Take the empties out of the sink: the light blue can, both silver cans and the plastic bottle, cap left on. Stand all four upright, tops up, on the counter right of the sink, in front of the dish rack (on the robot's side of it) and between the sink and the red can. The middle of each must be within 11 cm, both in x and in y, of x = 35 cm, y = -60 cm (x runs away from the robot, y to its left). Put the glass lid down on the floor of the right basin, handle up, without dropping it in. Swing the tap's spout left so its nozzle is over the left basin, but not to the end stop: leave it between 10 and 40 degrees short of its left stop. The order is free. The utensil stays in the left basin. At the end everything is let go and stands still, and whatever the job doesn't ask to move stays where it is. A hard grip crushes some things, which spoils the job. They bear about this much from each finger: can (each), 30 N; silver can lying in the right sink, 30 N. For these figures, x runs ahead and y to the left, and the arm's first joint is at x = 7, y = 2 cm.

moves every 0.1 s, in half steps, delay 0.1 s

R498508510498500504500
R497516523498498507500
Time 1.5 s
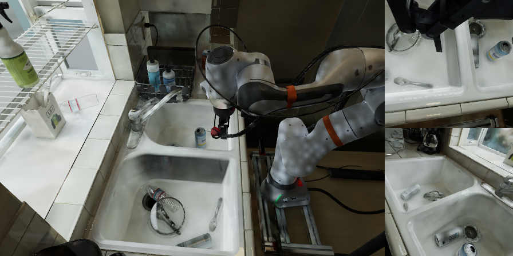C547 R530671407515598516480519404088e639613390

R490542551495496518500
R485564580495494527500
R483588607493492537500
R484600620490490542500
R481610617486490543500
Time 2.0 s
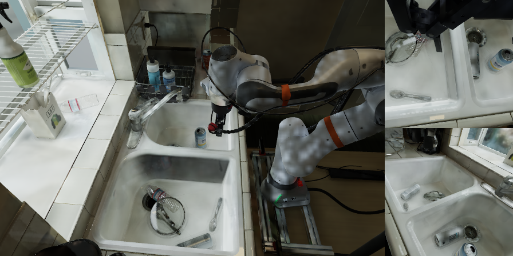C547 R525681420501599511479511403088e642615392

R476614611485492542500
R468618600485494539500
R458620592485496536500
R451624588485498531500
R447628586485500525500
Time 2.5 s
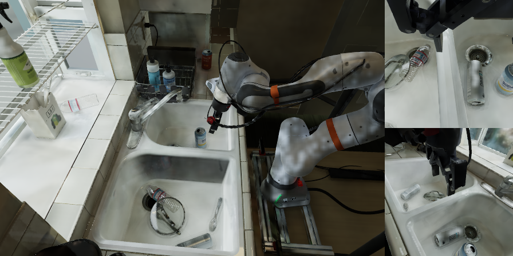C547 R518701438475597498480493402088e643616397

R445634590485506517500
R442638590484508512500
R441640592486512502500
R445638599487514495500
R457628612496518479500
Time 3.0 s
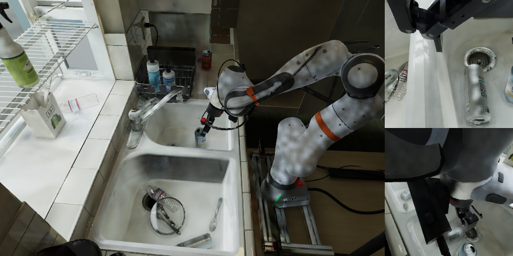C547 R510725452466593488474478406088e621607409

R467618622505520468500
R483594621515518455500
R493576617521516450500
R503556599524512447500
R512544582520514448500
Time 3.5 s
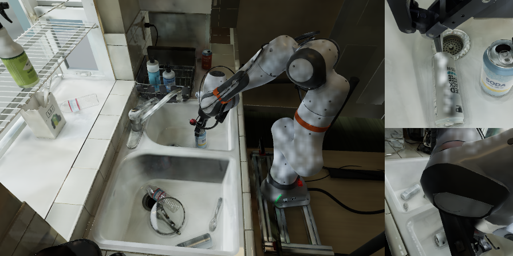C547 R508742469486599494459489409088e587603414

R511530561515510458500
R513522546514508468500
R508510529508504479500
R505504514505504487500
R501498507502502493500
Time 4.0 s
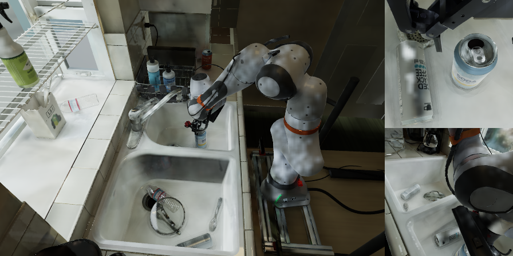C547 R510747477504600502455504411088e569606409

R500494503
R500494500
R501494499
R501494499
R501496499
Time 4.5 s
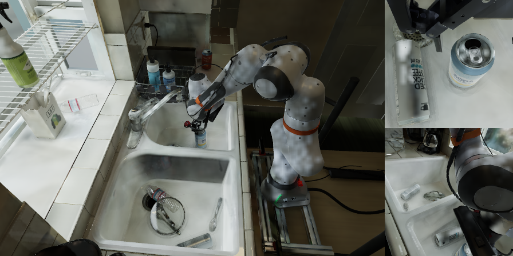C547 R510747478506600502454505411088e568607409

hold
hold
hold
hold
hold
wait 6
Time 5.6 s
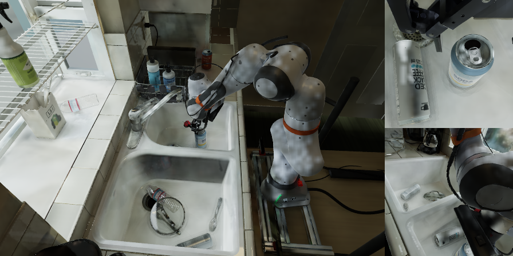C547 R510747478506600502454505411088e568607409

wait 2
R500506500500496503500
R500510500498494504500
R500514500498492507500
R497518503498490507500
R496520504498492510500
R494522508501492510500
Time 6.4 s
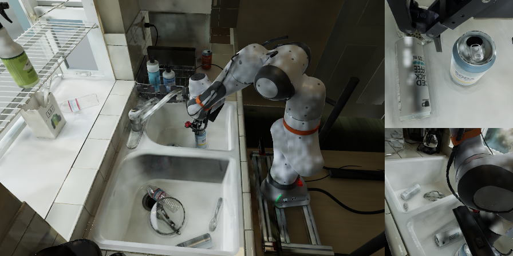C547 R511748477505600500457502410088e568607409

R494524511503494509500
R495526513503494506500
R495528513503494506500
R495530515504496504500
R497532517504496504500
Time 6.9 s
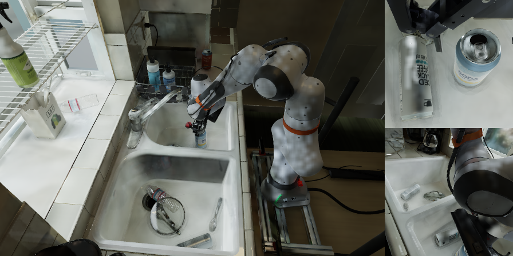C547 R510749476502600499459500409088e567607409

R498532516506496503500
R498534516506496503500
R498532516506498503500
R498534516
R500532517
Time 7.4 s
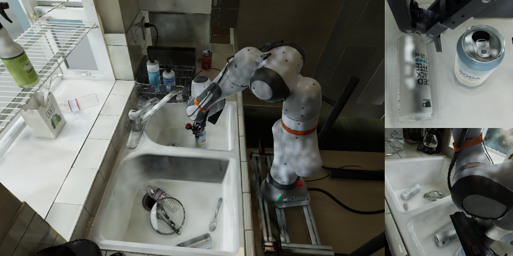C547 R510752476501600499459500409088e564608409

R500532517
R500532517
R500534517
R500534517
R500530517
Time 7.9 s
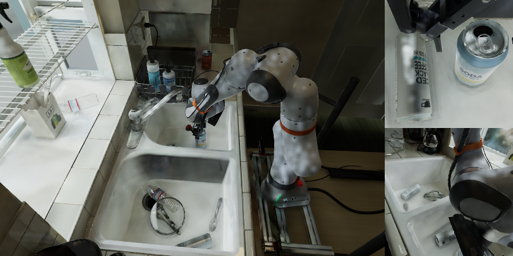C547 R510755476501600499459499409088e562609409

R498524518
R498520518
R498516518
R498516518
R497516517
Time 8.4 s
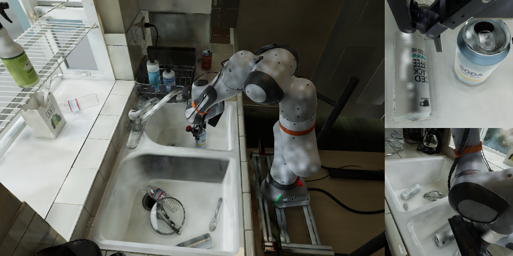C547 R510756476501600499459500409088e560610409

R498514516
R500512511
R498506507
R497502503
R496498501
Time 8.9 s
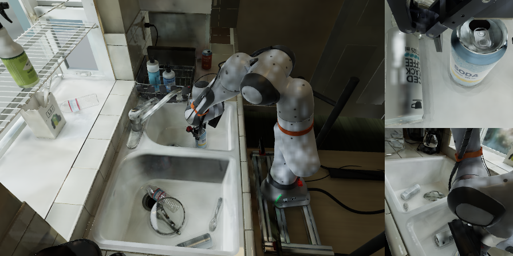C547 R510759478501600501460502408088e558611409

R497496500
R499496499
hold
R502498496
R502498496
R502498496
R502498496
R502498496
R502498496
R502498496
R502498496
R502498496
R502498496
R502498496
R503502497499500499478
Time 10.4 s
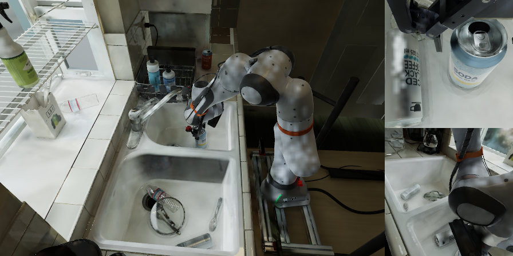C547 R510758478500600502460502408088e557612409

R503504497499500499478
R501504499499500499481
R501504499499500499491
R501504499
R501504499
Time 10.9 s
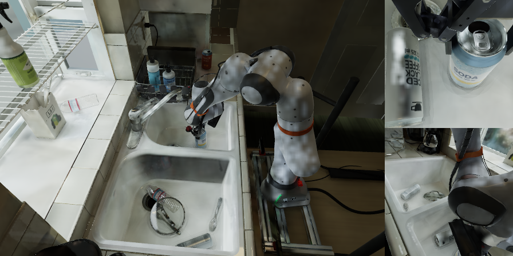C547 R510758478500600501460501408066e559611409

R501504499
R501504499
R504492496
R506482492
R513460485
R516438479
R518424472
R517418462
R514426459497502506500
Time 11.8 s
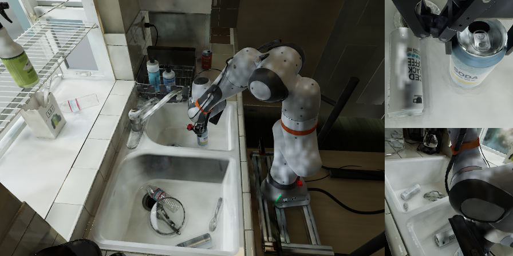C547 R513750477504600502461504408066e568607410

R512434461497502506500
R509450466497502506500
R505462473
R503476483
R503488492
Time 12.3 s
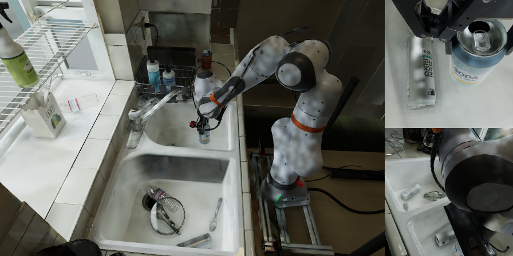C547 R514741472501600500461501408066e585603413

R503494500
R503498503
R504498504
R503498506
R503498503
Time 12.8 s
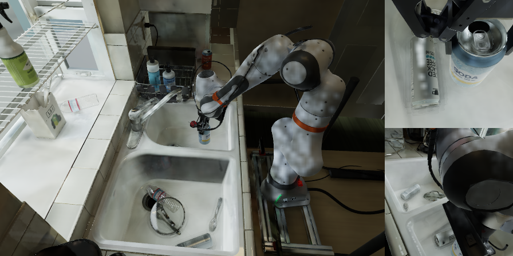C547 R515741472501600500461501408066e588603414

hold
hold
R497498497
R497500497
hold
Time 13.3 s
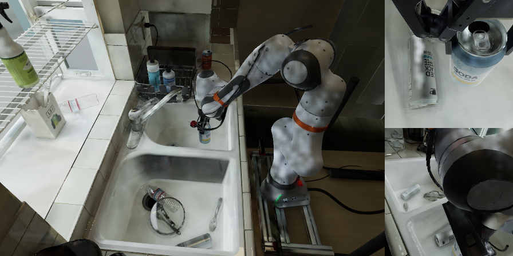C547 R515741472501600501460501408066e588603414

hold
hold
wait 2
R499488499496498501500
R497474494492496500500
R495444489477492499500
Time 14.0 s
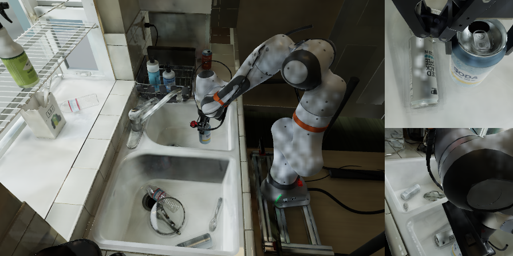C547 R515740471502600500460500408066e590603415

R492414486469486499500
R488390484458482499500
R485378484452480499500
R485378490449480496500
R484382498449482493500
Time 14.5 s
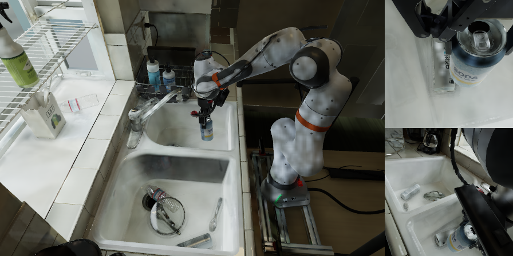C547 R517723467507596475467478408066e592603416

R485396519454488489500
R483410541459492486500
R481430579467500482500
R480448607472508479500
R481472642482516478500
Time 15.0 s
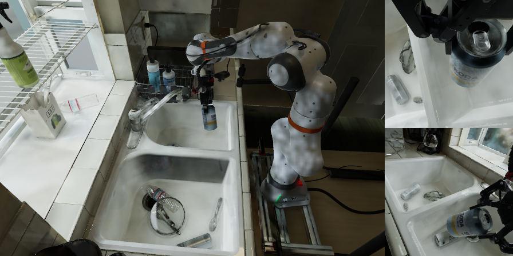C547 R518702471510584446464453420066e575607416

R483492665488522478500
R485506682502524484500
R488510693513524488500
R486510692531520495500
R482506688544518500500
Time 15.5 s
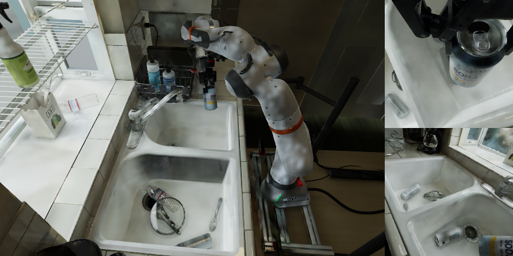C547 R521697502507585447445459427066e553620426

R473510669555514506500
R466516659562510510500
R462524635562506513500
R463532615560502514500
R465540585552500514500
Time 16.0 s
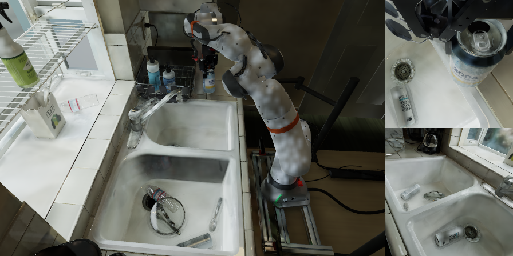C547 R520695532501598482441486421066e551622429

R469546566546498514500
R475556540532496511500
R481562524524496508500
R486566508514496506500
R489564503508494506500
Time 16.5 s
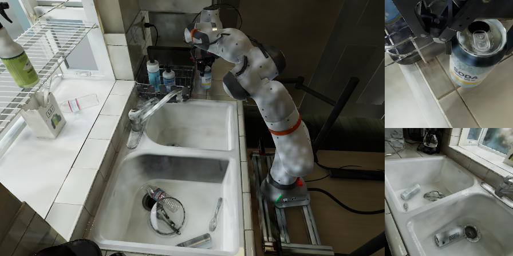C547 R517701541497600503440500420066e551620424

R487554498504494504500
R483546500504494504500
R480534502503492506500
R479528504503492506500
R479524504503492506500
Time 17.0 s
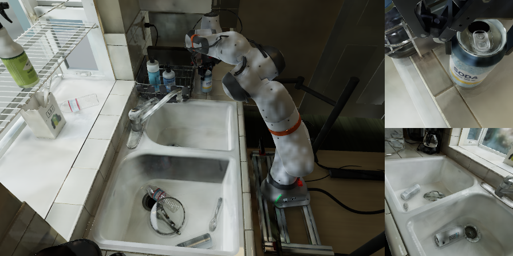C547 R518706541497600503439501420066e550620423

R479522504504492507500
R480522505504492507500
R479522504503492506500
R483520502503494506500
R489514503
R497506503
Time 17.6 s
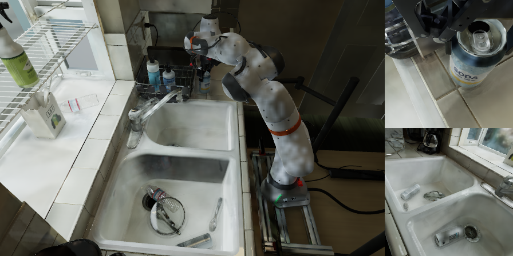C547 R516708541495600505442501419066e550620423

R501504501
R503504500
R501504499
R501504499
R501504499
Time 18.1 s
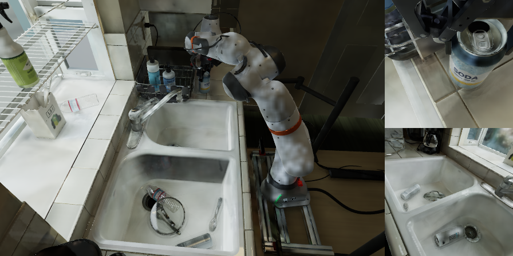C547 R516708541494600505442500418066e551620424

R501504499
R501502499500500497521
R501500499500500497522
R500498500500500497519
R501492504501502499510
R501476507
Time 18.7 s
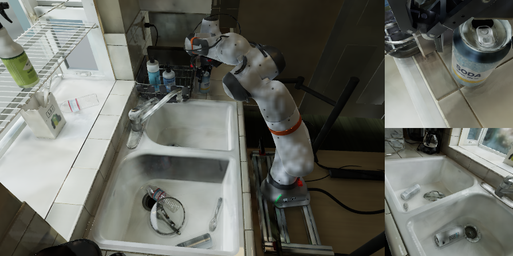C547 R515710540494600504442500418088e551620423

R503464506
R503442506
R504418504
R507402502
R510394496
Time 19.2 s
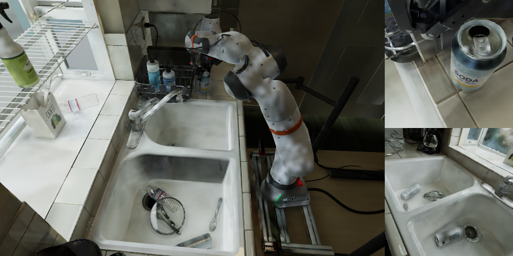C547 R515704542492600506443501418088e552619423

R498404474492496497500
R484416454484490498500
R461432421475478499492
R445442395466466502492
R437448372465456503495
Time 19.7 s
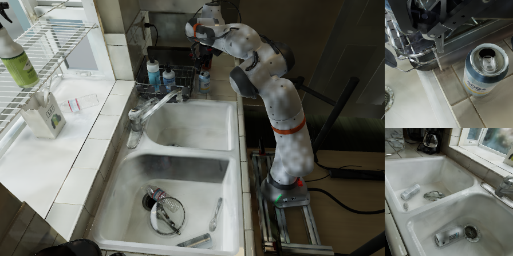C547 R509693533489599495451490413079e557615422

R439450360465452503500
R450452349470454503500
R463454342474456502500
R485464338483462500500
R500474332487466498500
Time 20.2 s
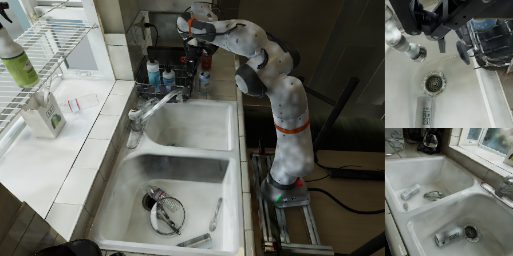C547 R497688509489596476475474407080e561612420

R520498332490476495500
R531520341493486496500
R545560361496502493500
R554592374496512490500
R562626394496522490500
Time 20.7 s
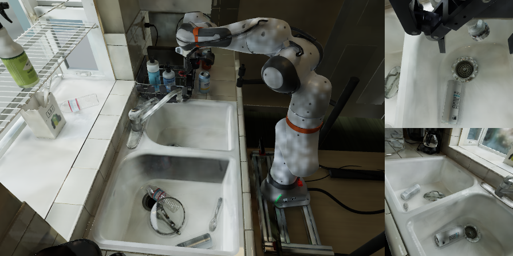C547 R498693480496595470488470405080e578604413

R565648411496528490500
R561662428497530494500
R558668439500528497500
R548666446501524504500
R535662447501522510500
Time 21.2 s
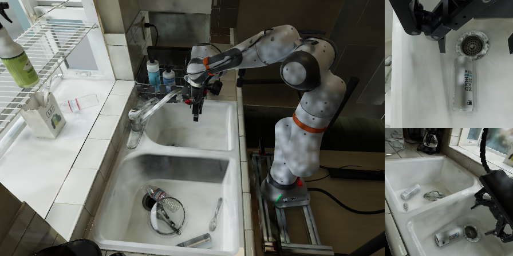C547 R507723465495595470476470408080e587603413

R523650451501516516500
R517642459502510517500
R509622475504506513500
R505606487505504509500
R499586499507502504500
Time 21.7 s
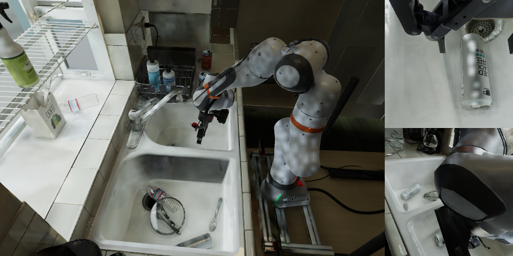C547 R509748453481593470474466410080e580604412

R494574506507502502500
R493558513
R493544515
R492528521
R491512525
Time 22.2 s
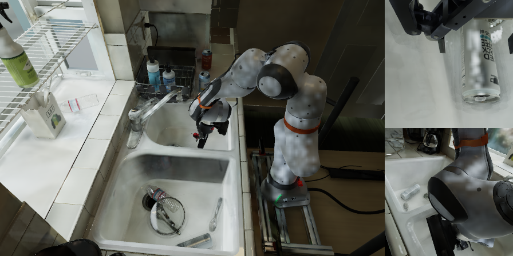C547 R510759450481594471475467409080e569607410

R488502528
R488498528
R488498528
R489498527
R492500524
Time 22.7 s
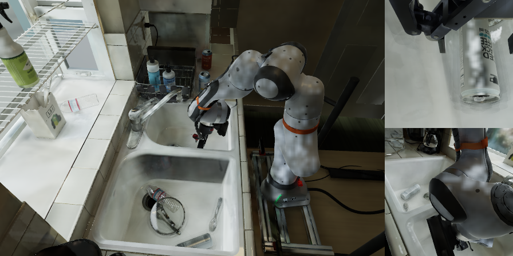C547 R509759451480594472475468409080e566607409

R498500518
R501502510
hold
R500500494
R500498492
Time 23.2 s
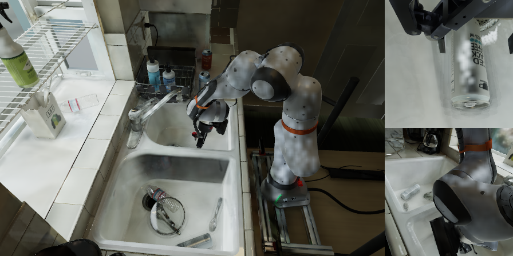C547 R508760455480595474474469409080e565608409

R499496493
R499496493
R499496496
R499498496
hold
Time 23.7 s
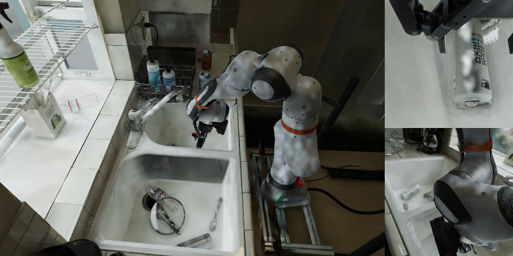C547 R508760454480594473474468409080e564608409

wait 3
R497506497501500504500
R496516496
R493534493504500507500
R493554487506500503500
R495572486506500500500
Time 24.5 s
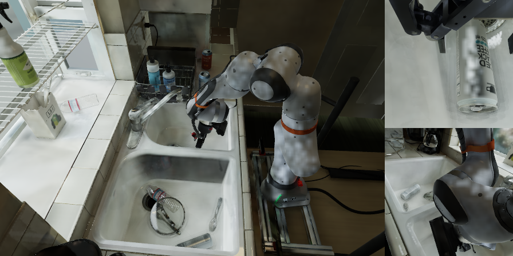C547 R506761452475593472475466409080e562609409

R497586491507500496500
R497582500509500495500
R496576507509500495500
R497560511509500495500
R498548513507500496500
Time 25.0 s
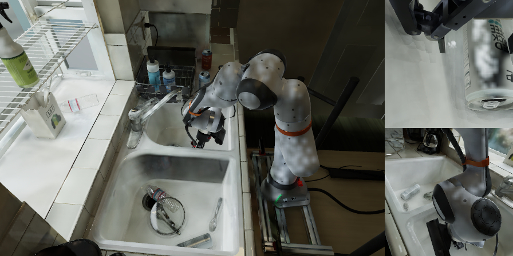C547 R504772447475593473476467409080e552614408

R502534514506500497500
R504524516506502497500
R507516516
R507514513
R505512511
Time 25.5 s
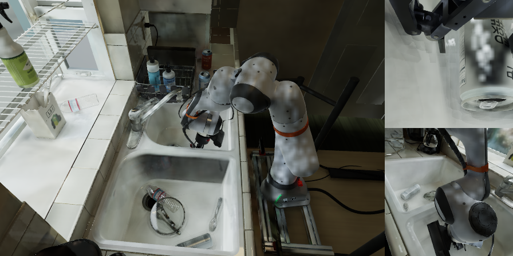C547 R503774448476593473476467409080e548617408

R507512510
R505514509503500497477
R504514504503500497477
R503510503501500499480
R500508503501500499489
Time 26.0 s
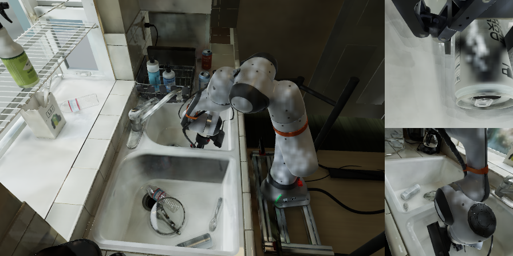C547 R504776449477594475475469408058e548618408

R500504503
R501504501
R501504501
R503504500
R503490500
R506478500
R509454497
R513432493
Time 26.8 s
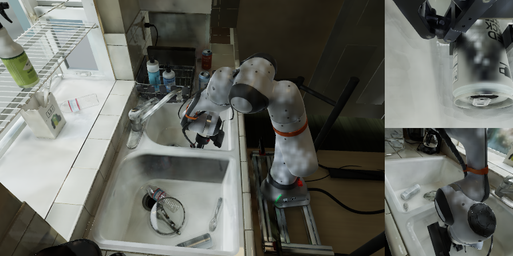C547 R504776450477594476476470408057e549617409

R514414489
R516404482
R516406474
R518412469494504503500
R519420468
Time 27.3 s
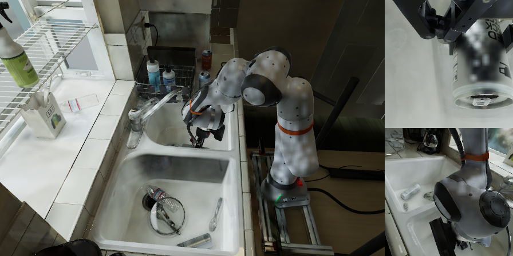C547 R505764452478595477476471407057e560611409

R521428469
R519442471
R516454471
R513468473
R512480475
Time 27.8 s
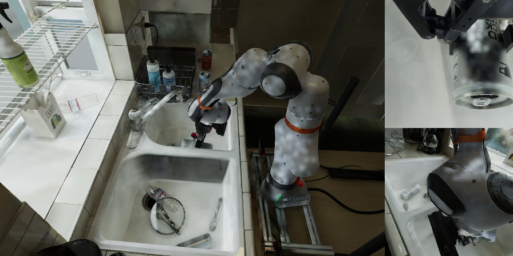C547 R506755451476594476476470408057e571606410

R512488478
R512492481
R512492481
R510492482
R509492483
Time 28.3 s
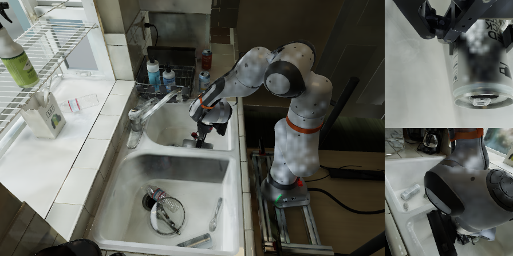C547 R507754449477594475475470408057e574605410

R505492487
R503494494
hold
hold
hold
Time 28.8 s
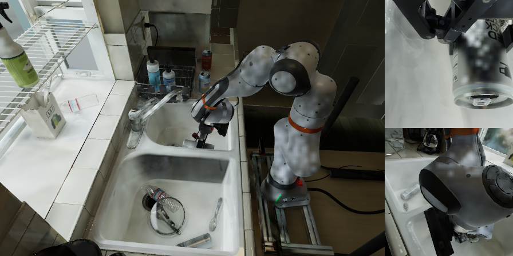C547 R507753448476594474475468409057e577604410

R500504503
R500504503
R500504503
R500504503
R500504503
R500504503
R500504503
R500504503
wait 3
R496500501
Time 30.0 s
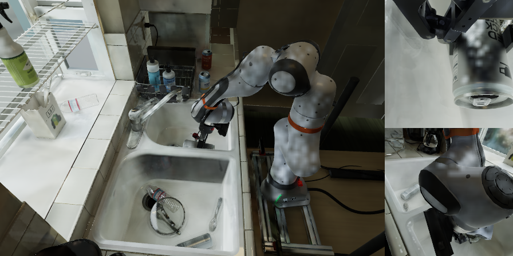C547 R508754448477594475474469408057e577604410

R496498501
R496498501
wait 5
R500490503501504501500
R501478507500510503500
R503462511500520503500
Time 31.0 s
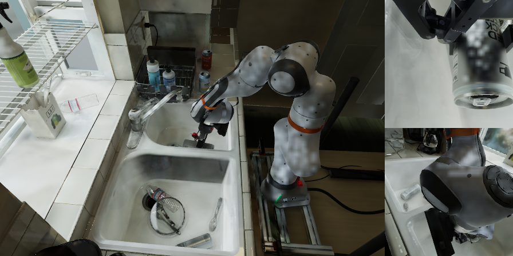C547 R507753449477594476474470408057e578604410

R504446516500528506500
R508426517500536508500
R511414514498542513500
R514402512498548513500
R514394512500552514500
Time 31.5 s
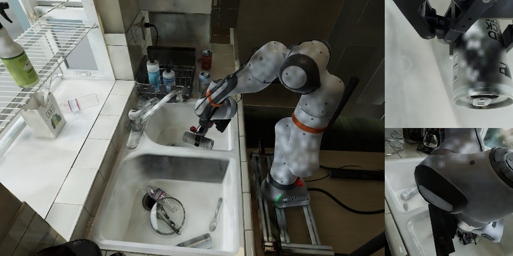C547 R507744455472594483456471415057e589602410

R515390513501554513500
R514388515504556513500
R517388517505560509500
R516392520507562507500
R518394525508562503500
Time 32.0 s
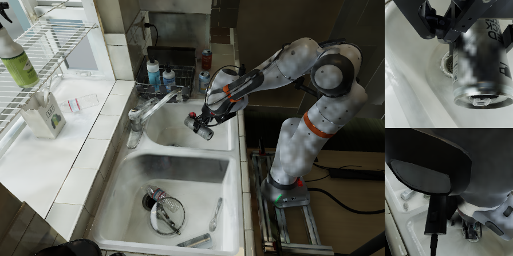C547 R506724461463593498431471434057e607602402

R519396529506562500500
R519400532504562496500
R519402537503562494500
R513398548502564490500
R510396557500566489500
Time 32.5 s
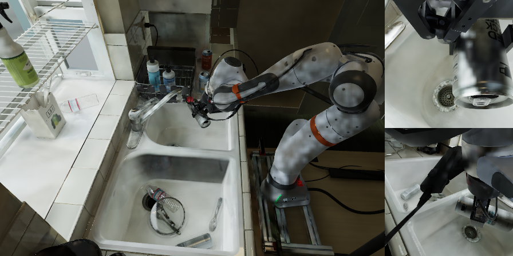C547 R506705468465592516411473463057e612603389

R505394567498568486500
R504394576495568486500
R499398586490568487500
R496406595486568488500
R494416610482568492500
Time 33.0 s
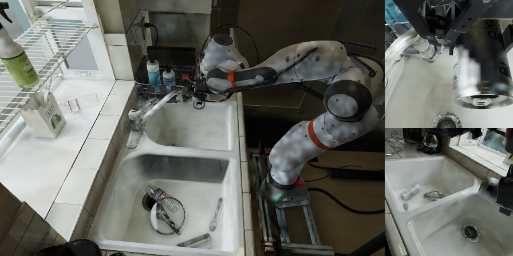C547 R505684480478594526403477502057e606602385

R493424620478568494500
R495436634472568502500
R498446643467566509500
R502462647463564519500
R506474649458560529500
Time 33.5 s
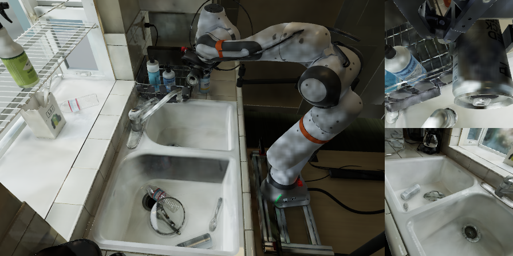C547 R505670503483596521413475543057e594601397

R510486645457556536500
R513494639456554541500
R515504632458550546500
R514512625459546547500
R514518616460542551500
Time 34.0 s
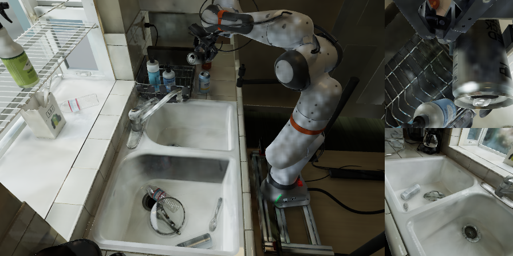C547 R508669530461592509442468575057e586604416

R513524612462538553500
R516528607465534556500
R517532599467532556500
R516534590472528554500
R515534580474526554500
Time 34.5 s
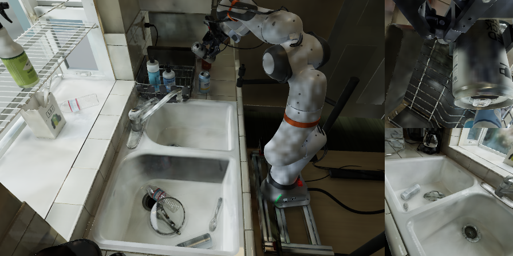C547 R512675551433574506476470592057e583609430

R512534571476526553500
R511534567477526555500
R512542565476526556500
R515548565476528559500
R517564564477530560500
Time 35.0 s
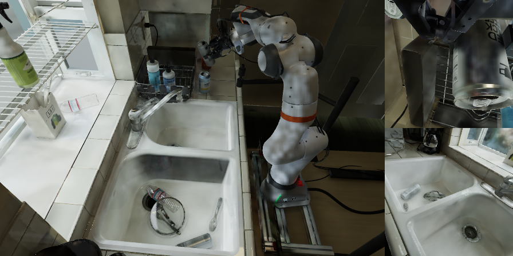C547 R516683565414549514504480598057e584616442

R518576563477532560500
R514586547480528552500
R512590536482524545500
R505578517488514531500
R500564506494506520500
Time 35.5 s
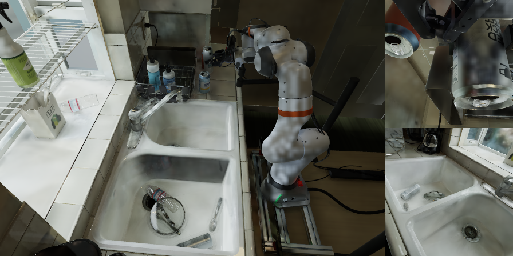C547 R519701575407525527527496596057e584624453

R497544497498502513500
R496528496501500510500
R497514497500500508500
R499508496501498507500
R500502497501498507500
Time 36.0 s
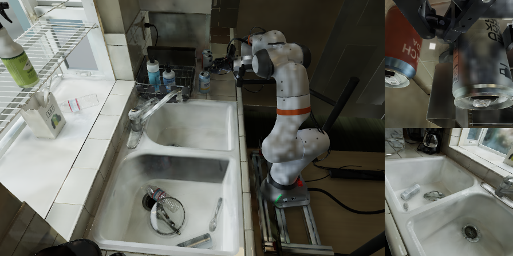C547 R519709575407523528528498596057e584629457

R502502496501498507500
R500502497500498506500
R500502497500498506500
hold
hold
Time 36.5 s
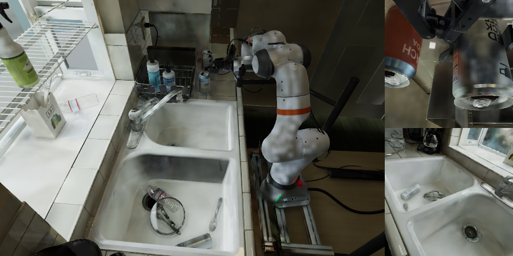C547 R519709575407523528528498596057e584629457

hold
hold
hold
hold
hold
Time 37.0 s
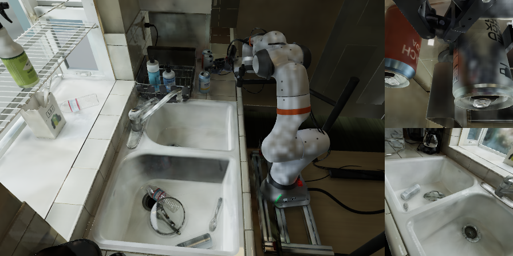C547 R519709575406520527527499596057e585629458

hold
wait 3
R500498500500502500523
R500496500500502500523
R500494500500502500520
R500492500500502500512
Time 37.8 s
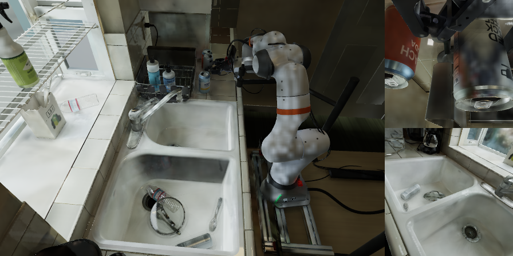C547 R519710575406520527527499596077e585630458

R511486497
R520480495
R537468490
R553454483
R564442475
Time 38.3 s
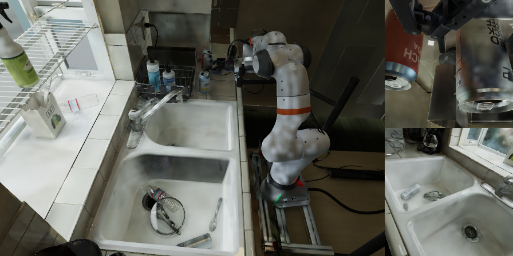C547 R521709576406520528528499596080e586629458

R569434465
R572432457
R572430454
R559432446496494496500
R548434443494490494500
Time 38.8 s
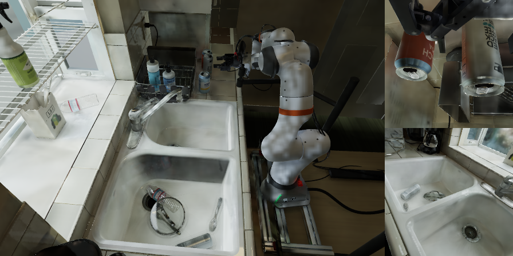C547 R533700574406519529528496596080e590624454

R519434430495478489500
R497432418495468483500
R480436415496464479500
R472438419496464476500
R468440420498462474470
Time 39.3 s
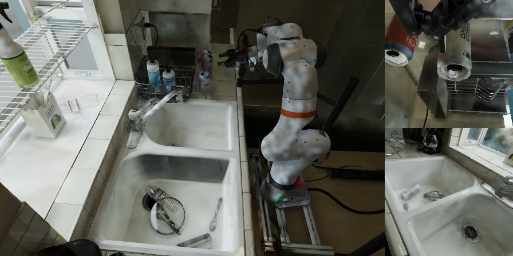C547 R533690563405527512510494599080e591619448

R463444420498460474470
R456442407498454469473
R449438397500448465482
R442436384502442462492
R438434377505440459500
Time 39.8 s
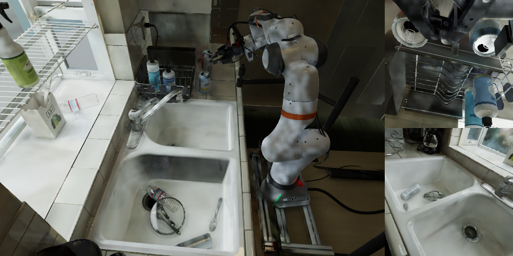C547 R523682546411543483478493597050e588616444

R438440371508440459500
R440446367508440459500
R443454361512442461500
R446460361514444462500
R450470357515446464500
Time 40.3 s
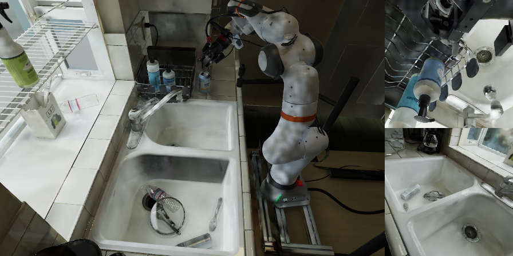C547 R509673521436562455439495579050e583613438

R453476354517448465500
R456486349518448467500
R458492345519448468500
R462504346522450471500
R467514346522452474500
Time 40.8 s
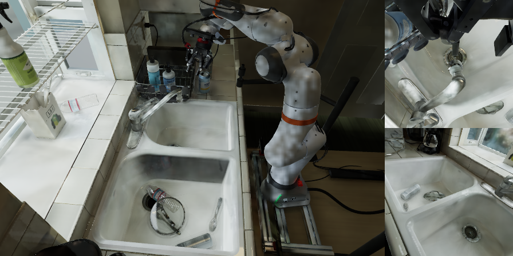C547 R496672494468577445414501552050e577610430

R477522362520458478500
R485526379520464481500
R489534392520466484500
R489540398520468486500
R482554385523464486500
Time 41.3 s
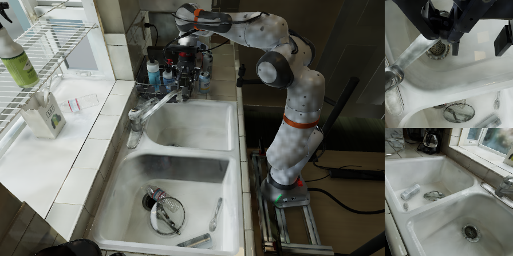C547 R488677469493584446404510527050e574608422

R475564372526458487500
R471578362527456488500
R471584356529454489500
R475592361529456492500
R478596366529456492500
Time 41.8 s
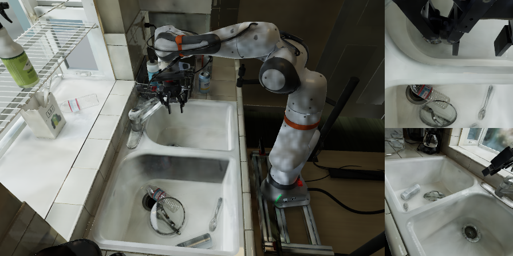C547 R479692442515589456401516499050e570607415

R481598372528460495500
R479600376528460495500
R475606378527462496500
R472610380527462499500
R469614380525464501500
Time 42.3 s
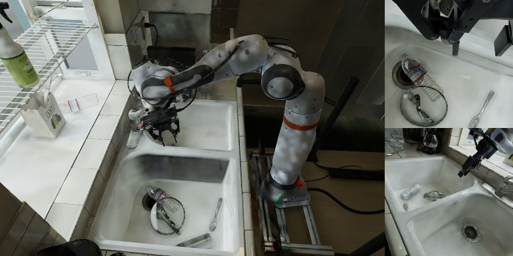C547 R474712415528592474406521473050e564608409

R468614382525464504500
R469616383524464505500
R468616385524464508500
R469620386522464509500
R469624389522464509500
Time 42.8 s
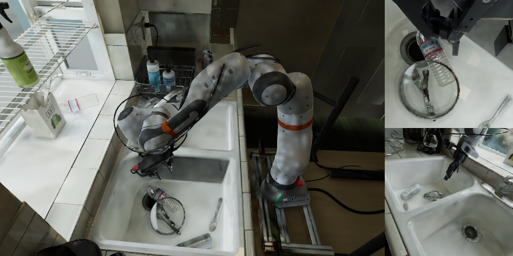C547 R469734389532595493416525452050e553614405

R473632396520466509500
R474638400518468510500
R479632426515476510500
R483624447514482509500
R484592480510490507500
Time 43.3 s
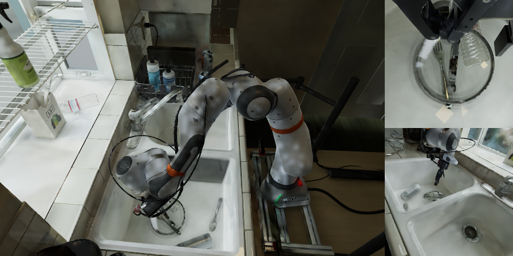C547 R469760369529595507427527438050e540623400

R484566501508496509500
R480532514507500507500
R478508515507500507500
R477494514507502507500
R479490509507500507500
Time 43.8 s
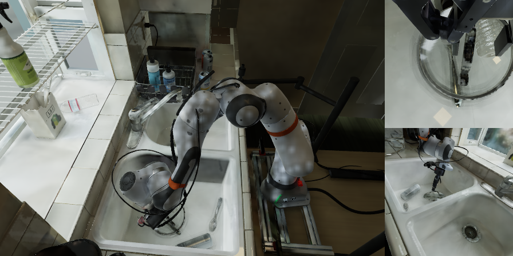C547 R469769368529595509428528436050e534629399

R481490509507500507500
R486492511507500507500
R488494508506500506500
R494494506504502504500
R498494504
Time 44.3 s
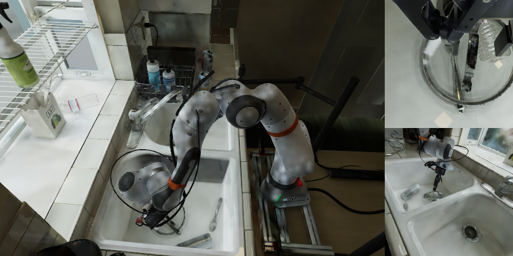C547 R467769369527596511427527437050e534629398

R500492503
R501494504
R503496503
R506498503
R507500502
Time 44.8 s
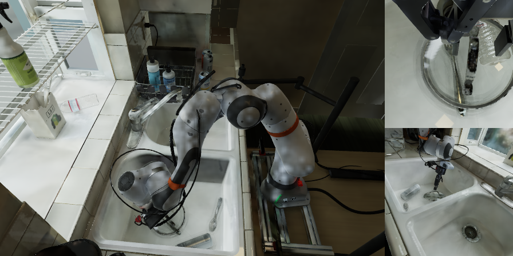C547 R466768369526596511427527438050e535629398

R508502500
R506502500
hold
hold
hold
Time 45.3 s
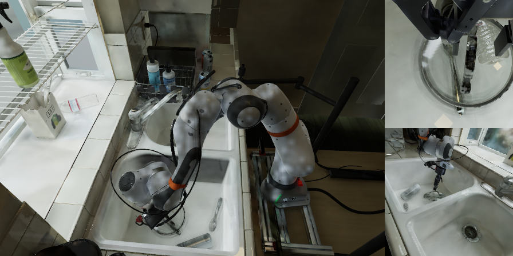C547 R467768370526596511427527438050e535629398

hold
R500502500504504502500
R499506501507508502500
R500520503511514503500
R501534504513518505500
R504544504511514503500
R506552503507508502500
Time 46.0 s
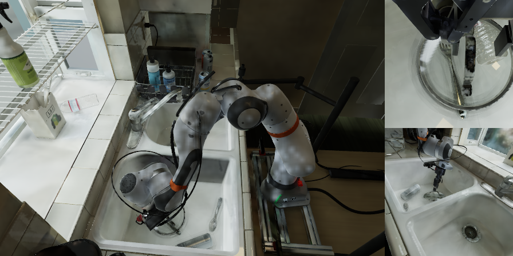C547 R468770371525596515421529445050e534629397

R504548502
R501544501
R499532499
R494522497
R494516494
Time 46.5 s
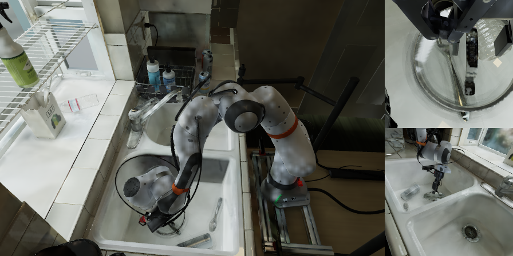C547 R469775372525596515420529447050e533631396

R494514494
R494514494
R493514496
R494516497500500500460
R494516497500500500460
R493512498500500500460
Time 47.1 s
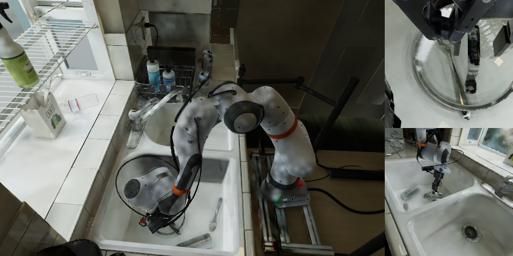C547 R469777371525596516421529447037e532631396

R493506498500500500463
R493502498500500500473
R494500500500500500482
R494500500500500500484
R494500500500500500484
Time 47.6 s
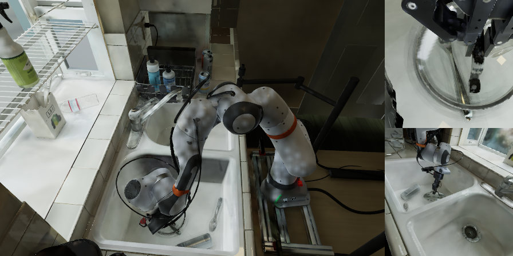C547 R469778371525596516421529447016e532632396

R496488501501500499484
R497474503
R501444507
R508416512
R514388515
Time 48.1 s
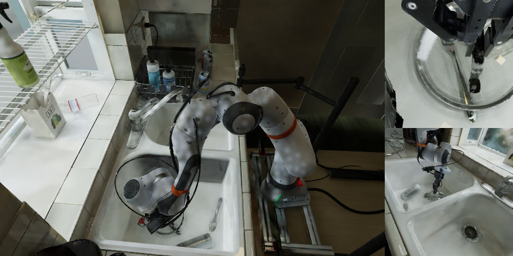C547 R467776371523596516420528447016e533631396

R522370515
R528384509
R534404509497498494490
R538438508496498493490
R538462505496498493490
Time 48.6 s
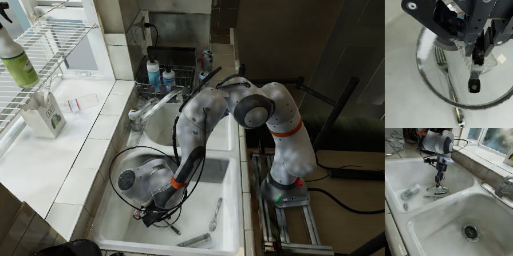C547 R465760373522596518419528448016e539624395

R535476505495498491490
R534480504493498493490
R530478502494498494490
R527478502494498494490
R523476503496498496490
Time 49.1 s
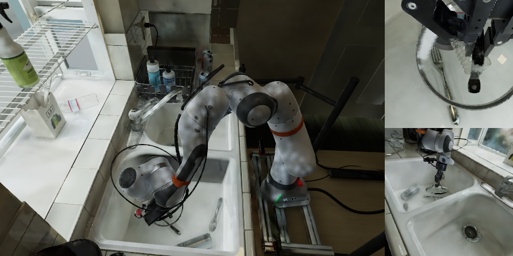C547 R468759373524596517420529448016e541622396

R517480503
R510488502
R506496500
hold
R499506499
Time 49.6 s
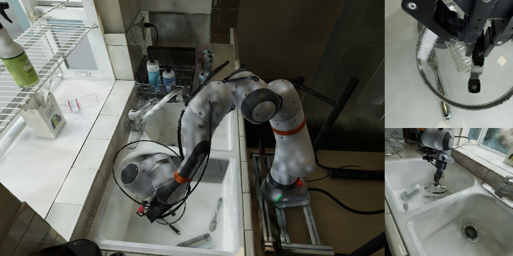C547 R470756374525596516421529446016e543620396

R496504498
R493504498
R493504498
R493504498
R493504498
R493504498
R493504498
R493504498
R493504498
R496504498
hold
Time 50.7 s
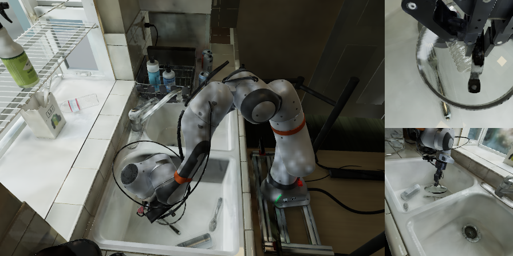C547 R470757373525596516421529446016e543621396

hold
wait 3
R504484507
R507472516501504501490
R516434534504508504490
R527396554506510506490
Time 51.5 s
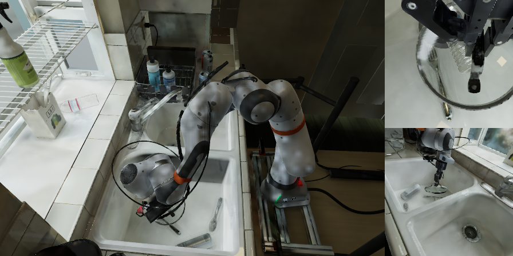C547 R469756374524596515420529447016e545619397

R542360576507514507490
R556338591507516510490
R566334605505516511490
R575338611504516513490
R577356620504516513490
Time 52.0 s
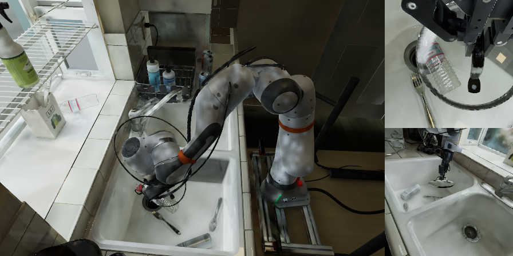C547 R472730389521597516413526458016e561609397

R579372624501516513490
R581394635495518513490
R582410645493520513490
R585430656490520512490
R585444662487522512490
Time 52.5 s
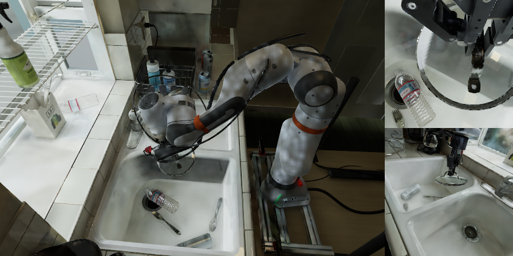C547 R483710414515598512407518469016e583602397

R586466664485522514490
R583484661484522515490
R582510656485522517490
R577532651485522519490
R569562631487520518490
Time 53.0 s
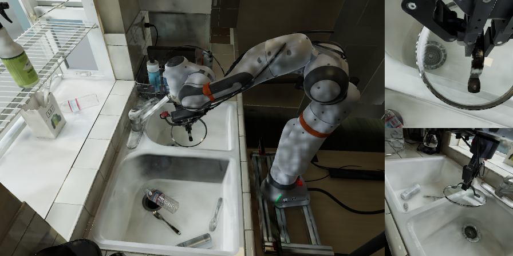C547 R497706447509600500402509484016e593601399

R562586615488520517490
R549618589488520511490
R538644572490518507490
R526668550491516503490
R519684537493514498490
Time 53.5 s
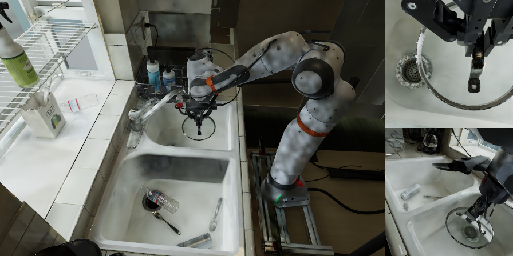C547 R508726464502599490400502497016e587602406

R512684524494512497490
R509678519496510496490
R504656516499506499490
R502634514
R498606513
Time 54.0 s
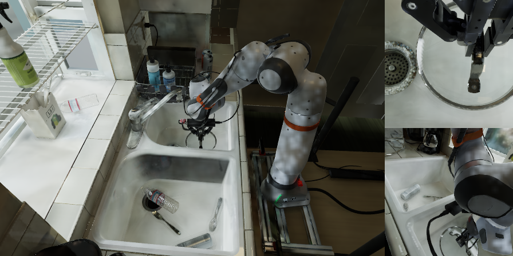C547 R511757466505599486400505504016e569608417

R494584511
R491562511
R493548510
R493534510
R494526508
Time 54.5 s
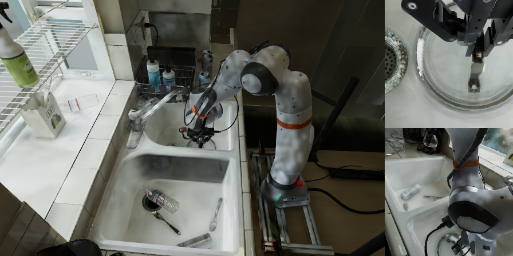C547 R511770466505599486400506504016e559614422

R496516507
R497510506
R498510504
R498508504
R498508504
R498508504
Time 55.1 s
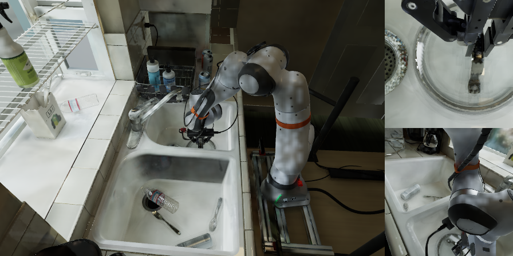C547 R510771467505599486400505504016e558615423

R500508503
R501508501
R503506500
R503504497
R503502497
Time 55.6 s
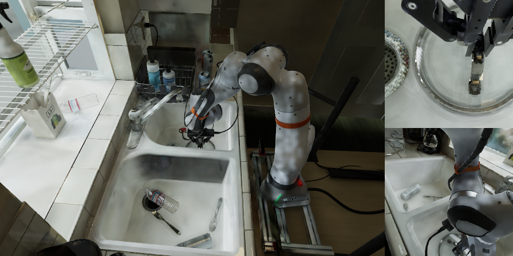C547 R510771468503599487400504504016e558615424

R503502497
R503502497
R503500497
R503500497
R503500497
R503500497
R504500496
R503500497
R503500497
R504498496499500499534
R504496496499500499534
R503496497499500499533
R497492500499500499524
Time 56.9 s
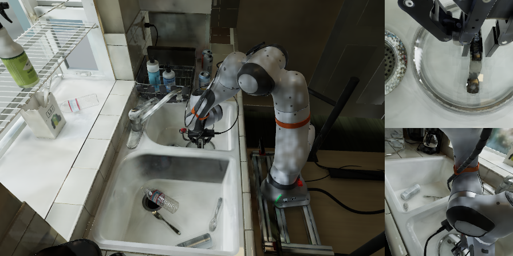C547 R511772467504599487400505504034e558615424

R493478507500500500516
R491464508500500500507
R490430512
R491396514
R491362503497496500530
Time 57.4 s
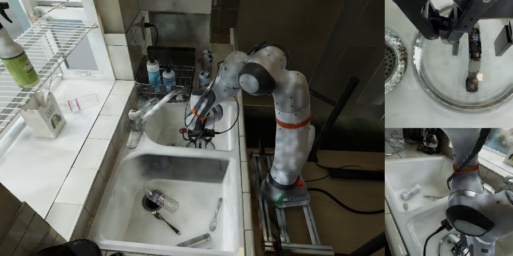C547 R510769467503599487400504503050e561613422

R493340493497492500530
R490330463493480501527
R490330437491470503517
R491338406489458503508
R490348385487448504500
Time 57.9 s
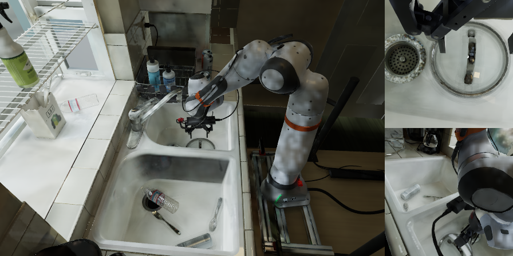C547 R506743460503598482401501490080e575605413

R493372377487444501500
R493392377487444498500
R495418381490446495500
R493434388492448491500
R489452381492444488500
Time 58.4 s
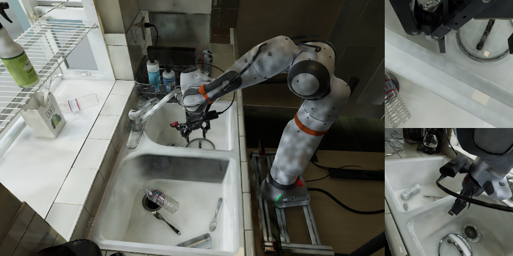C547 R503726436509596475410497457080e587601403

R485462377492440486500
R479476376492440486500
R475488378492440486500
R475504383492442486500
R475518389491444484500
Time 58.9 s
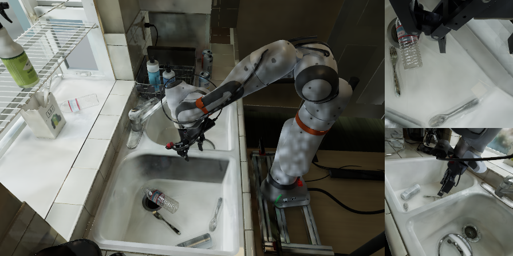C547 R501725410524594476432499427080e584602400

R472536383488440484500
R469548378486438483500
R468562370485436484500
R468572368482436484500
R468578368479438487500
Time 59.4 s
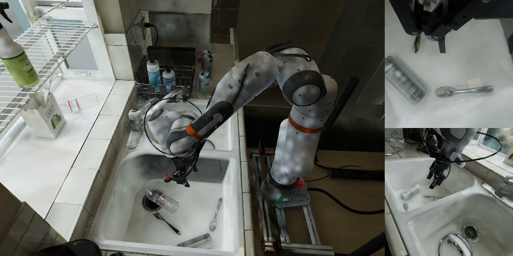C547 R499736384540590481466495406080e570606398

R464584369479438490500
R461590372476440492500
R460594370476440495500
R462600373475440496500
R465604376475442496500
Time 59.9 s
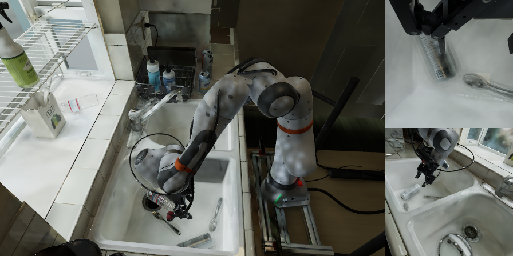C547 R498752358551585484503480402080e550615394

R475604395479450498500
R481602413483458500500
R486582447490472501500
R488560473496482501500
R480532494500490503500
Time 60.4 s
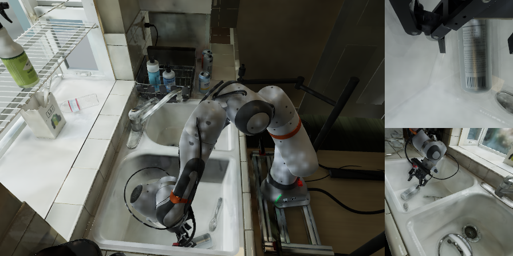C547 R500770340556581486525467409080e536627390

R474512505503494503500
R473500509504496504500
R473496509504496504500
R477496511506496503500
R477496511506498503500
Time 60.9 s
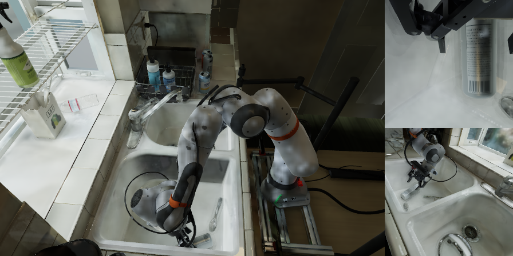C547 R499772340556582486527466410080e534630390

R483498508
R490498507
R497500506
R501500504
R504500502
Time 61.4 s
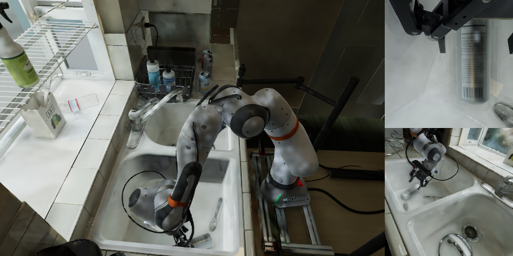C547 R497771341555583488528468410080e534630389

hold
hold
hold
hold
hold
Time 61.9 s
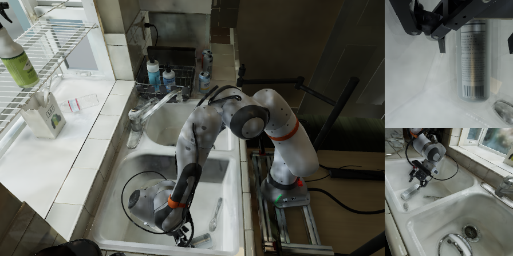C547 R497771341556582489528469409080e533631389

R503510500500496500500
R504522499500492500500
R516542496499492499500
R523560492497492500500
R526564489496494501500
R523564489496496504500
R520554492496496504500
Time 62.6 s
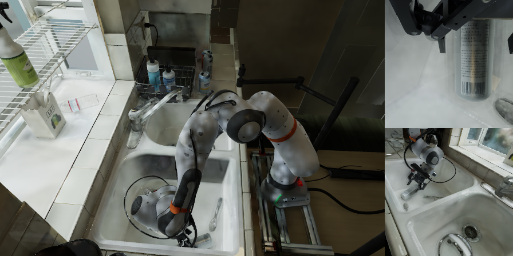C547 R502779340558581491530469410080e531634388

R517544495497498506500
R513532496497498506500
R509524497496498507500
R504516499496498507500
R503510500496498507500
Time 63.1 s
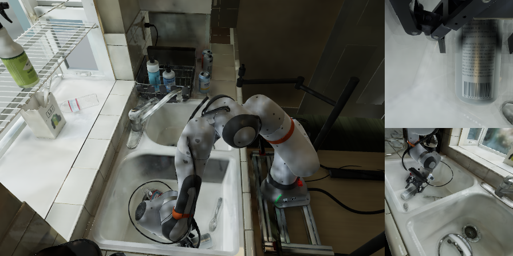C547 R504785339558581492530469410080e529638387

R503508500496498507500
R503506500497498506500
R503506500497498506500
R503506500497498506500
R503508500497498506477
R506506500497498503477
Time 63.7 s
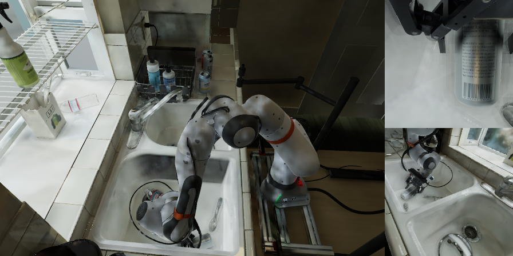C547 R504786339557582491531468410077e529638387

R504502502497498503481
R501498501499500501490
hold
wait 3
R500482506
R498468510
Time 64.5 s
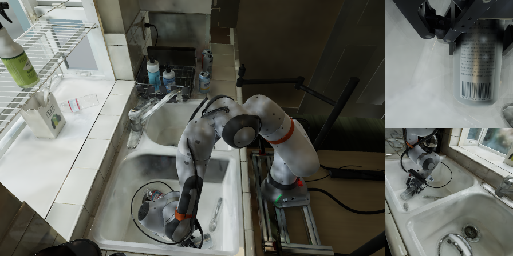C547 R505786339556582491532468411057e530636387

R498436524
R499406534
R503382544
R509366547
R513384534
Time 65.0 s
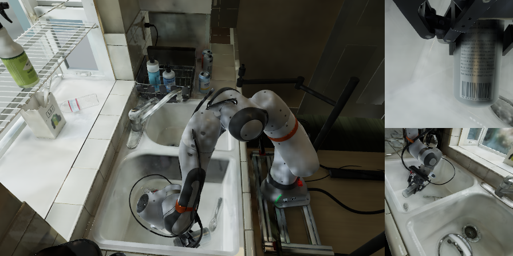C547 R502775345554584492533470411057e535630389

R516406523497502494500
R520440509497502494500
R521466499496502493500
R520480495496502493500
R516486493496502493500
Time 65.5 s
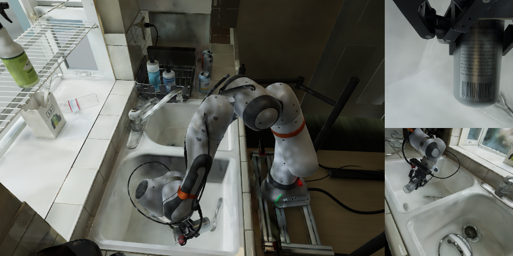C547 R503765349553584493534471411057e542622391

R512486492496502493500
R509486492496502493500
R506486494496502493500
R502488496
R497492497
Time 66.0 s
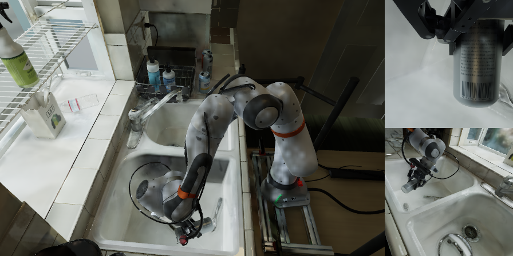C547 R505764348556582491532468411057e542622391

R496494498
R497498497
hold
hold
hold
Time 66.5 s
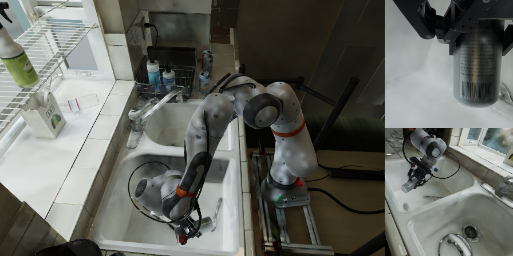C547 R505763348556582490532468411057e543621392

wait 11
R498492513
R498482527
R497454564497500500500
R496426598
R496396633494502503500
R502378653494504503500
R510370662493506504500
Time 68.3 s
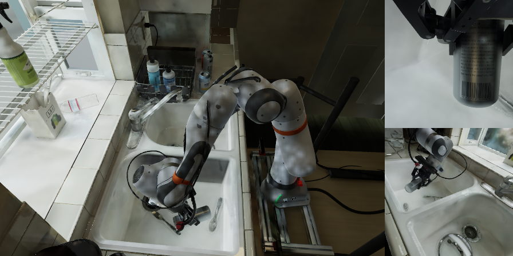C547 R502752364558581488530465411057e548617396

R518370659493506507500
R523374655493504507500
R524378651493504510500
R524382648495504510500
R523386649495504510500
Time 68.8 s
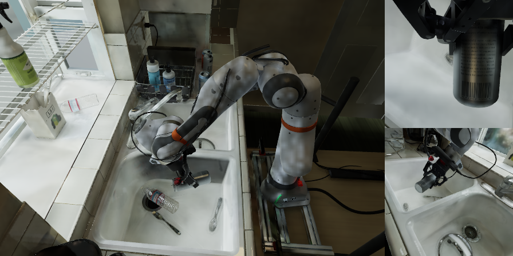C547 R502729393555581481527461412057e564608402

R523392649498502510500
R519394648498502510500
R516394653500502511500
R513392656500502511500
R514390663501504513500
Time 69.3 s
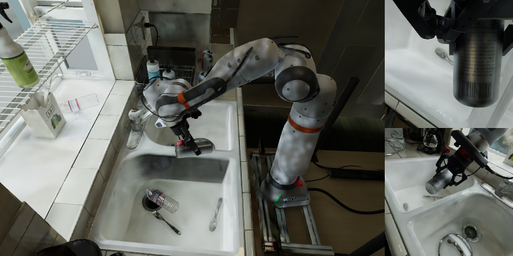C547 R505710420549583475526459413057e575604404

R513390664501504513500
R514394669502504514500
R514398669502504514500
R517404672502506517500
R518408673504506518500
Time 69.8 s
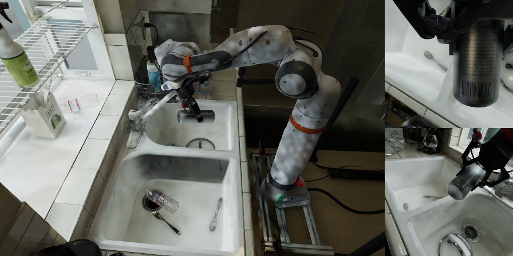C547 R507690449539588472525460412057e579603408

R518420676504508518500
R519430677502508520500
R521444679502510523500
R522456680502512526500
R522468675501514530500
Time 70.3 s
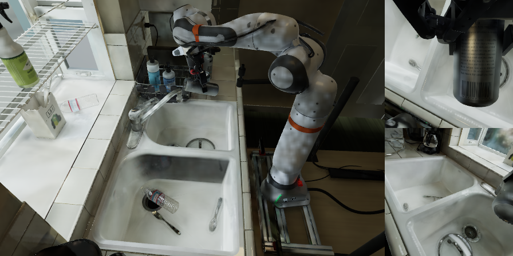C547 R513675480522593471525466409057e579605415

R522478672499514534500
R524490673500516538500
R528502678505516543500
R532516682509520547500
R537524685510522551500
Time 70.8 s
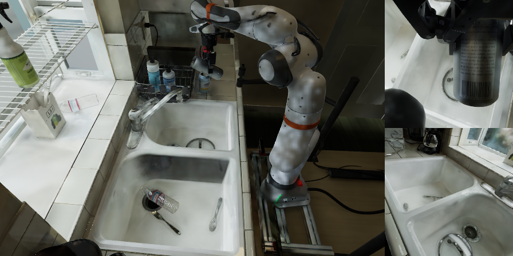C547 R520672509495595469522470407057e578608425

R543536679513524554500
R549542674514526556500
R552550663514528556500
R554554650517528556500
R556562640517528556500
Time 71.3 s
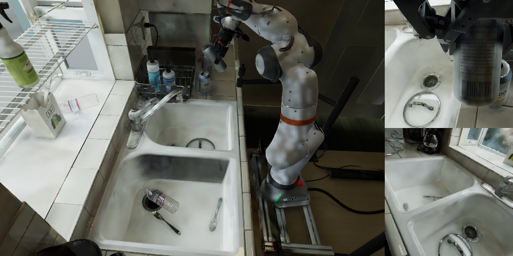C547 R530678539457587478515482403057e581612436

R557570630517530556500
R558576616517530553500
R558578608517530550500
R555584596517530547500
R551586589517528544500
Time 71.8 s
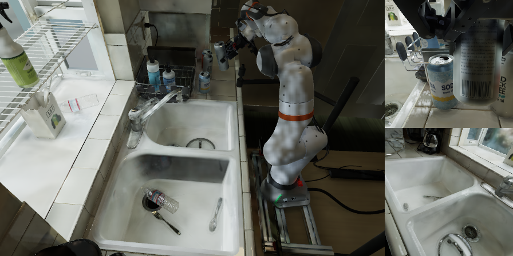C547 R540689560426567495501494400057e585618446

R546596575515526539500
R541604563512522533500
R527600543508516520500
R516594529507512510500
R507576519506508503500
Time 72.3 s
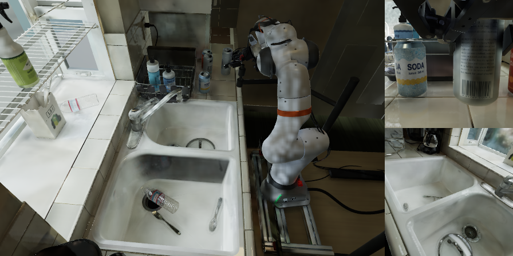C547 R547705570413550507491498400057e588625454

R503560511504506499500
R504544507504506499500
R508534506504506499500
R511524506503506500500
R513520505
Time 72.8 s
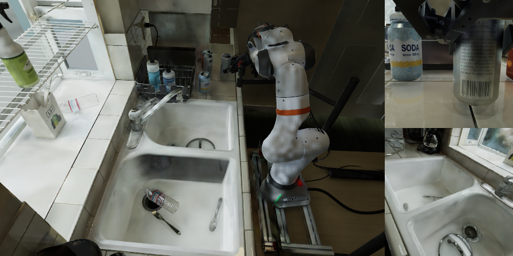C547 R545712570413549508491499400057e588628457

R513518505
R511516503
R510516505
R508514503
R506508500
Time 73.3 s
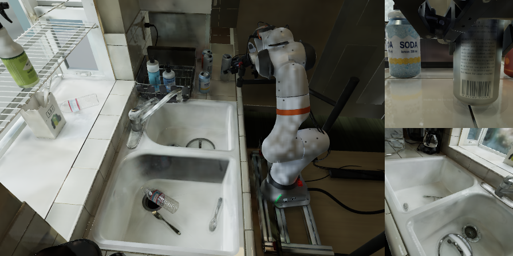C547 R546714571413549509489500401057e588628458

R503504500
hold
hold
hold
R500496497500500497523
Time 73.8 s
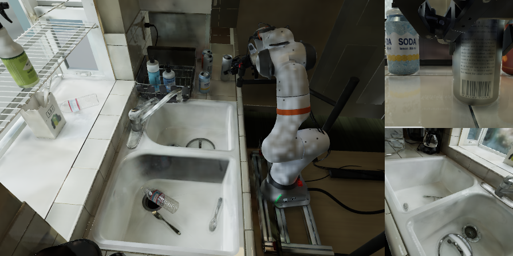C547 R547714571413549510488500401057e588628458

R500492497500500497523
R500492497500500497520
R499492496499498499511
R506488494
R516484493
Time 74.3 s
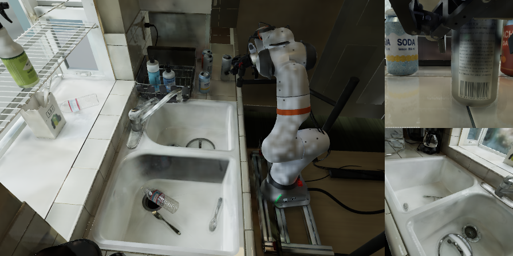C547 R547714572413549511488501401080e589628457

R530468491
R544452488
R554440484
R557434479496496498500
R562426475494496500500
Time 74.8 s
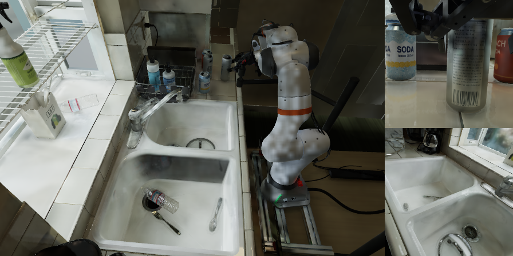C547 R553707573414549513487503401080e591626455

R564422475493496498500
R552420467489494494500
R538420461485494490500
R510420449479494478500
R486420442475492471500
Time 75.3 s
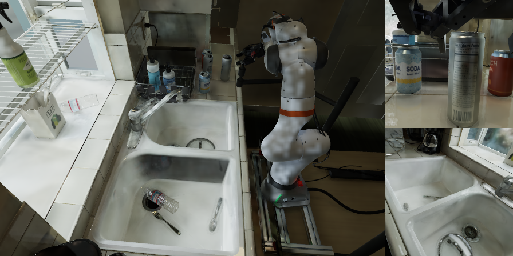C547 R563694569415552512487502401080e593620450

R468428437474494464508
R458434435473494462508
R450440429471496458505
R447444426473500454500
R436446415470502448500
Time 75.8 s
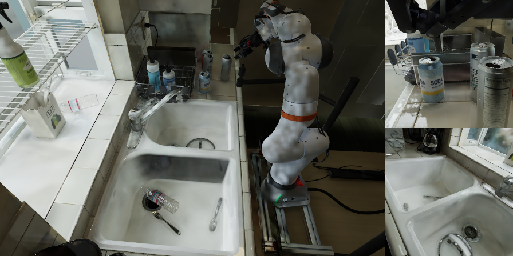C547 R554681558428570500491491401088e590613440

R426444407470502443500
R421446399473504440500
R417448392473506440500
R415458382476508440500
R420466378478510441500
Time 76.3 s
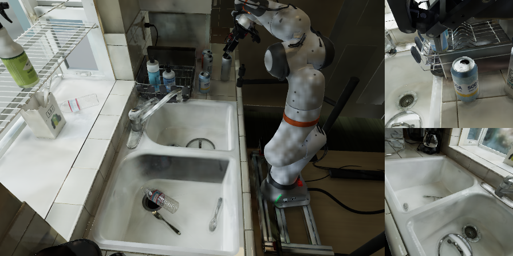C547 R535671539455589488487481403088e586608429

R421476373482512443500
R423484369483514444500
R427494368487516446500
R430502365490516449500
R434512361493516452500
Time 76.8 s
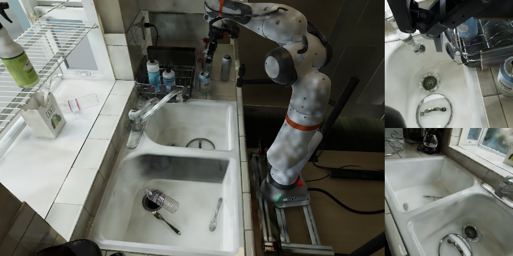C547 R515668514483597481478478405088e582605420

R440522356496518455500
R446532353500518456500
R450538352501518458500
R455546350502518462500
R457550350505520465500
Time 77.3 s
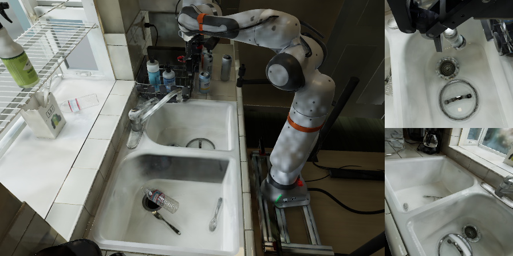C547 R498674485504598480469482407088e579604414

R463556359506520469500
R467558369509518472500
R468562379511518476500
R466566386513518479500
R461576386516518482500
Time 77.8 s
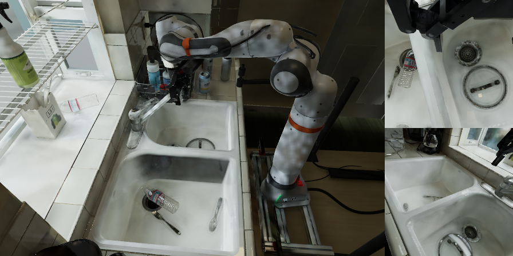C547 R487685456518596480462488408088e576604409

R458584383516518482500
R452594383517516483500
R448602384517516483500
R444612391517516486500
R441618397517516489500
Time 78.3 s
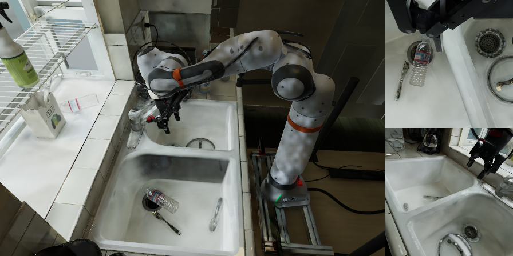C547 R477702428524596485457497410088e571605406

R437626408517516489500
R436630415519516491500
R440624430517514492500
R442616445516514493500
R447610459514512495500
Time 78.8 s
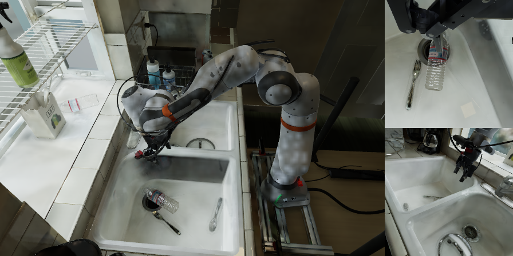C547 R467725407526596491453504412088e558611405

R447604467513512496500
R448614472513512496500
R448626472514512498500
R453650473514512498500
R460670475516512496500
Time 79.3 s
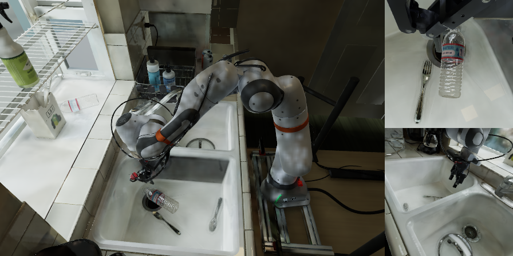C547 R460745397526596493451507413088e546619405

R473668487513510496500
R486658500513508496500
R491620514511508497500
R494584522511508497500
R491546528511508497500
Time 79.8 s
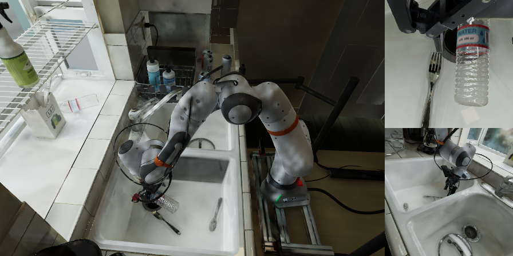C547 R460771391526596494449509414088e534630405

R488520528511506497500
R488508528511506497500
R489506527511506497500
R494508525511506497500
R494510525511506497500
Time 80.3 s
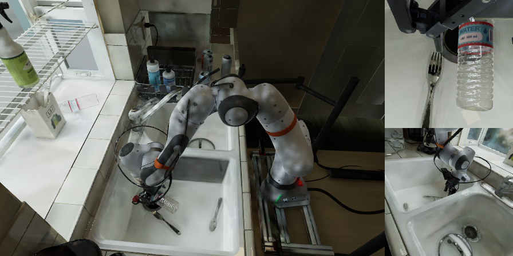C547 R459773392526596495448509415088e532632405

R497508520510504496500
R498508513507504496500
R500504506
hold
hold
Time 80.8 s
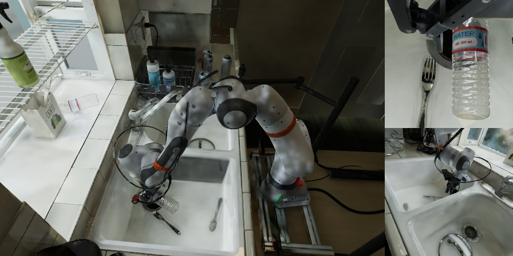C547 R458774395527596498447513417088e531633404

R503498500
R503498500
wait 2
R501512501
R501524501
R506548503
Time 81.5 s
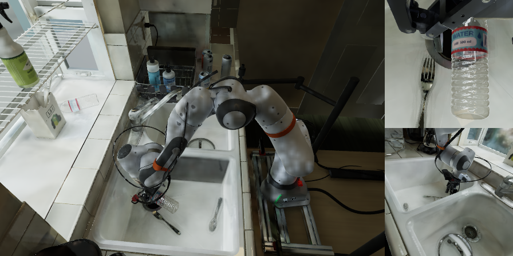C547 R458775395528596499447514417088e530635404

R506568503501500501500
R503576503
R500574500
R499562499
R496550498
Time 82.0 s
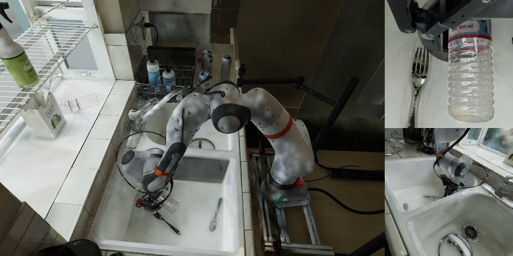C547 R462786396530595499447516417088e527639404

R493536498500500506500
R490524498500500506500
R489516497500500506500
R489510497501500507500
R489508497501500507500
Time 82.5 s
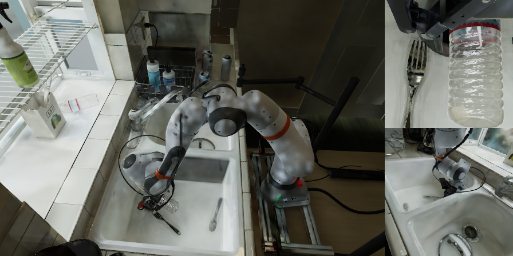C547 R462790396530595499447516417088e526642404

R490506498500500506500
R490506498500500506500
R490506498500500506500
R493508498500500506471
R499510499498500504471
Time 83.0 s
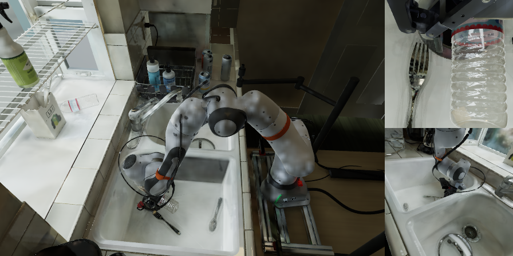C547 R461790395528596500447515417085e525642404

R501508499499500501475
R506504500500500500484
R506500500500500500494
R506500500
R506500500
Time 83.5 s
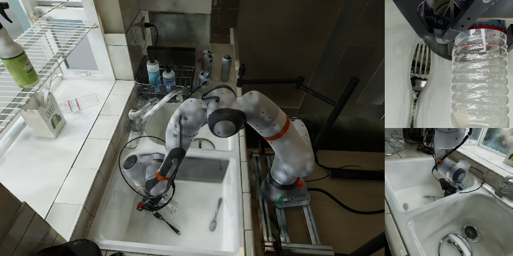C547 R460791395527596500447515417060e526641404

R506500500
R506486500
R506470500
R508436500
R510404499
R514376498
R523360495
R527378494
R530402491497502494500
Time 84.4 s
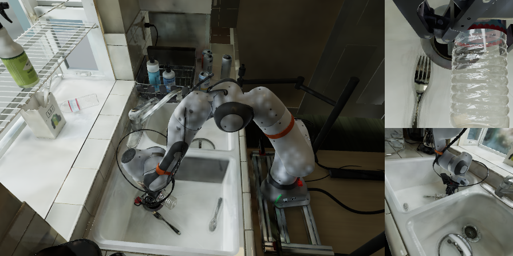C547 R459776396525597502447515416060e531634403

R529438489494502494500
R526464489494502494500
R523478489494502494500
R520482489494502494500
R517482489494502494500
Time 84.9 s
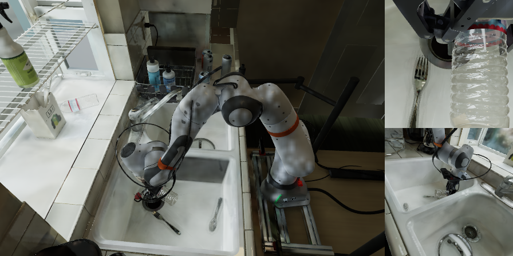C547 R461771396525597502447516416060e535629402

R514480489494502494500
R510480490496502496500
R506482494
R504490499
R504496502
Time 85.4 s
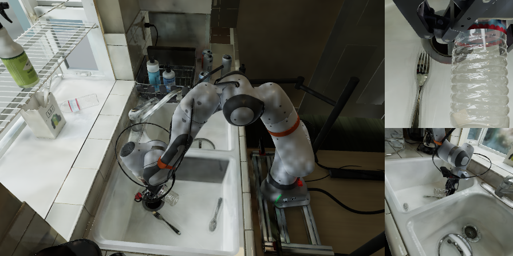C547 R462768395527596500446515417060e536628403

R503502503
R501504501
R500504500
R496504498
R496502498
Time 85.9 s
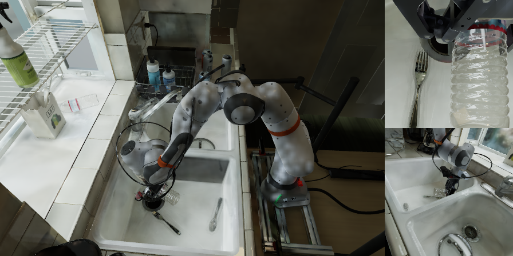C547 R463768395528596500447515417060e536627403

R496502498
R496502498
R496502498
R496502498
R497502500
R496502501
R496502501
R496502501
R496502501
R496502501
R497488503497496500500
R500472506496492501500
R508432514491482503500
R519392523487474504500
R530358535484470504500
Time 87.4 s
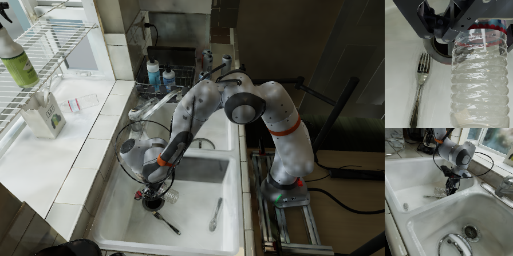C547 R461763396526597498453511413060e540624404

R544338544484466504500
R552342550486468505500
R555354550487468504500
R557370551487470504500
R554380551489472505500
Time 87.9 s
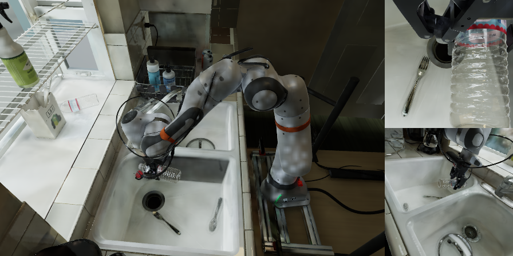C547 R464736405523597493471500404060e554613405

R554384557489474505500
R552384564487474507500
R554376578486474508500
R557370592484474509500
R559366606484474512500
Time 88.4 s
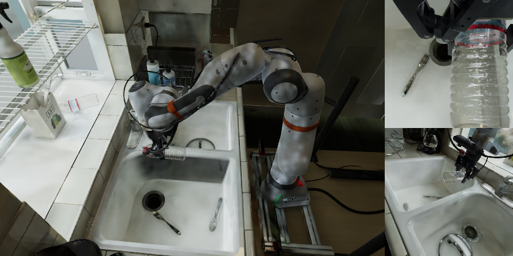C547 R470714418519597488488490401060e568606405

R556366615484476512500
R553370620484478515500
R550376623484478515500
R549384627485480517500
R549390630484480518500
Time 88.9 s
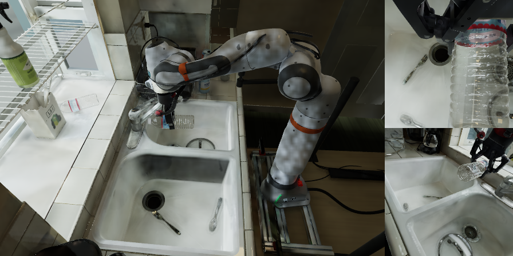C547 R479691441511597480504480402060e579603405

R549400633484482518500
R549406636484484521500
R546418633484484521500
R543430630485486522500
R543440636485486525500
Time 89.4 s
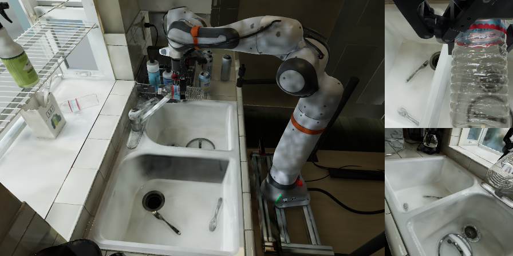C547 R489673466499596471518472406060e582603410

R544448643485486528500
R550460651485488534500
R555468657485488536500
R558480649488490539500
R558490640489492541500
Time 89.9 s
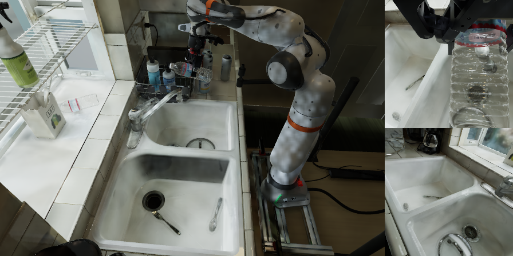C547 R500664493478590463532470410060e581605418

R562504632490496545500
R567514629490498551500
R575528619491502555500
R583540611491506558500
R587552597493512562500
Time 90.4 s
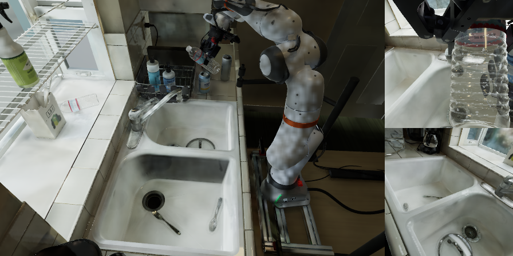C547 R513666517448575459540479411060e582609430

R588562582494516564500
R586570562494518564500
R584572548494518561500
R570570533496516554500
R562568524496514548500
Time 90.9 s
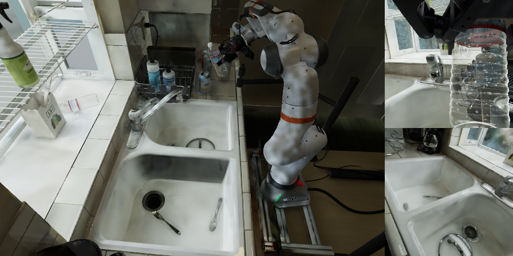C547 R530678531418547466535493407060e587614440

R553574518496514545500
R553582516496514545500
R548592513496512540500
R542598507496508534500
R525590501497504523500
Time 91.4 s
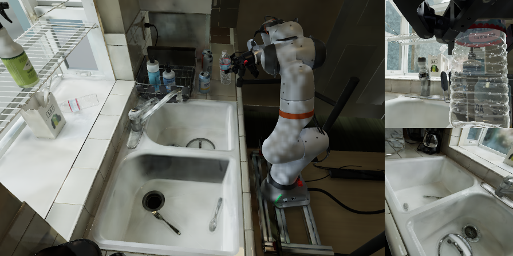C547 R541693536406523474527501404060e590620449

R510580499497502514500
R499560496496498507500
R496544493
R496528493
R499520496
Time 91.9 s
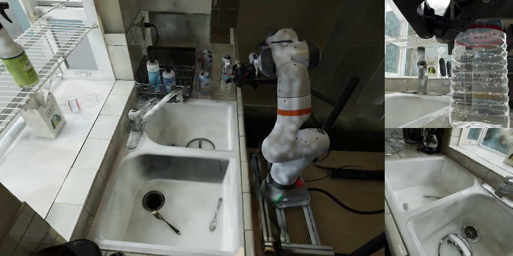C547 R542705536405518475526501403060e590626456

R500512497
R501508499
R501504499
R501504499
R501504499
R501504499
R501504499
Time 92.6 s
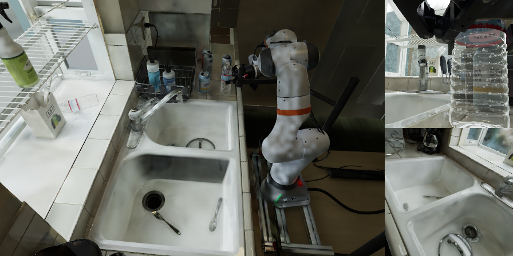C547 R542706536405517475526502403060e590627457

R503504497
R503502497
hold
hold
hold
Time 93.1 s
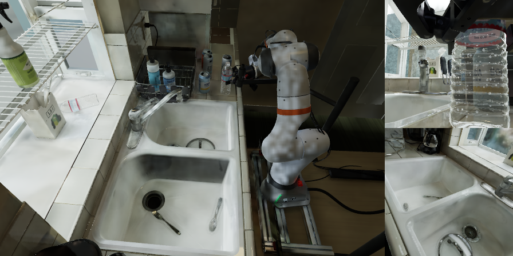C547 R542706536405516474526501403060e590628457

hold
R500498497499500499528
R500496497499500499528
R500496497499500499525
R500496497499500499516
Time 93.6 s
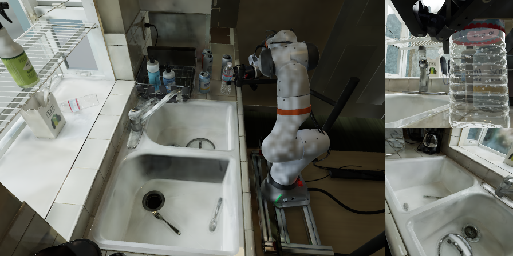C547 R542706536405516474526501403080e590628457

R511492500499500499508
R520486503
R538474508
R553464513
R565456513
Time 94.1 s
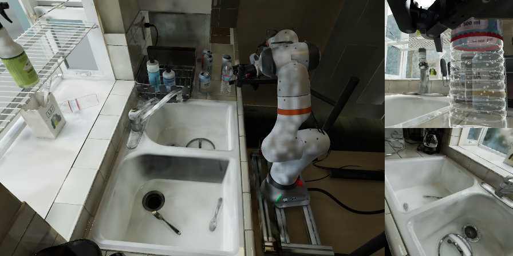C547 R546704537405516474526501403087e592628457

R570454516
R573450516
R575448518
R559444513502500487500
R544440511502500479500
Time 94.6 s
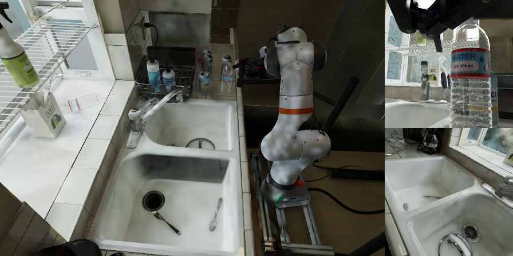C547 R559694540405516475525501403087e596626456

R517420500504504458500
R496398493507506441500
R475388488512510428500
R457382483515514423500
R438396476516516424500
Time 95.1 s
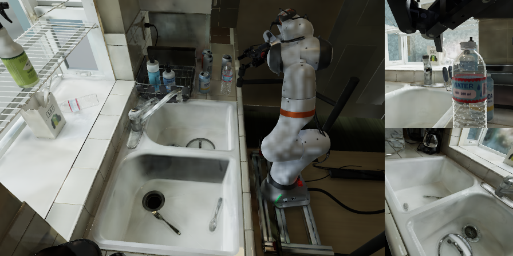C547 R561679541416548476524495403087e595617445

R427416467516518427500
R416438461516518430500
R411454455516518433500
R415466457517516440500
R422472461517514448500
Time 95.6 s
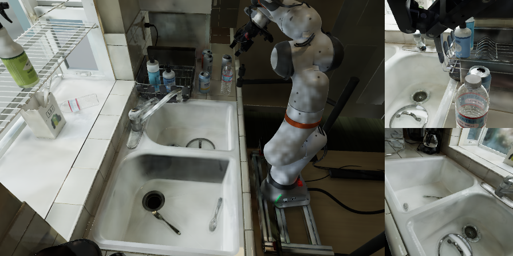C547 R546664535447584488515495401087e591606425

R444482470515512464500
R464490479513510476500
R486500488509508489500
R499506493507506496500
R502508496506506500500
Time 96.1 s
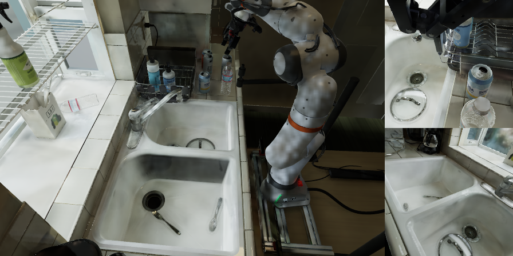C547 R538660532463593494510498401087e590604418

R502508496506504500500
R499506496
R497504494
R496504493
R496502493
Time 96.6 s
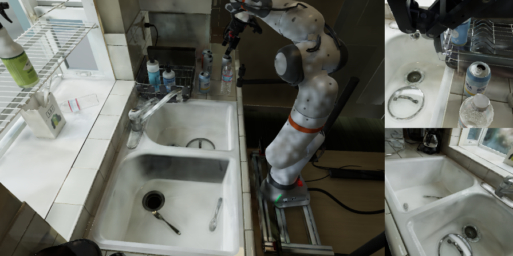C547 R538661532463593496509500400087e591603417

R499500496
hold
hold
R501502504
R501502504
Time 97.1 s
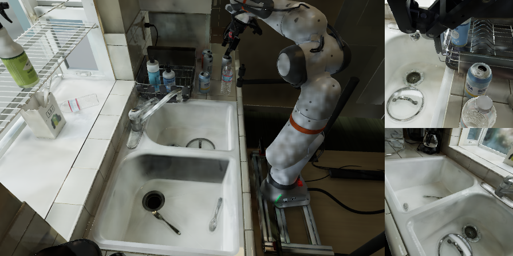C547 R538661531463593497508500400087e591603416

hold
hold
R498500504
R498500504
R498500504
R498500504
R498500504
hold
hold
R498498504
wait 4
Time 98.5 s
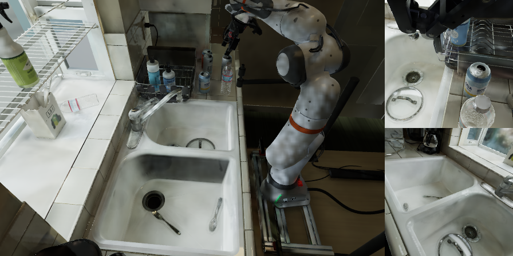C547 R538661532463593497508500400087e591603416

hold
hold
hold
R485500493499498499489
R469500488499498496489
R434500474499494490491
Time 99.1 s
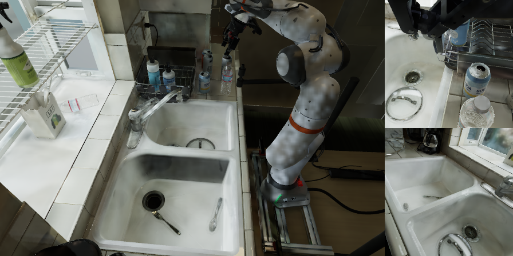C547 R537661531463593497509501400076e590603416

R403500462498494483500
R377500440499490479500
R363500423501488475500
R364502397502486473500
R372502379504486475500
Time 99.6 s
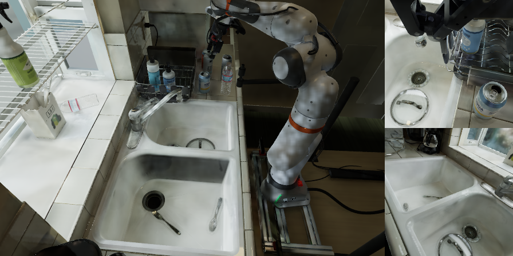C547 R514661520475597496517500401076e586603415

R383506365504484475500
R394508356506484475500
R402516356506484478500
R405526359506484478500
R407544373505484479500
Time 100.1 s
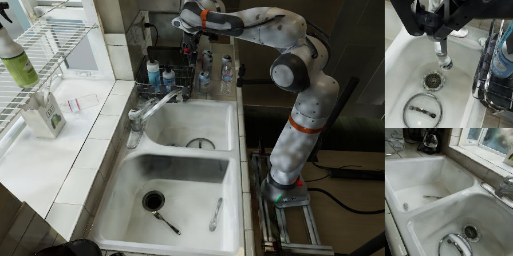C547 R488663496489599498530502405076e581604412

R408560389505484479500
R429570422502488482500
R445576450502492484500
R472584482500498492500
R487590501
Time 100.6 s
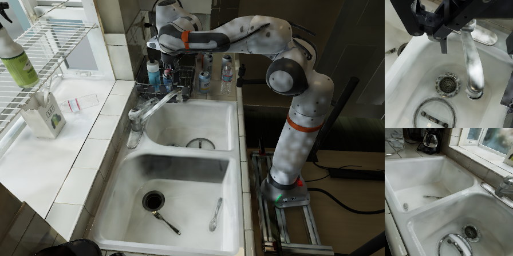C547 R474675479500600499539499408076e574605412

R500588506
R508584503
R511570500
R513558499
R511542500
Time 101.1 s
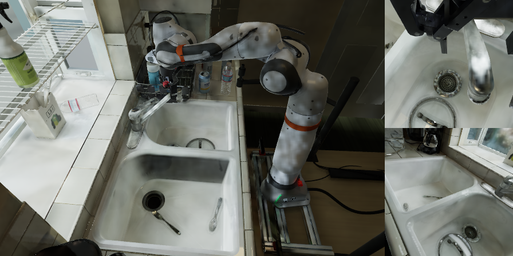C547 R472690480501600499539498408076e571606414

R511530500
R514518492504508502500
R516512485504514502500
R522508462504526502500
R529502440503536500500
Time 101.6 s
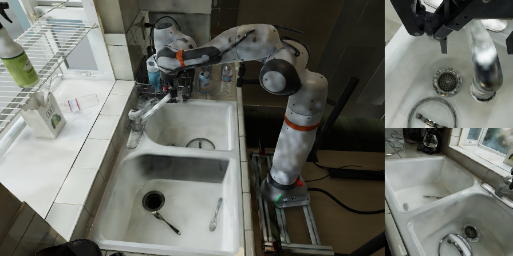C547 R473694479501600499534499406076e572606413

R532498417503546500500
R534496402504554502500
R531496396504558502500
R527496389503558503500
R517496387503558503500
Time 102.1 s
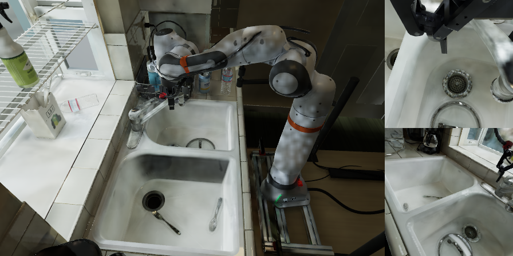C547 R475694465502600499503499400076e577604408

R512498387503560503500
R502498391503560503500
R496498394503560503500
R486498398503560503500
R480498400503560503500
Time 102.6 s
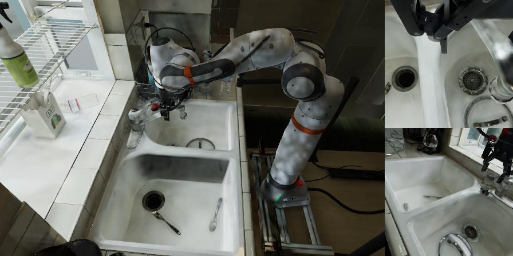C547 R473694447502600499468500405076e581602403

R473498404501560504500
R469498409501560504500
R460498414500560503500
R454500417499560501500
R443502422499560501500
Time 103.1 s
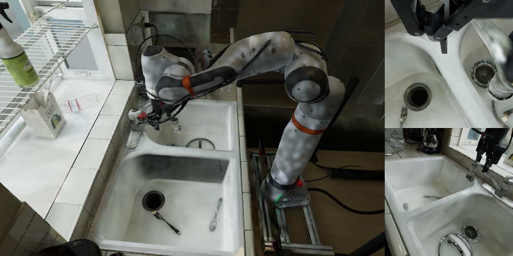C547 R466693432500600501436500423076e579603401

R434504427499560499500
R425504433499560499500
R421506440499560499500
R419506447499560496500
R419506455497558494500
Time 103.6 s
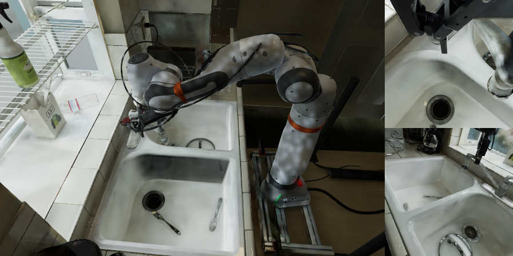C547 R453693420498600501413498451076e571605402

R427508464497550494500
R437508471497542494500
R451506480497532494500
R465506486499526496500
R479504490499516496500
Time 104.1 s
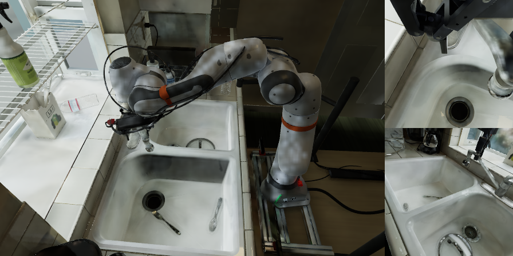C547 R442693416499600500403499474076e562609405

R490502493499510496500
R499490496499506496512
R504476496500504497512
R510446496500504497509
R520420495500504494500
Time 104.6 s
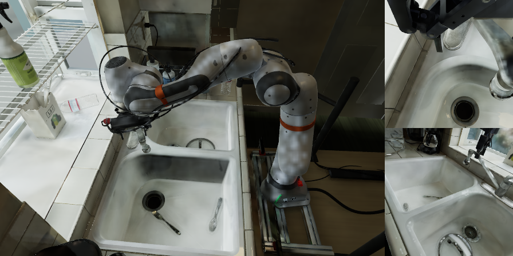C547 R439691416498600500403498477088e560610405

R527402494500504494500
R530392494
R529410492
R527432491
R523464492
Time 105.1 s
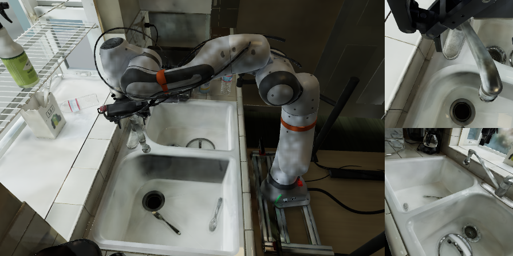C547 R441674416498600501403498477088e561609405

R520486492499502496500
R519498493497502494500
R520500492497502494500
R520500492497502494500
R517500492499502496500
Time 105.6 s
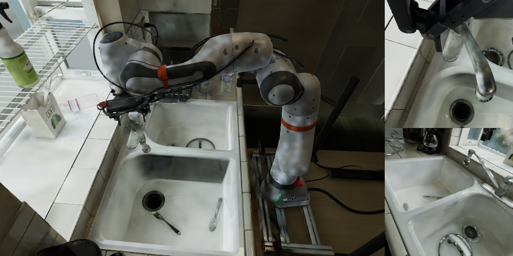C547 R442672416499600501403499477088e561609404

R514498492
R510498493
R509498495
R507498496
R506500497
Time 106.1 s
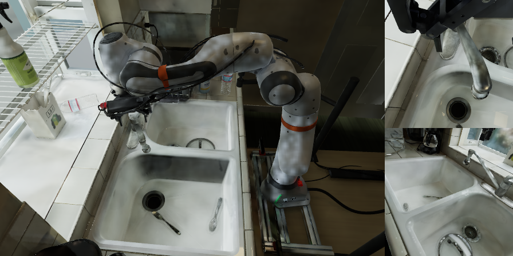C547 R443672415500600500403500478088e562609404

R504500499
R503502500
R503504500
hold
hold
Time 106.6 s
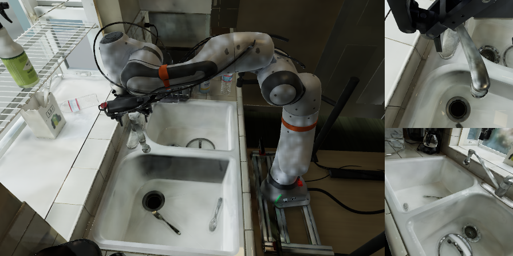C547 R444672414501600500402501478088e562608404

hold
hold
R497500503
R497500503
R497500503
R496500501
R496500501
R496500501
R496500501
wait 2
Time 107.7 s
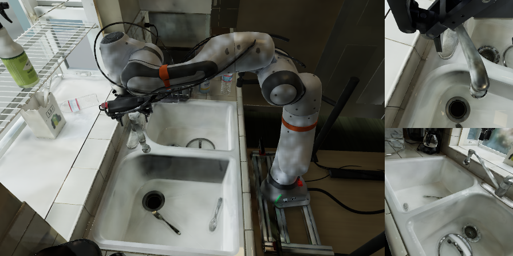C547 R444672415500600500402500478088e562608404

hold
hold
hold
hold
hold
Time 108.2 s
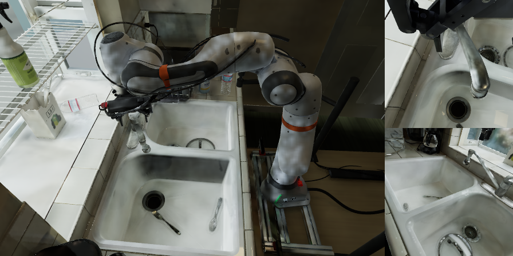C547 R443672415500600500402500478088e562608404

hold
hold
hold
hold
hold
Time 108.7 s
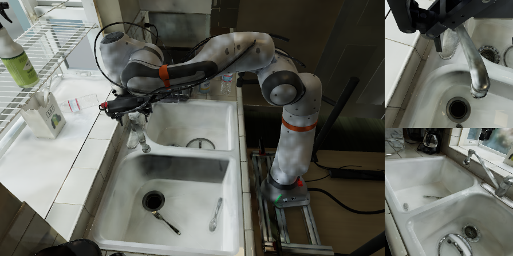C547 R443672415500600500402500478088e562608404

hold
hold
hold
hold
hold
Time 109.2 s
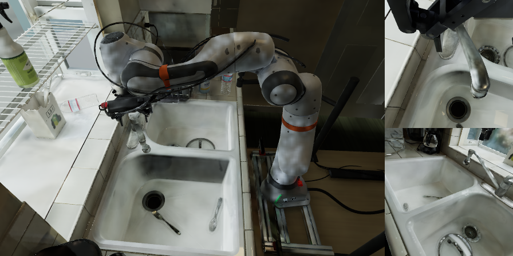C547 R443672415500600500402500478088e562608404

done
